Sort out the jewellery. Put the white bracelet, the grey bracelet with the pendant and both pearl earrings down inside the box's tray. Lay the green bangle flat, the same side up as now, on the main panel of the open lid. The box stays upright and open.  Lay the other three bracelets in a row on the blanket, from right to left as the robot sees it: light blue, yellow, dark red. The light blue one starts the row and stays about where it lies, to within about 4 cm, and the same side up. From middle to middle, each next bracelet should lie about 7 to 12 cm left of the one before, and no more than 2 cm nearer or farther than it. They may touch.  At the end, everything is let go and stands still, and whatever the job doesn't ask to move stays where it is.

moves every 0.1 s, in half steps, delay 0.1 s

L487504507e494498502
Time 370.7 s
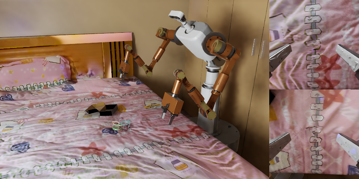C520 R469676807475596489466502594084e534671841 L548674590473595487465502594084e618671610

L454516521503502498500e472494506
L417532546508506494500e448488510
L389542566510506490500e429482517
L379548578509506489500e416476521
L382546583509506489500e418472523
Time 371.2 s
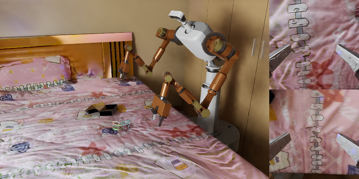C520 R469676807475596489466502594084e534671841 L528685603480598496468498595084e607668613

L390544583507504490500e419468522
L406538571506502491500e428468520
L432528552501500492500e443472517
L461516528e464482509
L481504509e486492501
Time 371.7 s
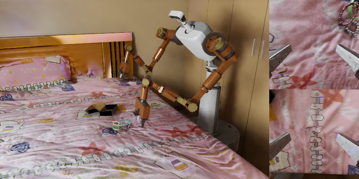C520 R469676807475596489466502594084e534671841 L508694620488599501470496595084e592662618

L493498497
L496498495
L495498496
L495498496
L496498495
hold
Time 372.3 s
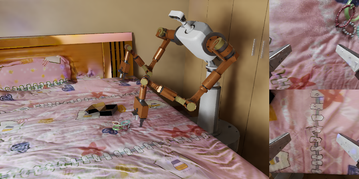C520 R469676807476596489466502594084e534671841 L507694621488599501470496595084e590661618

hold
hold
L500498500502500499460
L500494500502500499460
L500494500500500500460
L500498500500500500474
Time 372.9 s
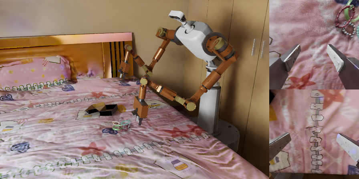C520 R469676807476596489466502594084e534671841 L507693621488599501470496595040e590661618

L500500500500500500490
hold
hold
hold
L492506506e492496503
L472518520499502496500e478488514
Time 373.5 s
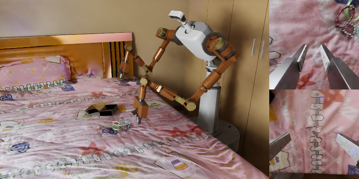C520 R469676807476596489466502594084e534671841 L507693621488599501470496595023e588660619

L453530537497502492500e457476526
L436536551497500492500e443466537
L433538554496500491500e438460540
L436536549493502490500e437454543
L445528540493502493500e447458539
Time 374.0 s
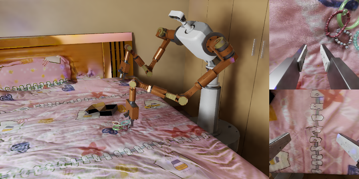C520 R469676807476596489466502594084e534671841 L493703631496600498470501595023e577653626

L460522529492500496500e458464531
L476510518e475478520
L490502507e490492507
hold
hold
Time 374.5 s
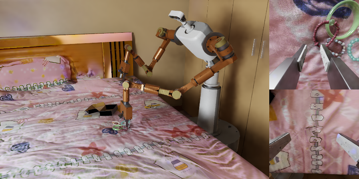C520 R469676807476596489466502594084e534671841 L486707637499600493471506595023e569647632

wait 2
L494510499499498498500
L489520498496494498500
L486522498494492499500
L486522498494494499500
L490518500496496498500
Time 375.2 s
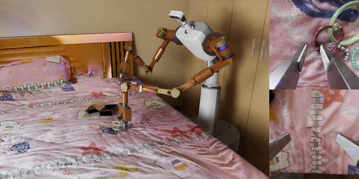C520 R469676807476596489466502594084e534671841 L484711636501600490467509594023e567645634

L494518502
L497518500
L500516500
L500514500
L500508500
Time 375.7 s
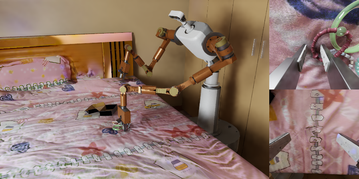C520 R469676807476596489466502594084e534671841 L483716636501599489465511593023e565643635

L500504500
L500504500500500500495
L501502502500500500495
L501500502500500500493
L500500500500500500493
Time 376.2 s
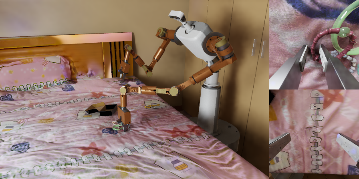C520 R469676807476596489466502594084e534671841 L482717636501599489465511593018e565643636

L500500500500500500494
L500500500500500500495
L500500500500500500495
L500500500500500500495
L500500500500500500495
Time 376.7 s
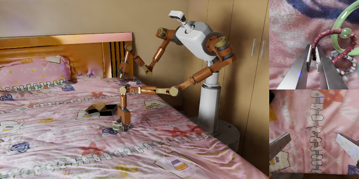C520 R469676807476596489466502594084e534671841 L483717636501599489465511593006e565643636

L500500500500500500495
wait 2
L498488501500500500507
L498476501
L500472500
L500470500
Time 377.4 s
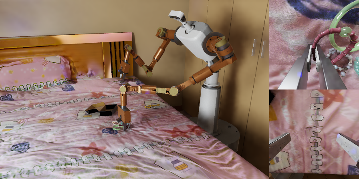C520 R469676807476596489466502594084e534671841 L483714636501599489466511593005e565643635

L500472497
L500476497
L500486500
hold
hold
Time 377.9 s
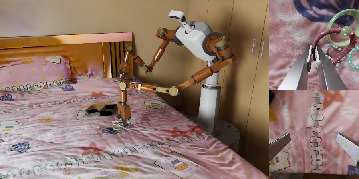C520 R469676807476596489466502594084e534671841 L483709636501599489466511593005e566643634

hold
L509502491e509510491
L528504474e530530476
L552502452500500503500e553550457
L575504440e573564447
L586502435498500501500e577558446
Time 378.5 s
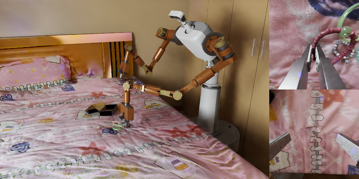C520 R469676807476596489466502594084e534671841 L490708630500599489465510593005e572649629

L579498442496500501500e570546454
L555500460e549530469
L524504482e521512488
L505500496
hold
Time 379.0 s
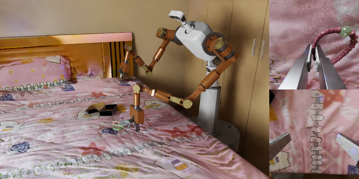C520 R469676807476596489466502594084e534671841 L504708620499599487465512593005e585658620

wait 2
L500512500
L501524502
L504528502
L503516500
L500512500
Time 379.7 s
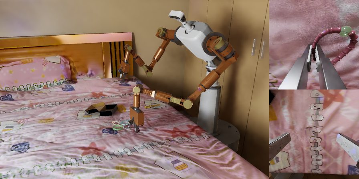C520 R469676807476596489466502594084e534671841 L504711620499599487465512593005e586659620

L500514500
L500510500
L500506500
L501504502500500500514
L500502500500500500514
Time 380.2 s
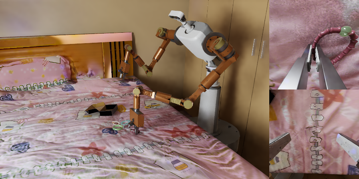C520 R469676807476596489466502594084e534671841 L503713620499599487465512593010e586659621

hold
hold
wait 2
L500488500
L500476500
L500472500
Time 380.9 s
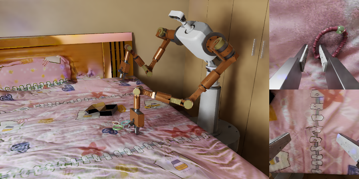C520 R469676807476596489466502594084e534671841 L504713620499599487465512593019e586659621

L500480500
L500480500500500500526
L500474500500500500526
L497472500500500500508
L498480501
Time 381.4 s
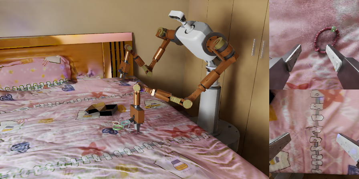C520 R469676807476596489466502594084e534671841 L504706620499599487465512593045e585658620

L500492500
hold
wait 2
L504498502e504504499
L520494508501500502500e516512498
L541488512504500502500e535522497
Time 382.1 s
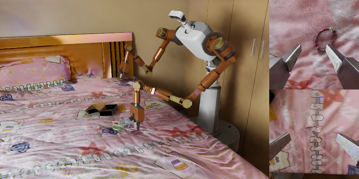C520 R469676807476596489466502594084e534671841 L504703621499599487466512593045e586658620

L559484516507500503500e548530498
L573480516508500504500e558534495
L588478515507500503500e567534493
L595474512507500503500e571534495
L597472508507500503500e572532497
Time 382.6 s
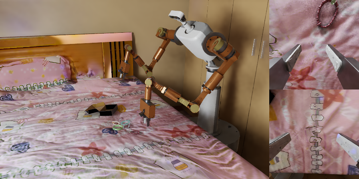C520 R469676807476596489466502594084e534671841 L523697625495600493465505594045e598665619

L592474505505500504500e568526495
L581474503504500505500e561520495
L564480500e545514497
L539490499503500500500e529508499
L514496499e512504499
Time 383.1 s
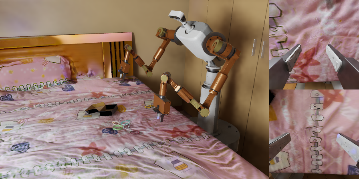C520 R469676807476596489466502594084e534671841 L543691625492600497465500594045e613671618

hold
hold
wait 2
R497502507e501500509
R490508524502500503500e505498534
R484516549505502506500e511496566
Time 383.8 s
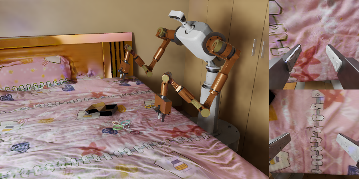C520 R469676808475596489466502594084e535670844 L544690625492600497465500594045e614671618

R478520575506502508500e517488601
R475520592507500507500e520476626
R472516607509500509500e522458650
R472506614508498511500e526436669
R473494613507494513500e525410677
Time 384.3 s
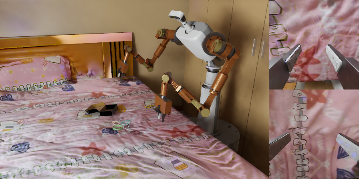C520 R462681830467594494467494594084e539662873 L544690625492600498465500594045e614671618

R474482603504492509500e518380675
R476470586502490506500e504352665
R480458561501488504500e490330643
R483450535498488501500e471310617
R488452501492488496500e455302585
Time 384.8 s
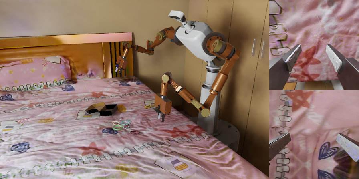C520 R455673851461592491460491591084e539627914 L544690625492600497465500594045e614671618

R493454470489486491500e436296551
R498460440488486487500e417304516
R507474414485490483500e404326481
R515488395483494480500e394344453
R525504385485496476500e389372430
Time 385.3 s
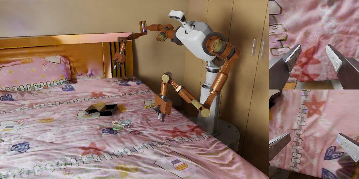C520 R454662836471592475451508587084e520579922 L544690625492600497465500594045e614671618

R535518378486498473500e389398412
R536520380485500476500e399426405
R540528389488502477500e412452406
R541532403491502477500e424474412
R538530420491504481500e440488425
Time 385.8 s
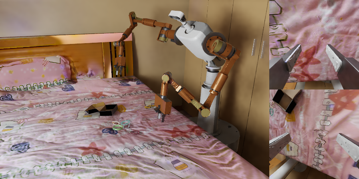C520 R463667805492592462456531584084e495556901 L544690625492600497465500594045e614671618

R530524443495504486500e460494445
R518514467497502492500e476498468
R508506487e491500487
hold
hold
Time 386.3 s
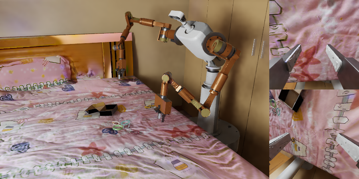C520 R468670794499591458461538584084e487555890 L544690625492600497465500594045e614671618

hold
hold
R500496500500500500460
R500494500500500500460
R500496500500500500462
R500500500500500500478
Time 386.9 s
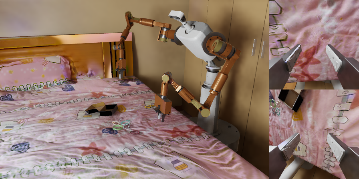C520 R468670794499591458461538584042e487555890 L544690625492600497465500594045e614671618

R500500500500500500492
hold
hold
hold
R489500495501498502500e494500492
R463502480506492508500e479500468
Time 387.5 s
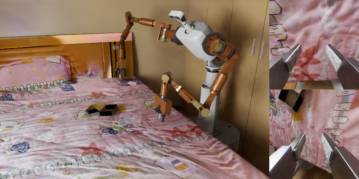C520 R468670794499591458461538584028e486555888 L544690625492600497465500594045e614671618

R430504455511486519500e461502437
R404506422514480527500e447508403
R391508387515478531500e437520373
R393510350512478533500e439536349
R406514309510476535500e445556325
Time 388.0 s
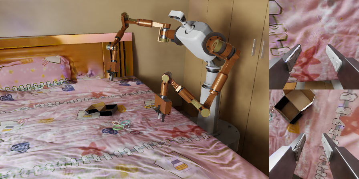C520 R444671774484593467443518580028e475559866 L544690625492600497465500594045e614671618

R432522280508480531500e459580307
R466532263504486526500e481600301
R503546263501492522500e509616301
R539562279499498513500e534624309
R567570306499504506500e557624327
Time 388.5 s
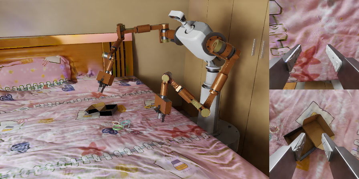C520 R432678716464588468431498573028e470581817 L544690625492600497465500594045e614671618

R596582336502508499500e578620345
R610592376504512492500e590610368
R615588409505512489500e590590393
R606578438505512489500e582572418
R586560462506508491500e565550443
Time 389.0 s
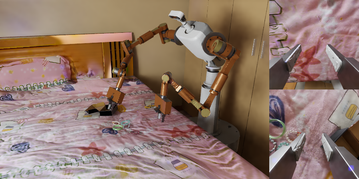C520 R456700681464590474439498579028e489609781 L544690625492600498465500594045e614671618

R555536480504504495500e540528466
R523516494e516512488
hold
hold
hold
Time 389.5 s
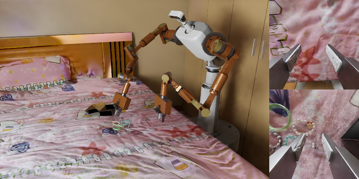C520 R466707677467592477441499581028e497616775 L544690625492600497465500594045e614671618

hold
R495500494498496504500e500502503
R487502472487486512500e498510511
R485504449476474522500e494520522
R492502441472466526500e494526529
R510498443470462524500e494526532
R522496452475466520500e493522527
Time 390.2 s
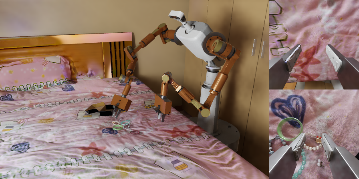C520 R463706666460579454426502567028e496619778 L544690625492600497465500594045e614671618

R522498472485478513500e497516517
R510498490494490505500e499506508
hold
hold
hold
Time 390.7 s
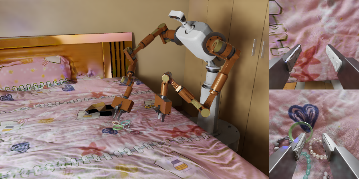C520 R466706661461571441417501556028e495622782 L544690625492600497465500594045e614671618

hold
R496508491500500500495
R493516483499500498495
R490518480
R492518479
R493516480
R495516479
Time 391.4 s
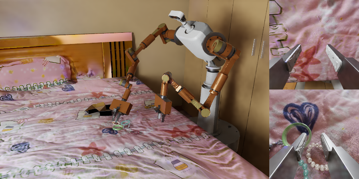C520 R463710657461571441417501556024e500623777 L544690625492600497465500594045e614671618

R493518480
R494514485500500497500
R498514494
R500518497
R500518500
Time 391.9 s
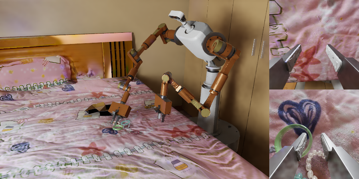C520 R462715654462572441417502556024e506623770 L544690625492600497465500594045e614671618

R501514502
R500508500
R500506500
R500502500498500501495
R500502500500500500495
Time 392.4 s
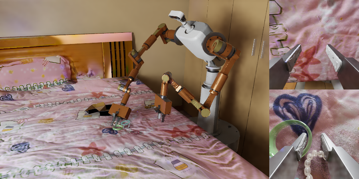C520 R462717654462571441417502556023e508624768 L544690625492600497465500594045e614671618

R500500500500500500493
R498500501500502500493
R498500501500500500493
R500500500500500500494
R500500500500500500495
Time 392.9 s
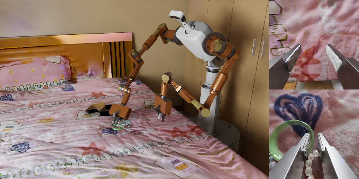C520 R462717654462571441417503556012e508624768 L544690625492600497465500594045e614671618

R500500500500500500495
R500500500500500500495
R500500500500500500495
R500500500500500500495
R502500499500500500495
R500488500500500500507
R500476500
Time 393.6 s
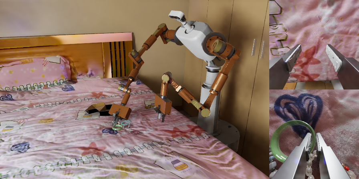C520 R463717654462571441417503556007e508624768 L544690625492600497465500594045e614671618

R500472500
R497472502
R497472500
R499476498
R500476500
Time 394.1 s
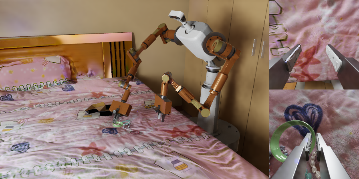C520 R463710653463571441417503556007e503622772 L544690625492600497465500594045e614671618

R500474500
R498472501
R500472500
R497472500
R499476498
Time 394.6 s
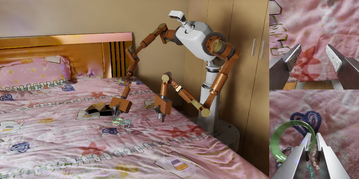C520 R463702653463571441417503556007e499619774 L544690625492600497465500594045e614671618

R500476500
R500474500
R497470500
R498470501
R500472500
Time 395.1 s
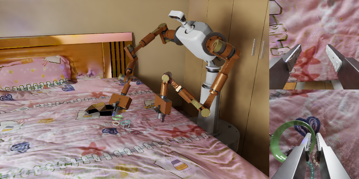C520 R463696653462571441417503556007e496616776 L544690625492600497465500594045e614671618

R499478498
R500488500
hold
hold
hold
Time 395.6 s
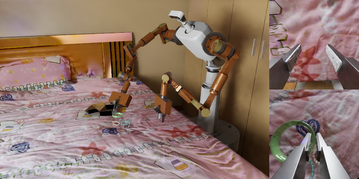C520 R463693653462571441417503556007e493614778 L544690625492600497465500594045e614671618

hold
R486504515500502497500e493500510
R448516558503508490500e472502543
R405526611507512485500e448502582
R374530661508518480500e434498620
R361520690505520476500e430492645
R364504705502520476500e439486661
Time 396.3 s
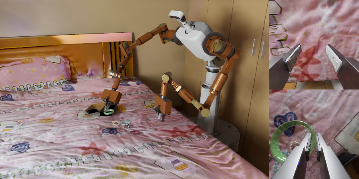C520 R439698685467579448425512565007e482613800 L544690625492600497465500594045e614671618

R378488703499520478500e452478661
R398480680497516482500e467474645
R425476641496512488500e481476613
R457482588498508494500e492484570
R485492533e497494527
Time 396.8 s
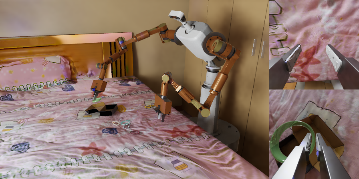C520 R417693724472582450436523573007e473608831 L544690625492600497465500594045e614671618

R496498505
hold
hold
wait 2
R501512502
R502524499
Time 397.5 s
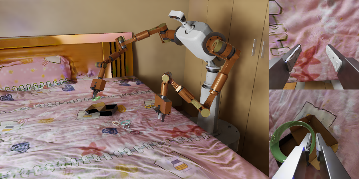C520 R416693726473582450437523574007e473608834 L544690625492600497465500594045e614671618

R502530499
R502528499
R503528500
R503528500
R502522499
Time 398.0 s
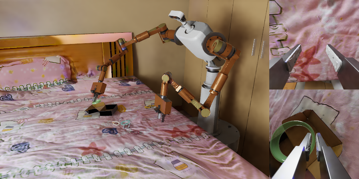C520 R416700726473582450436523574007e474612832 L544690625492600497465500594045e614671618

R502522499
R502526499
R502530499
R502530499
R502528499
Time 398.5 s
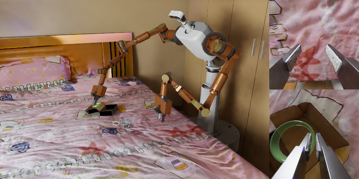C520 R416707726473582450436523574007e476616830 L544690625492600497465500594045e614671618

R502528499
R502522499
R502518499
R502516499
R500512500
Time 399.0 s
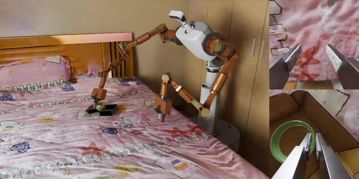C520 R417713726473582450436523574007e478619827 L544690625492600497465500594045e614671618

R501508502
R500504500500500500514
R500500500500500500512
hold
hold
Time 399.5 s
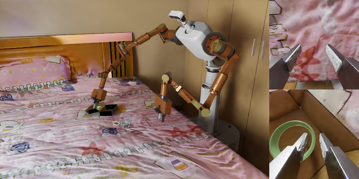C520 R417714726473582450436523574020e478620827 L544690625492600497465500594045e614671618

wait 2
R500488500
R500476500
R500472500
R500480500
R498480501500500500507
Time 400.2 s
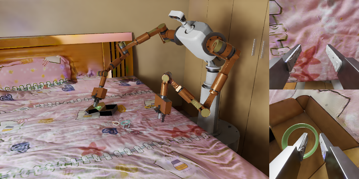C520 R417710725473582450436524573020e477618828 L544690625492600497465500594045e614671618

R498474501500500500507
R497470500
R499472498
R500472500
R500482500
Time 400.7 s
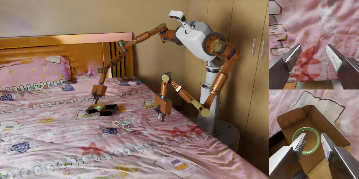C520 R417703725473582450436524573026e475614830 L544690625492600497465500594045e614671618

R498482501
R500476500
R500472500
R498470501
R498472501
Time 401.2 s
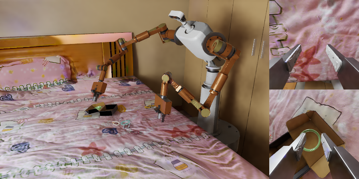C520 R417697725473582450436524573026e474611832 L544690625492600497465500594045e614671618

R500482500
R500494500
hold
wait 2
R513506488502500499500e502504489
R549516452506498495500e505510456
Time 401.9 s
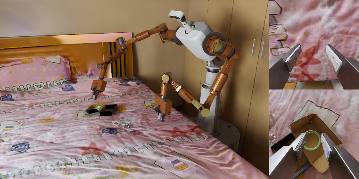C520 R417694725473582450437524574026e474609831 L544690625492600497465500594045e614671618

R593526413515494494500e512516415
R625526387521494495500e523518382
R643516374523496498500e535518361
R643498374524500505500e546514353
R631484388521504512500e555506361
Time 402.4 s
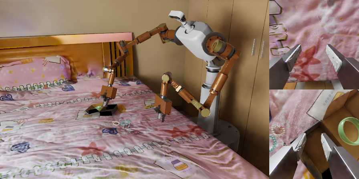C520 R445700701476591465436513576026e479613807 L544690625492600497465500594045e614671618

R616470398513506515500e557502377
R588466421508506514500e551498406
R552476452504504509500e533498444
R521490482e514498478
R505498496
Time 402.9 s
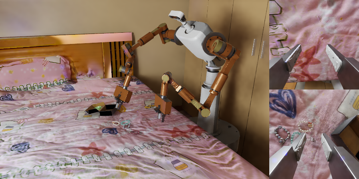C520 R468694680466591475439499579026e491614782 L544690625492600497465500594045e614671618

hold
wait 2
R504520482495498504500e510512493
R516560441483492510500e535536477
R533584416476488515500e554550468
R541570433481488511500e549542472
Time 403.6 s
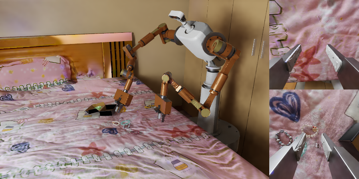C520 R469701673461586467437502578026e494617779 L544690625492600497465500594045e614671618

R522530472492492503500e522518489
R506504495
hold
hold
hold
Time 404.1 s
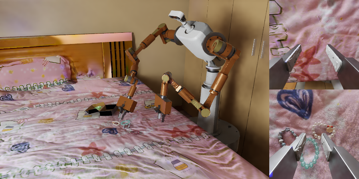C520 R474708666461583460433504574026e500622776 L544690625492600497465500594045e614671618

R495510494
R489518485
R490518483500498500500
R488518487
R489520485
R488522484500498500500
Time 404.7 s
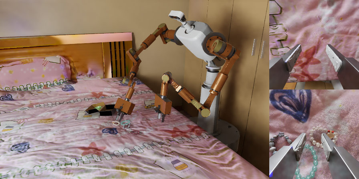C520 R469712664460583460433504574026e504622772 L544690625492600497465500594045e614671618

R491518484
R497518492
R502518496
R501516502
R501514502
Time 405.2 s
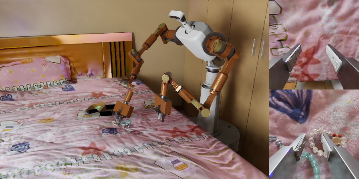C520 R468717661461583460432504574026e508622767 L544690625492600497465500594045e614671618

R500510500
R502506499
R500500500500500500500
R500500500500500500500
R512498489
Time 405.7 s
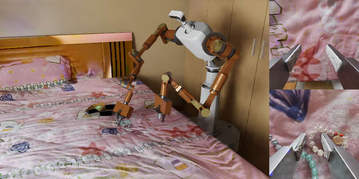C520 R467718662460583460433503574026e509623767 L544690625492600497465500594045e614671618

R508492494
hold
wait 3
R500502500
hold
R500502500500500500495
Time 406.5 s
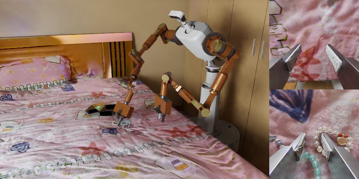C520 R468718661461583459432504573026e509623767 L544690625492600497465500594045e614671618

R500500500500500500495
R500500500500500500493
R500500500500500500493
R500502500500500500493
R500500500500500500493
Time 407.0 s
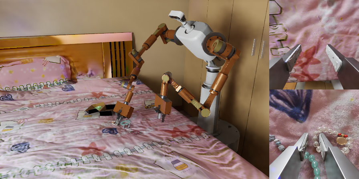C520 R468718661461583460432504573017e509623767 L544690625492600497465500594045e614671618

R500500500500500500494
R500500500500500500495
R500500500500500500495
R500500500500500500495
hold
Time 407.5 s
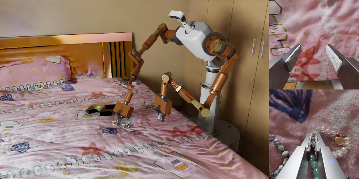C520 R468718661461583460432504573004e509623767 L544690625492600497465500594045e614671618

hold
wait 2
R500488500500500500507
R500476500
R500472500
R497472500
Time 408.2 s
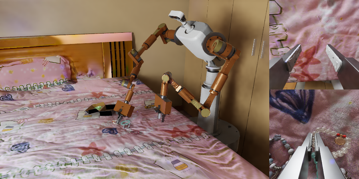C520 R469715661461583459432504573003e507622768 L544690625492600497465500594045e614671618

R497472500
R498472501
R500474500
R500474500
R500472500
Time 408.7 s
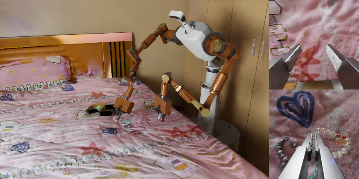C520 R469708661461583459432504573003e503620770 L544690625492600497465500594045e614671618

R498472501
R498472501
R499472498
R499472498
R500476500
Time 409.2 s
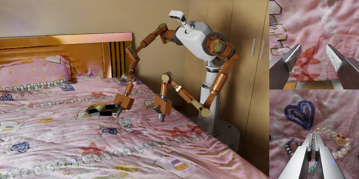C520 R469700661461583459432504573003e500617772 L544690625492600497465500594045e614671618

R500488500
hold
hold
hold
R494502512500504497500e495500506
R473508542501518494500e484502522
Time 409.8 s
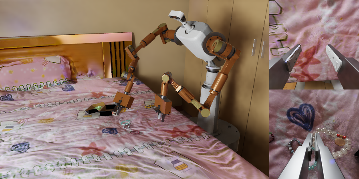C520 R469698661461583459432504574003e498616773 L544690625492600497465500594045e614671618

R450512578502534489500e469504540
R436514609502546486500e460504557
R429514631502554486500e455502567
R429510643502560489500e454500576
R434506644503558490500e458498575
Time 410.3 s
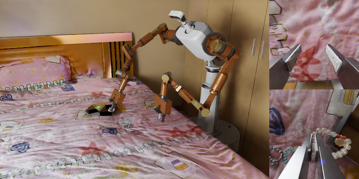C520 R454701687458588477467509594003e490617785 L544690625492600497465500594045e614671618

R446502630503552493500e465496567
R461500603502540496500e474496553
R477498564502524499500e485498533
R490500524500508500500e495500514
hold
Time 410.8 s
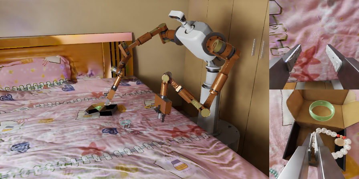C520 R443701714456590494504508600003e482616800 L544690625492600497465500594045e614671618

hold
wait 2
R502510499
R502524499
R503530500
R504528499
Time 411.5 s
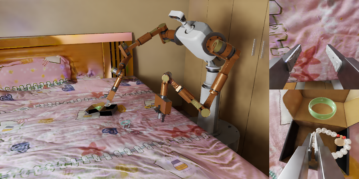C520 R443704714456590494504509600003e483617800 L544690625492600497465500594045e614671618

R503528498
R503528498
R503528500
R503528500
R502524499
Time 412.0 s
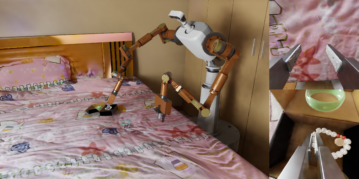C520 R444711713456590494504509599003e485621798 L544690625492600497465500594045e614671618

R502518499
R502510499
R500506500
R500502500500500500520
R500502500500500500520
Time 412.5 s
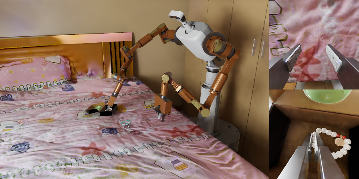C520 R444715713456590494504509599010e487622797 L544690625492600497465500594045e614671618

R500500500500500500506
hold
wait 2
R500488500
R500476500
R500474500
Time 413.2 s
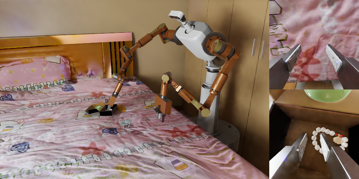C520 R445714713456590494504509600022e487622797 L544690625492600497465500594045e614671618

R498472501
R498472501
R500474500
R500472500500500500505
R500472500500500500505
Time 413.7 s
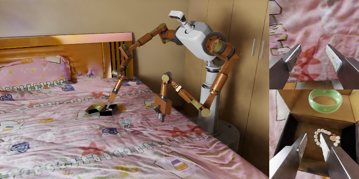C520 R445707713456590493503509600024e484619798 L544690625492600497465500594045e614671618

R497472500
R498472501
R500472500
R500472500
R500470500
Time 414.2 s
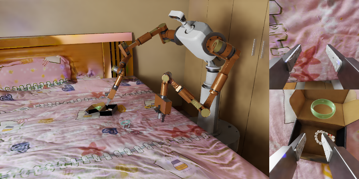C520 R445699713456590494503509600027e482616800 L544690625492600497465500594045e614671618

R499478498
R499490498
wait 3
R504502495500498500500e502500496
R515508479502490499500e506504488
R527512458502478496500e512506476
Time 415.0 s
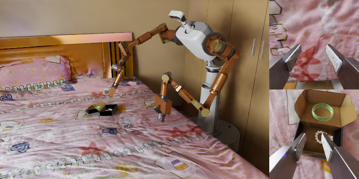C520 R445696712456590493502508600027e482614799 L544690625492600497465500594045e614671618

R540518439502468496500e518510467
R554522424502462496500e524512458
R567524412501456494500e531512450
R575522406501452494500e534512448
R581522404500450497500e537514446
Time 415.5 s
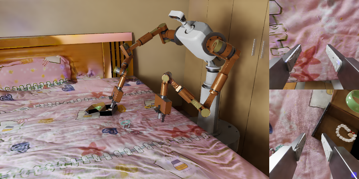C520 R458701693465592481468507594027e487616789 L544690625492600497465500594045e614671618

R586520400497448500500e540512446
R585516406496450501500e541510451
R586512410497452502500e544510451
R578508421495456504500e541508455
R574506429495462504500e536506461
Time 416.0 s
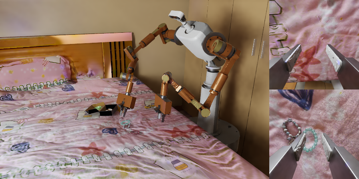C520 R480705668477591465428508569027e498619776 L544690625492600497465500594045e614671618

R560504444495470504500e531504468
R543502461495478504500e522504479
R527502476498488501500e515502487
R511502492e507500493
hold
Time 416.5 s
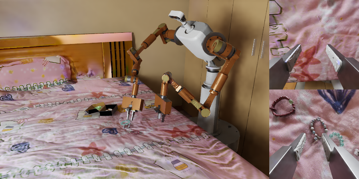C520 R492706657483589458415508552027e505620769 L544690625492600497465500594045e614671618

hold
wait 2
R497508492497498500500
R494516482
R496520481499498498500
R496520481497498500500
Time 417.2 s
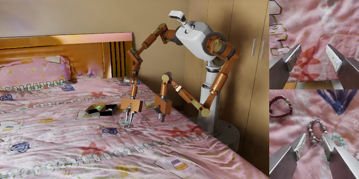C520 R490708655484589457414508551027e507620767 L544690625492600497465500594045e614671618

R496518481496498498500
R496520481
R497514485
R501514492
R502518499
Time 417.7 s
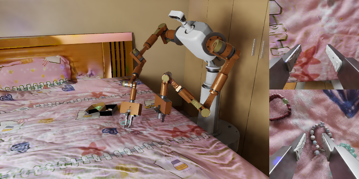C520 R489713651485588456414510549027e513620761 L544690625492600497465500594045e614671618

R500516500
R502510499
R502506499
R500506500
R500504500
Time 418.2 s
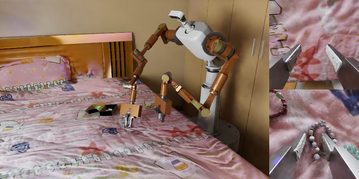C520 R489716651485588456413510549027e515620760 L544690625492600497465500594045e614671618

R500504500
R498502501499500498495e499508506
R500500500499500498495e497508507
R501502502500500500493
R500502500500500500493
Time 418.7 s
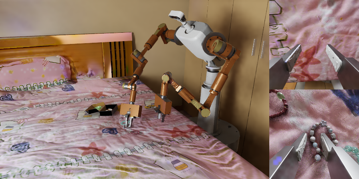C520 R490716650486588455413512549020e516621760 L544690625492600497465500594045e614671618

R500502500500500500493
R498500501500500500493
R498500501500500500494
R500500500498500501495
R500500500500500500495
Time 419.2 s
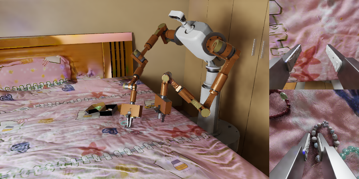C520 R491716649487588454413512548011e516621760 L544690625492600497465500594045e614671618

R500500500500500500495
R500500500500500500495
hold
hold
hold
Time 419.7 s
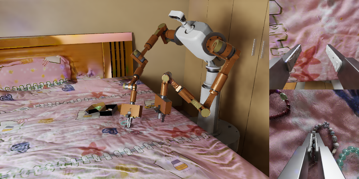C520 R491716649486588454413512548003e516621760 L544690625492600497465500594045e614671618

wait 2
R500488500500500500507
R500476500
R499472498
R497470500
R500480500
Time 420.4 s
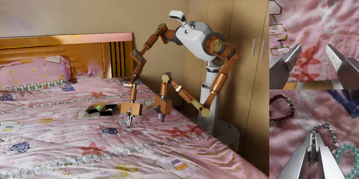C520 R491712650487588455413512549003e513621762 L544690625492600497465500594045e614671618

R498482501
R499474498
R499472498
R499472498
R498482501
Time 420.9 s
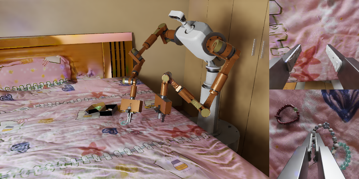C520 R491706650487588455413512549003e510620764 L544690625492600497465500594045e614671618

R498492501
hold
hold
hold
R484500512e488502511
R442500547500502497500e457504543
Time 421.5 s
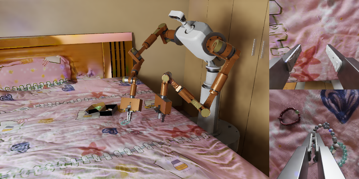C520 R490704650487588454413512549003e507619767 L544690625492600497465500594045e614671618

R395496594504504495500e424504582
R361488638505504494500e402500621
R353478666504502492500e395492648
R369470674504500492500e408484656
R390464669504500492500e426478650
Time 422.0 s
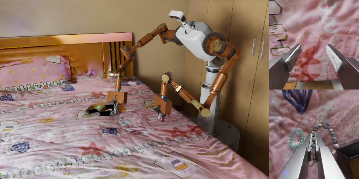C520 R461701682491590458415515550003e488619791 L544690625492600497465500594045e614671618

R419468640503500493500e449476624
R455476587e472482580
R480492534e491494531
R497498507
hold
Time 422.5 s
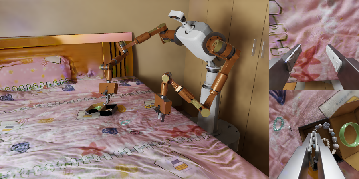C520 R446695707495591459415518550003e477615815 L544690625492600497465500594045e614671618

hold
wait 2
R500512500
R502524499
R502528499
R502528499
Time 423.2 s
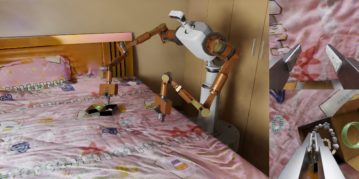C520 R447698706495591459415518550003e478616814 L544690625492600497465500594045e614671618

R503528500
R503518500
R502518499
R502524499
R503526498
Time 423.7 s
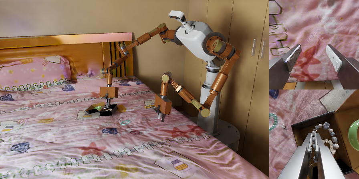C520 R447704706495591459415518550003e480619813 L544690625492600497465500594045e614671618

R503528498
R502528499
R500518500
R500514500
R500514500
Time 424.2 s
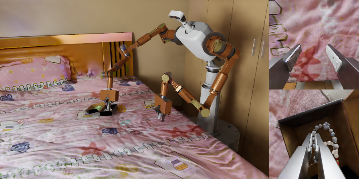C520 R448710706495591459415518550003e482622811 L544690625492600497465500594045e614671618

R502512499
R502506499
R500502500500500500521
R500500500500500500521
R500500500500500500506
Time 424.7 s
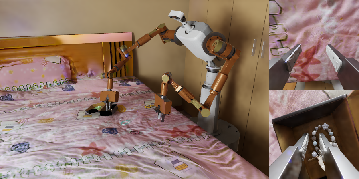C520 R448712706495591459415518550021e482623811 L544690625492600497465500594045e614671618

hold
hold
hold
R500488500
R500476500
R500472500
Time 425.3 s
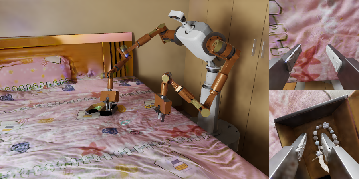C520 R448711706495591459415518550024e482622811 L544690625492600497465500594045e614671618

R498470501
R500472500
R500476500
R498474501500500500508
R498472501500500500508
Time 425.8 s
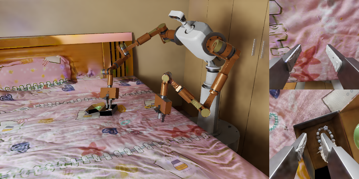C520 R448703705495591459415518550027e480619812 L544690625492600497465500594045e614671618

R498476501
R500490500
hold
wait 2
R503500498500496500500e500500497
R511500492501488502500e503500490
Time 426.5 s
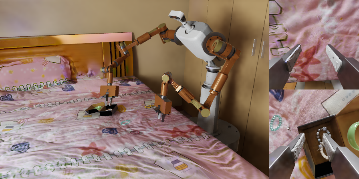C520 R448700705495591459415518549031e479617813 L544690625492600497465500594045e614671618

R523500481502478506500e504500482
R534500473502466506500e507500473
R543500467502458506500e510500466
R546500464500456507500e510500463
R552496462500454507500e512498462
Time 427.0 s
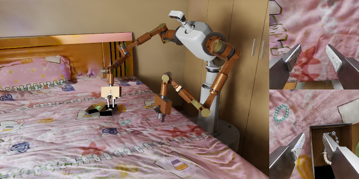C520 R456700700502592460403512523031e480617807 L544690625492600497465500594045e614671618

R551496465500454507500e512498462
R545496467497458507500e511498465
R539496472496464505500e510498470
R532496479498472504500e508498477
R521498488500484503500e505498484
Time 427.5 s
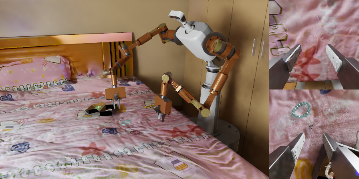C520 R467699692512591461401506485031e483617799 L544690625492600497465500594045e614671618

R506498495e503500493
hold
hold
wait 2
R501510494
R503520488499496498500
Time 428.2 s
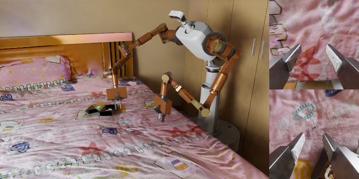C520 R469699691513592462402505480031e484617797 L544690625492600497465500594045e614671618

R505524486
R507526485499498498500
R505524484499496498500
R505522484
R504514492
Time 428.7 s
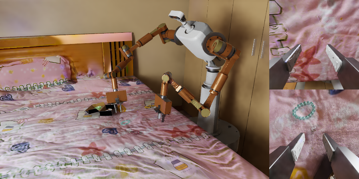C520 R470706687515591462403506476031e488619791 L544690625492600497465500594045e614671618

R504514492498498501500
R505520486497496500500
R503524488
R505524484499496498500
R505524484
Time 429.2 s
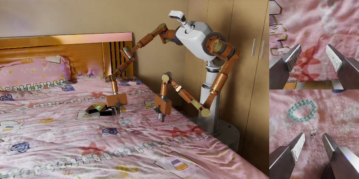C520 R470711684516591461404506474031e491621786 L544690625492600497465500594045e614671618

R508524484499498498500
R506514491
R502512496
R500518500
R500516500
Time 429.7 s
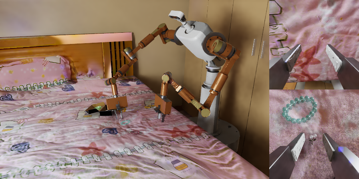C520 R471716682518590461404507472031e496621780 L544690625492600497465500594045e614671618

R502512499
R502506499
R500504500
R500504500
hold
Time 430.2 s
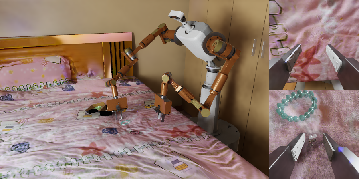C520 R471718682518590461404507472031e497621778 L544690625492600497465500594045e614671618

R502502499500500500495
R500500500500500500495
R500500500500500500493
R500500500500500500493
R500500500500500500493
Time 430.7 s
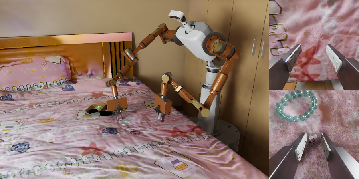C520 R471718682518590461404507472023e498621778 L544690625492600497465500594045e614671618

R500500500500500500493
R500500500500500500493
R500500500500500500493
R500500500500500500494
R500500500500500500495
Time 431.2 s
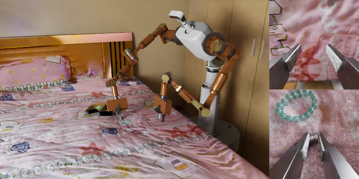C520 R471718682518590461404507472014e497621778 L544690625492600497465500594045e614671618

R500500500500500500495
R500500500500500500495
R500488500500500500507
R500476500
R498472501
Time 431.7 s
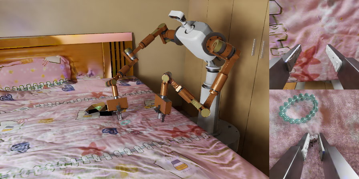C520 R472717681518590460404507472014e497621779 L544690625492600497465500594045e614671618

R498472501
R498472501
R498472501
R500476500
R500478500
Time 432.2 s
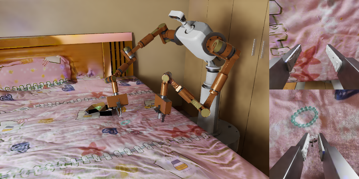C520 R473709681518590460404507472014e493620783 L544690625492600497465500594045e614671618

R500474500
R497472500
R498472501
R500472500
R500472500
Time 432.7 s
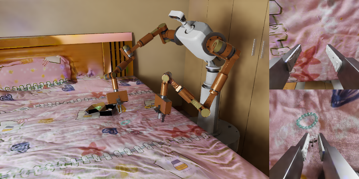C520 R472702681518590460404507472014e490618785 L544690625492600497465500594045e614671618

R500476500
R498488501
hold
hold
hold
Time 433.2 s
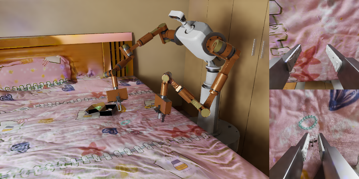C520 R472698681518590460404506472014e488616789 L544690625492600497465500594045e614671618

hold
R481504511495500504500e492506520
R433514544484500512500e473520572
R386520588475500520500e458530629
R370518617474502526500e459526658
R388512618477502526500e471518650
R431506585487502519500e485508602
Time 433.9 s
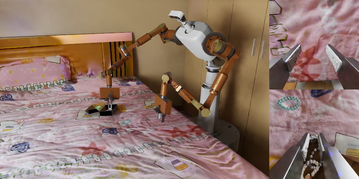C520 R449701699504583445405485472014e481621811 L544690625492600497465500594045e614671618

R472502540496502508500e495502544
R496500508
hold
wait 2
R502512499
R503522498
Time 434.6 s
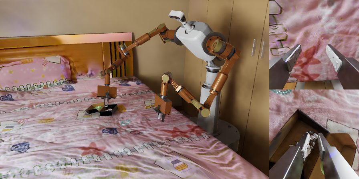C520 R443702708498581442406479474014e480622823 L544690625492600497465500594045e614671618

R505528496
R505528496
R503520498
R502516499
R500516500
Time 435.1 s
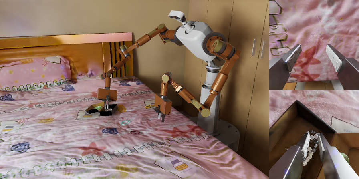C520 R443708707498581442406478473014e481625821 L544690625492600497465500594045e614671618

R500512500
R500506500
R500502500500500500516
R500500500500500500516
hold
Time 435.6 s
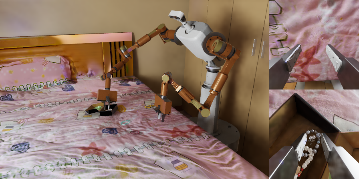C520 R443710707498581442406479473027e482626821 L544690625492600497465500594045e614671618

hold
hold
hold
R500488500
R500476500
R500472500
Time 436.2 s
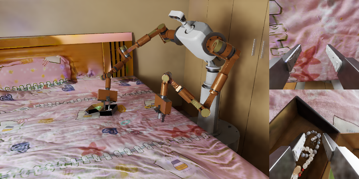C520 R444709706498581441406479473030e482625821 L544690625492600497465500594045e614671618

R499472498
R500472500
R500472500
R498474501
R498472501
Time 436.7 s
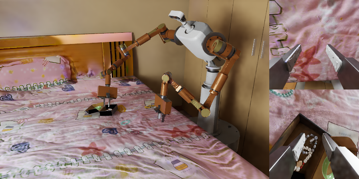C520 R444701706498581441406479473030e480622823 L544690625492600497465500594045e614671618

R500478500
R500490500
hold
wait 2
R523506498503496498500e501500494
R586518492511486495500e503504488
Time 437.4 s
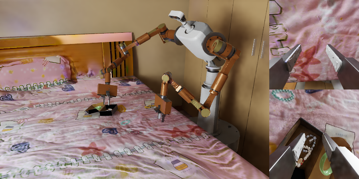C520 R445698706499581442406479473030e479620823 L544690625492600497465500594045e614671618

R663532493521474492500e508508477
R724540508531464492500e511510467
R746540536539460496500e513510461
R750536568542458504500e514512455
R729526593538460512500e515512457
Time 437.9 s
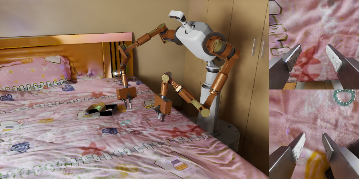C520 R495707711516594468417495445030e481622817 L544690625492600497465500594045e614671618

R691510603533464518500e517510458
R648500605526470523500e515508459
R607492593516476523500e513506466
R571488570509482519500e510504476
R538490539503490510500e507502485
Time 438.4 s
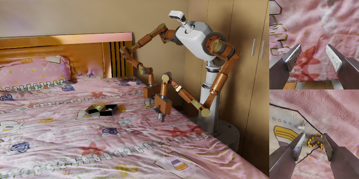C520 R537708737504600496435499424030e484624807 L544690625492600497465500594045e614671618

R513498515501496504500e503500493
hold
hold
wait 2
R505510496500498500500
R511520495500496500500
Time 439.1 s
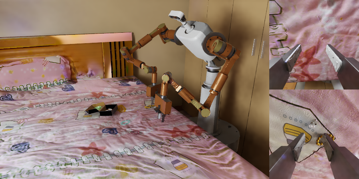C520 R540708740500600497437498422030e485625805 L544690625492600497465500594045e614671618

R513524493500494500500
R514526495500494500500
R514526495500494497500
R508514497
R502512499
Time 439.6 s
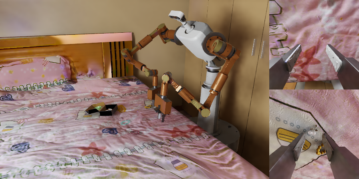C520 R542714739500600497440498420030e488628804 L544690625492600497465500594045e614671618

R500518500
R501516502
R501512502
R500508500
R500506500
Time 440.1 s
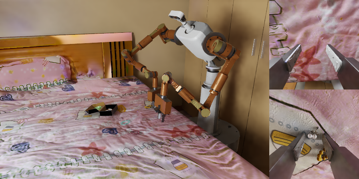C520 R542717739501600497441498420030e488629804 L544690625492600497465500594045e614671618

hold
R502502499
R500502500500500500495
R500502500500500500495
R500500500500500500493
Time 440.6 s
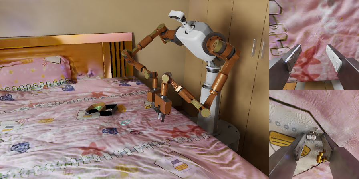C520 R542718739500600497441498420027e489630804 L544690625492600497465500594045e614671618

R500500500500500500493
R501500502500500500493
R501500502500500500493
R500500500500500500493
R500500500500500500493
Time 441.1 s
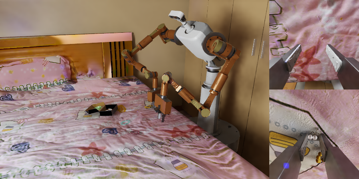C520 R542718739500600497441498420018e489630804 L544690625492600497465500594045e614671618

R500500500500500500495
R500500500500500500507
R500488500
R500476500
R500472500
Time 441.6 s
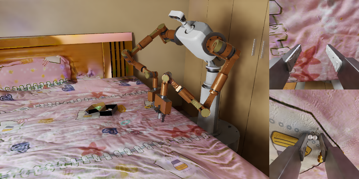C520 R543717739501600497441499419018e488629804 L544690625492600497465500594045e614671618

R499472498
R499482498
R499482498
R499474498
R499472498
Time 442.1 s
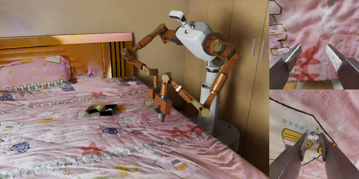C520 R543711739501600497442499419018e487627803 L544690625492600497465500594045e614671618

R499472498
R499482498
R499492498
hold
hold
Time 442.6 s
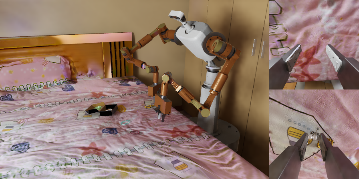C520 R543706739501600497442498419018e486624802 L544690625492600497465500594045e614671618

hold
R487500492500504503500e499498498
R456504473500514503500e496494501
R412508450500530503500e492488506
R370508436498542504500e487482509
R333504431496552505500e484478512
R309498438495558504500e484476512
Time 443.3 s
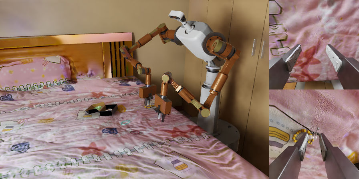C520 R521708728497600497423496436018e484621804 L544690625492600497465500594045e614671618

R294490454492562503500e481474514
R286484470492564503500e482472516
R295480490493560500500e485474511
R314478506491554501500e487476512
R347480517493546500500e488480511
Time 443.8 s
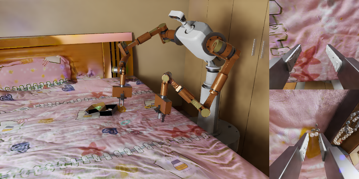C520 R467704720492599493401491488017e480615807 L544690625492600497465500594045e614671618

R385482519494536499507e490484507
R435490515496520501500e495490506
R500500500500500500507
R500500500500500500500
R490498500498504501507
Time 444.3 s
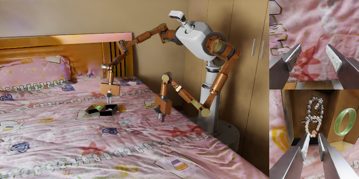C520 R448701723490599491401491509014e478612809 L544690625492600497465500594045e614671618

R494498502
R500500500500500500507
hold
R500500500500500500507
hold
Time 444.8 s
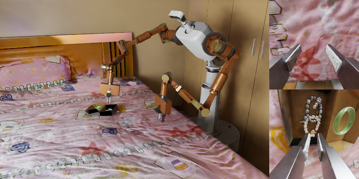C520 R447701724490599491401491511011e477612809 L544690625492600497465500594045e614671618

R500500500500500500507
hold
R500500500500498500507
hold
R500500500500500500507
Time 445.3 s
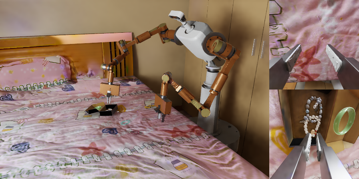C520 R447701724490599491401491510008e477612809 L544690625492600497465500594045e614671618

hold
R500500500500500500507
hold
R500500500500500500507
hold
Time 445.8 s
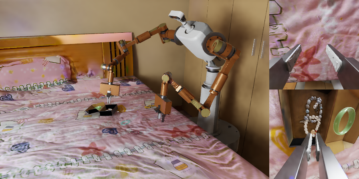C520 R447701724490599491401491510005e477612809 L544690625492600497465500594045e614671618

R500500500500500500507
hold
R500500500500500500507
hold
R500500500500500500507
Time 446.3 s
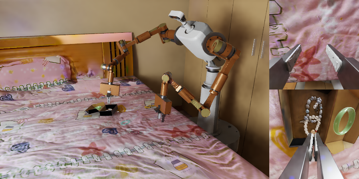C520 R447701724490599491401491510002e477612809 L544690625492600497465500594045e614671618

hold
R500500500500500500507
hold
R500500500500498500500e500500500
R504500499502490499500e500500497
R510502497503480500500e503498493
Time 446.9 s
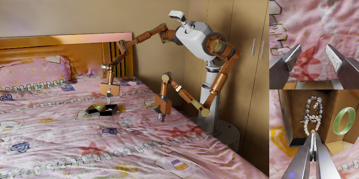C520 R447701724490599491401491508000e478612809 L544690625492600497465500594045e614671618

R515502494506472501500e501498492
R518502494506464501500e503498488
R521502492504458499500e503498488
R523504494507452500500e504498485
R527504493507448500500e504498482
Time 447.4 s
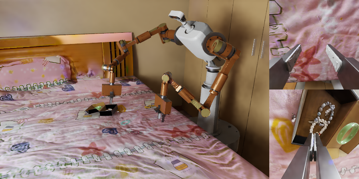C520 R451702722493599493403491476000e478611806 L544690625492600497465500594045e614671618

R529504492507446500500e505496484
R527504493507446500500e504496482
R529502492506444498500e505496484
R527502493506444498500e505498484
R525502494506448498500e504498485
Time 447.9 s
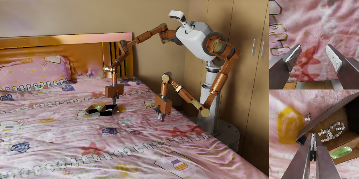C520 R459703720496600497429495430000e479611802 L544690625492600497465500594045e614671618

R524502495506452498500e504496485
R521502495503456498500e503496488
R518500494503462498500e503498490
R515500497502468499500e501498492
R510500497502476499500e501498494
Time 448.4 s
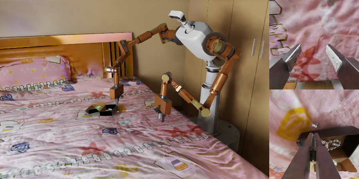C520 R464703719499600500464500407000e480610799 L544690625492600497465500594045e614671618

R506500501502488499500e502500496
Re500500500
hold
hold
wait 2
R500512497504496505534
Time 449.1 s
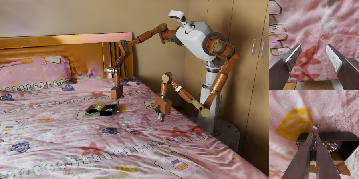C520 R465703718500600501472501404000e481610798 L544690625492600497465500594045e614671618

R502524496504494509534
R504528495504494512516
R502528496505494511500
R502528496504494509500
R502528496504494509500
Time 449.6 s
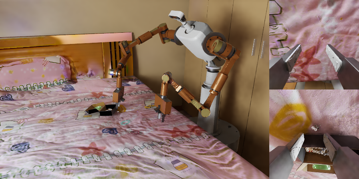C520 R465709717491599504477502403034e483611794 L544690625492600497465500594045e614671618

R502528496505494511500
R503528493505494511500
R502524496502498506500
R502522499
R501516502
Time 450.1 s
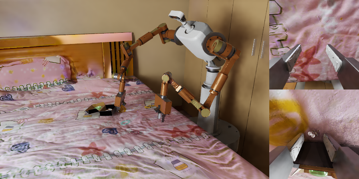C520 R466716716483598507480504402034e486614789 L544690625492600498465500594045e614671618

R503512500
R500508500
R500504500
R500504500
hold
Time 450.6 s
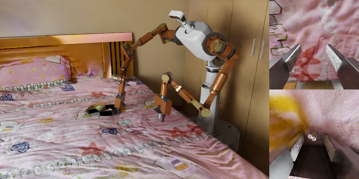C520 R465718717483598507480504402034e487615789 L544690625492600498465500594045e614671618

R500500500500500500495
R500500500500500500495
R500502500500500500493
R500500500500500500493
R498500501500500500493
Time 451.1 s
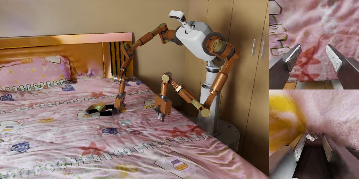C520 R465718716483598507480503402027e487616789 L544690625492600497465500594045e614671618

R500500500500500500493
R500500500500500500493
R500500500500500500493
R500500500500500500495
R500500500500500500495
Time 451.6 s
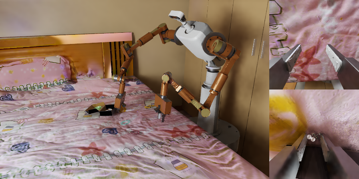C520 R465718716483598507480503402022e487615789 L544690625492600497465500594045e614671618

R500488500500500500507
R500476500
R500472500
R499470498
R499472498
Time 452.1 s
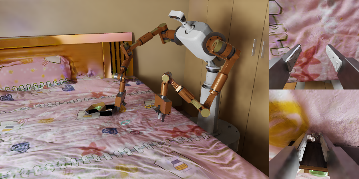C520 R466714716483598507481504402022e486614790 L544690625492600497465500594045e614671618

R500472500
R500476500
R499474498
R500472500
R498470501
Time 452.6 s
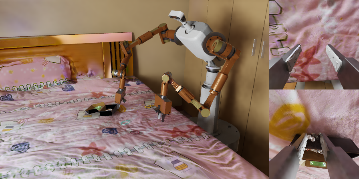C520 R466707716483598507481504402022e484610791 L544690625492600497465500594045e614671618

R498472501
R499472498
R499472498
R499474498
R500486500
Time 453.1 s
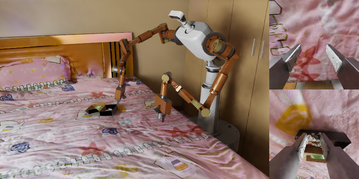C520 R466700716483598507481504402022e482607792 L544690625492600497465500594045e614671618

hold
hold
hold
R497500500500504500500e500500500
R490502500497514502500e500502500
R478506501494528502500e499504506
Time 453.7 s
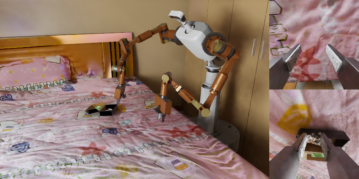C520 R466699716483598507478503403022e481606792 L544690625492600497465500594045e614671618

R470508502491542501500e501506504
R462510505490552503500e500508507
R458510506488558504500e500508507
R457512509488560504500e499508508
R457512512488560504500e499510508
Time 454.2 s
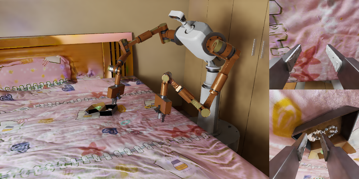C520 R457701717483598505437493422022e481607794 L544690625492600497465500594045e614671618

R458512513488558504500e499510508
R462512513488554501500e500508507
R467512512491546501500e501506504
R475508510494534502500e501504502
R486504508496520501500e500504503
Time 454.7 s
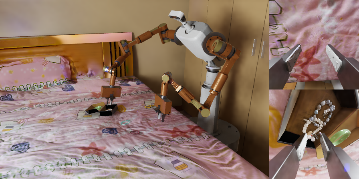C520 R447704720482598504409485462022e481609796 L544690625492600497465500594045e614671618

R495502504500508500500e500502500
hold
hold
hold
hold
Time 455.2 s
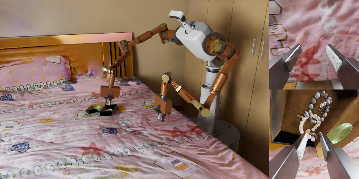C520 R445705722482598505406484468022e481610796 L544690625492600497465500594045e614671618

R500512497
R504524495
R506526495
R503522498
R502518499
R502510499
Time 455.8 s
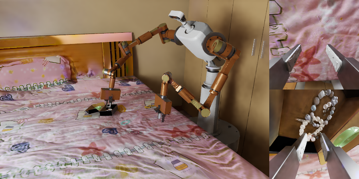C520 R446710721482598505406485469022e483612794 L544690625492600497465500594045e614671618

R500506500
R500504500500500500514
R500502500500500500512
hold
hold
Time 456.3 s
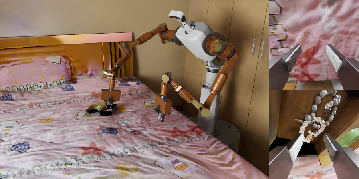C520 R446711721482598505406485469035e483613794 L544690625492600497465500594045e614671618

hold
hold
R500488500
R501476502
R501472502
R498472501
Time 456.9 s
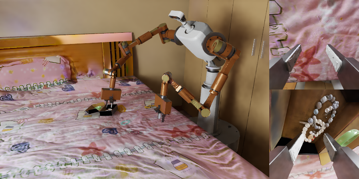C520 R447708720483598504406485468035e483612794 L544690625492600497465500594045e614671618

R497472500
R499474498
R500472500500500500513
R500472500500500500513
R498478501
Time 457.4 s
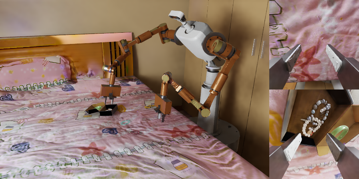C520 R447701720483598504406485468046e481609796 L544690625492600497465500594045e614671618

R500490500
hold
hold
hold
R503500500e498500504
R514504499497504500500e499504506
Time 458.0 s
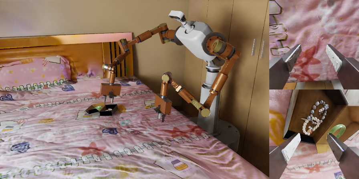C520 R447699720483598504406485468048e480608796 L544690625492600497465500594045e614671618

R530508498497506500500e500510510
R546512499497508500500e501514509
R560518501497512500500e502516513
R571520503496514498500e502520513
R586522507495516496500e503524518
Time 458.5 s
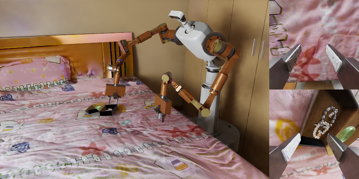C520 R458701719483599502404484477048e480610799 L544690625492600497465500594045e614671618

R595522512496516495500e504524519
R602520518496518495500e504524519
R610520522495520496500e504526522
R614518528494518495500e505528524
R616516534495518494500e505526524
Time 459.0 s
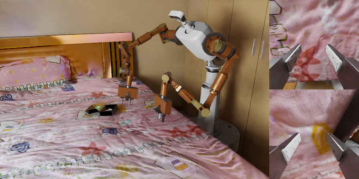C520 R485706723487599500401487496048e481617804 L544690625492600497465500594045e614671618

R613512539497520492500e505524521
R609506542496520491500e506524523
R603504544496518491500e506522523
R597502545497516492500e507520520
R589498544499516491500e506518518
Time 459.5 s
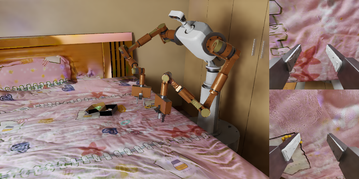C520 R514709733494600497401495515048e483623810 L544690625492600497465500594045e614671618

R574496540500514493500e506516515
R558496532499510496500e504512512
R542496524499506496500e503508510
R523496515e500504507
R509498506e500500503
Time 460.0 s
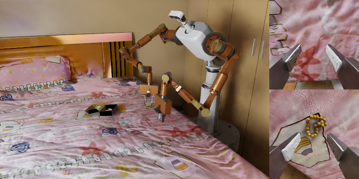C520 R530708742499600497403500525048e484626813 L544690625492600497465500594045e614671618

hold
hold
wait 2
R500512497499502498500
R501524492
R501528492
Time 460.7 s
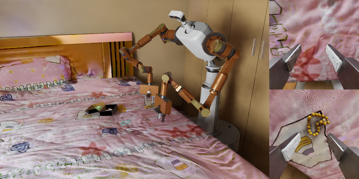C520 R531709742500600497403501526048e484627814 L544690625492600497465500594045e614671618

R501526492
R503524493
R500522497
R500520500
R500514500
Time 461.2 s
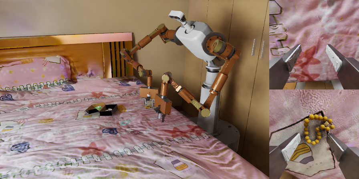C520 R531716741500600497404501527048e486630813 L544690625492600497465500594045e614671618

R501512502
R500508500
R500506500
hold
R500502500
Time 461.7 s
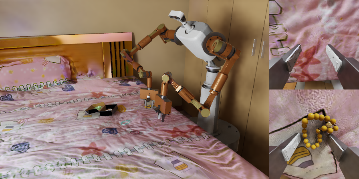C520 R531718741500600497404501527048e487631814 L544690625492600497465500594045e614671618

R500502500502500499495
R500500500502500499495
R500500500500500500493
R500500500500500500493
R500500500500500500493
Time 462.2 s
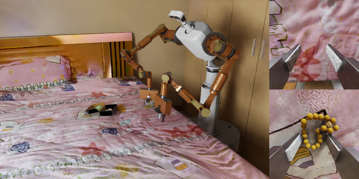C520 R531718741500600497404501526040e487631813 L544690625492600497465500594045e614671618

R500500500500500500493
R500500500500500500493
R500500500500500500493
R500500500500500500493
R500500500500500500493
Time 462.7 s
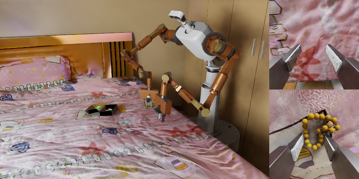C520 R531718741500600497404501526032e487631813 L544690625492600497465500594045e614671618

R500500500500500500493
R500500500500500500495
R500500500500500500507
R500488500
R500476500
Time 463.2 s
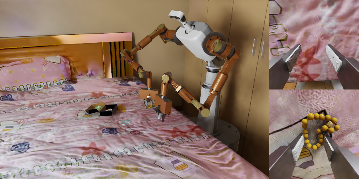C520 R531718741500600497404501526030e487631813 L544690625492600497465500594045e614671618

R500472500
R499472498
R499472498
R499474498
R500486500
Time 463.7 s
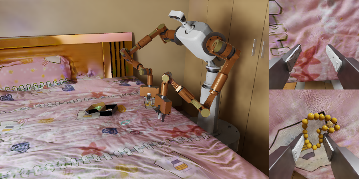C520 R532711741501600497403501526030e485629812 L544690625492600497465500594045e614671618

R500496500
hold
hold
R497500492e500500497
R489502468496500501500e503500488
R480506435491500501500e507500473
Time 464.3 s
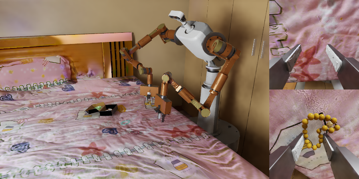C520 R531710740500600497404501526030e485628811 L544690625492600497465500594045e614671618

R468504405488500501500e512500459
R459502382484502502500e517500448
R451502365482502503500e521498438
R445498352482500506500e527496428
R441492347480502507500e531492423
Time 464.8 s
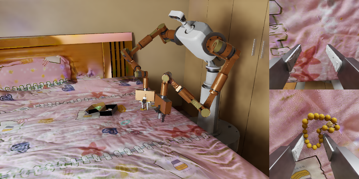C520 R520712711498599484404502527030e489627799 L544690625492600497465500594045e614671618

R439490351481502504500e534490424
R437486355482500506500e538488423
R442486369483502507500e540486426
R446486381483502507500e541482428
R453490398486500508500e542482432
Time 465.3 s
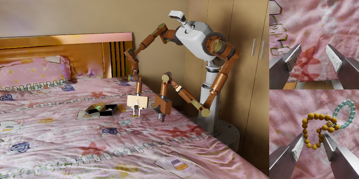C520 R503709673492594468404501528030e499625779 L544690625492600497465500594045e614671618

R459492413489500508500e543480437
R468494432493500507500e540482446
R474496447495498506500e538484453
R483498460496498505500e530486463
R490500473498500504500e523488474
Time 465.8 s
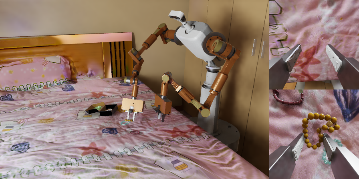C520 R493708654486591460404497527030e509620765 L544690625492600497465500594045e614671618

R495500484e514492485
R498500494e502498496
hold
hold
hold
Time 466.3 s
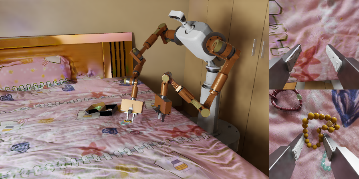C520 R492708652485590460404496527030e512619761 L544690625492600497465500594045e614671618

hold
R504510499
R508522497
R508524497
R506520498
R503518500
R500512500
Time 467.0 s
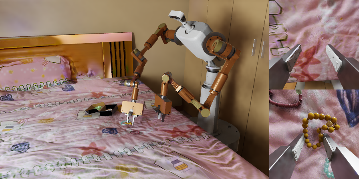C520 R493713651484590459404495527030e515619759 L544690625492600497465500594045e614671618

R500506500
R500502500498500501515
R500502500498500501515
R500500500500500500505
hold
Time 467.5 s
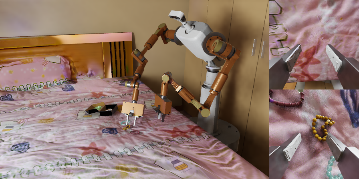C520 R493714650484590458404495526045e516620759 L544690625492600497465500594045e614671618

hold
hold
R502488499
R500476500
R500472500
R498480501
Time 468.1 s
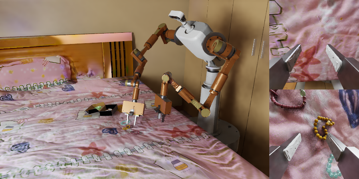C520 R494711650485590459404496526045e515620760 L544690625492600497465500594045e614671618

R500480500
R500476500
R499472498
R497472500
R498476501
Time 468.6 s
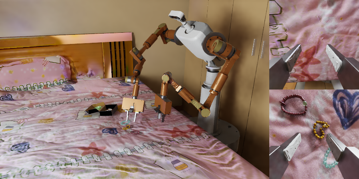C520 R494704650484590459404495526045e511618762 L544690625492600497465500594045e614671618

R500476500
R500472500
R499470498
R498474501
R498478501e495502506
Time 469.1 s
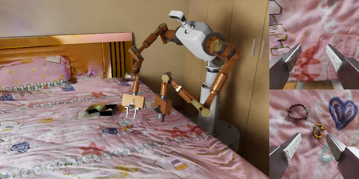C520 R494697650484590459404495526045e508616763 L544690625492600497465500594045e614671618

R500488500
R499496498
hold
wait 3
R497512500496496498500
R493522497492492496500
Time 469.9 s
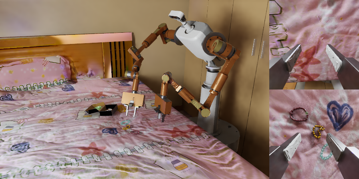C520 R494695650485589458403496526045e507616764 L544690625492600497465500594045e614671618

R493528497491492494500
R493528497489492495500
R496518501494496495500
R496516501495496496500
R493522497492492496500
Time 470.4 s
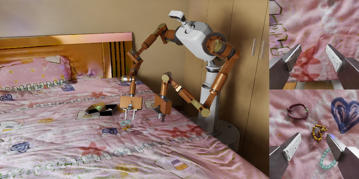C520 R492701649491586450402501519045e507622768 L544690625492600497465500594045e614671618

R493528497491492494500
R492530499488492494500
R497518500492496496500
R496518501495496496500
R493522497492492496500
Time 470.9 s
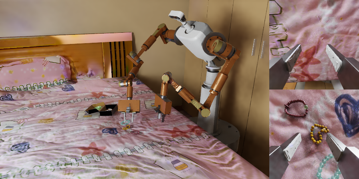C520 R490707649498582443401506512045e508626770 L544690625492600497465500594045e614671618

R492524496491492494500
R493526497491492494500
R497518500494496495500
R500516500
R502518499
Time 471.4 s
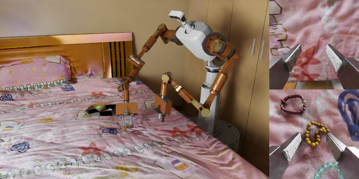C520 R488713649505578438401510505045e511629769 L544690625492600497465500594045e614671618

R502512499
R500506500
R500508500
R500508500
R502506499
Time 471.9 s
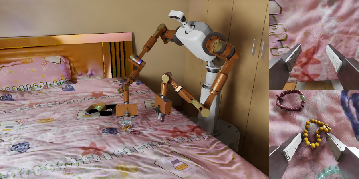C520 R488716649505578438401510504045e513628767 L544690625492600497465500594045e614671618

hold
hold
R500502500500502500495
R500502500500502500495
R501502502500500500493
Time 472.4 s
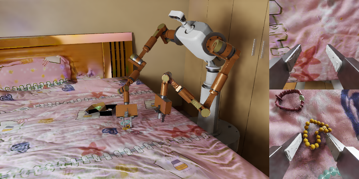C520 R488716648505578438401511505042e513628767 L544690625492600497465500594045e614671618

R500500500500500500493
R500500500500500500493
R500500500500500500493
R500500500500500500493
R500500500500500500493
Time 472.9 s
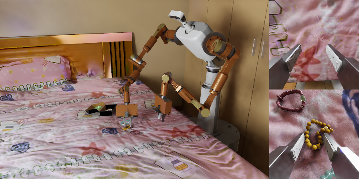C520 R489716648505578438401511505032e513628767 L544690625492600497465500594045e614671618

R500500500500500500493
R500500500500500500493
R500500500500500500495
R500500500500500500507
R503490500
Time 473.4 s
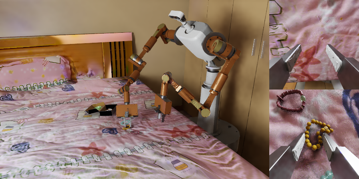C520 R489716648505578438401511505030e513629767 L544690625492600497465500594045e614671618

R507480503
R508486504
R507494503
R507498503
R507498503
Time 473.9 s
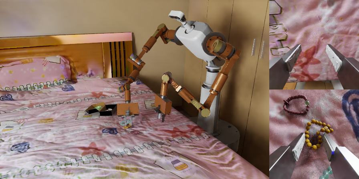C520 R490713648505578437401511505030e511630770 L544690625492600497465500594045e614671618

R507498503
R506498501
R504498502
R504498502
R504500502
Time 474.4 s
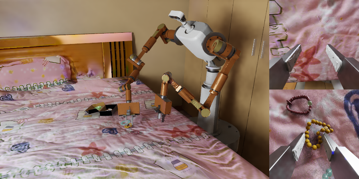C520 R492712649505578437401511505030e510631772 L544690625492600497465500594045e614671618

R506500501
R506500501
R504498502
R504498502
R504498502
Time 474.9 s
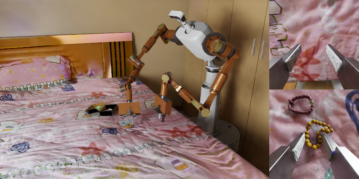C520 R493712649505578437401511505030e510632773 L544690625492600497465500594045e614671618

R504498502
R504498502
R504498499
R503500500
hold
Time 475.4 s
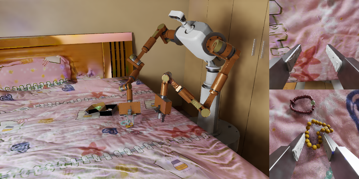C520 R494712649505578437401510505030e510632774 L544690625492600497465500594045e614671618

hold
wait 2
R500508500
R500516503
R501514502
R500510500
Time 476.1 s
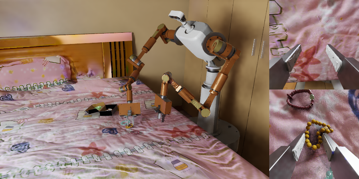C520 R493715651505578438401510505030e510633774 L544690625492600497465500594045e614671618

R500506500
hold
R500500500500500500514
R500500500500500500514
hold
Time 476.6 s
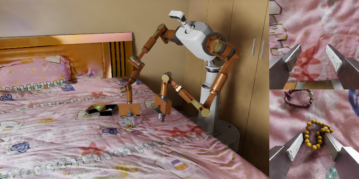C520 R493715651505578438401510505041e510633774 L544690625492600497465500594045e614671618

hold
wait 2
R500488500
R500476500
R498472501
R497480500
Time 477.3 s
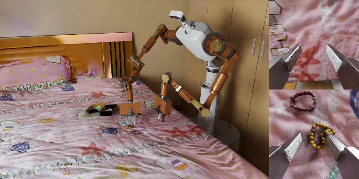C520 R495712650506578438401511505043e510633774 L544690625492600497465500594045e614671618

R497482500
R500474500
R500470500
R498472501
R497472500
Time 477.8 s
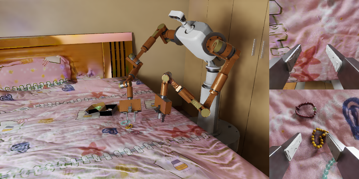C520 R495706650505578437401511505043e506631776 L544690625492600497465500594045e614671618

R500484500
R500484500
R500476500
R500474500
R497472500
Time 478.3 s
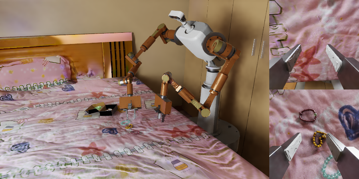C520 R495700650505578437401511505043e504630778 L544690625492600497465500594045e614671618

R497472500
R500482500
R500494500
hold
hold
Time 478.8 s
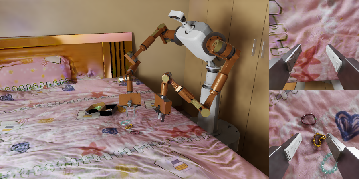C520 R494695650505578437401511505043e502628778 L544690625492600497465500594045e614671618

hold
hold
hold
hold
hold
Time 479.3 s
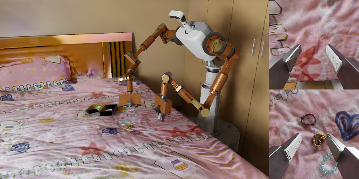C520 R494695650505578437401511505043e502628778 L544690625492600497465500594045e614671618

hold
hold
hold
hold
hold
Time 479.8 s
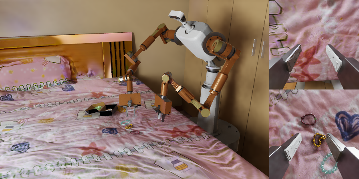C520 R494695650505578437401511505043e502628778 L544690625492600497465500594045e614671618

done
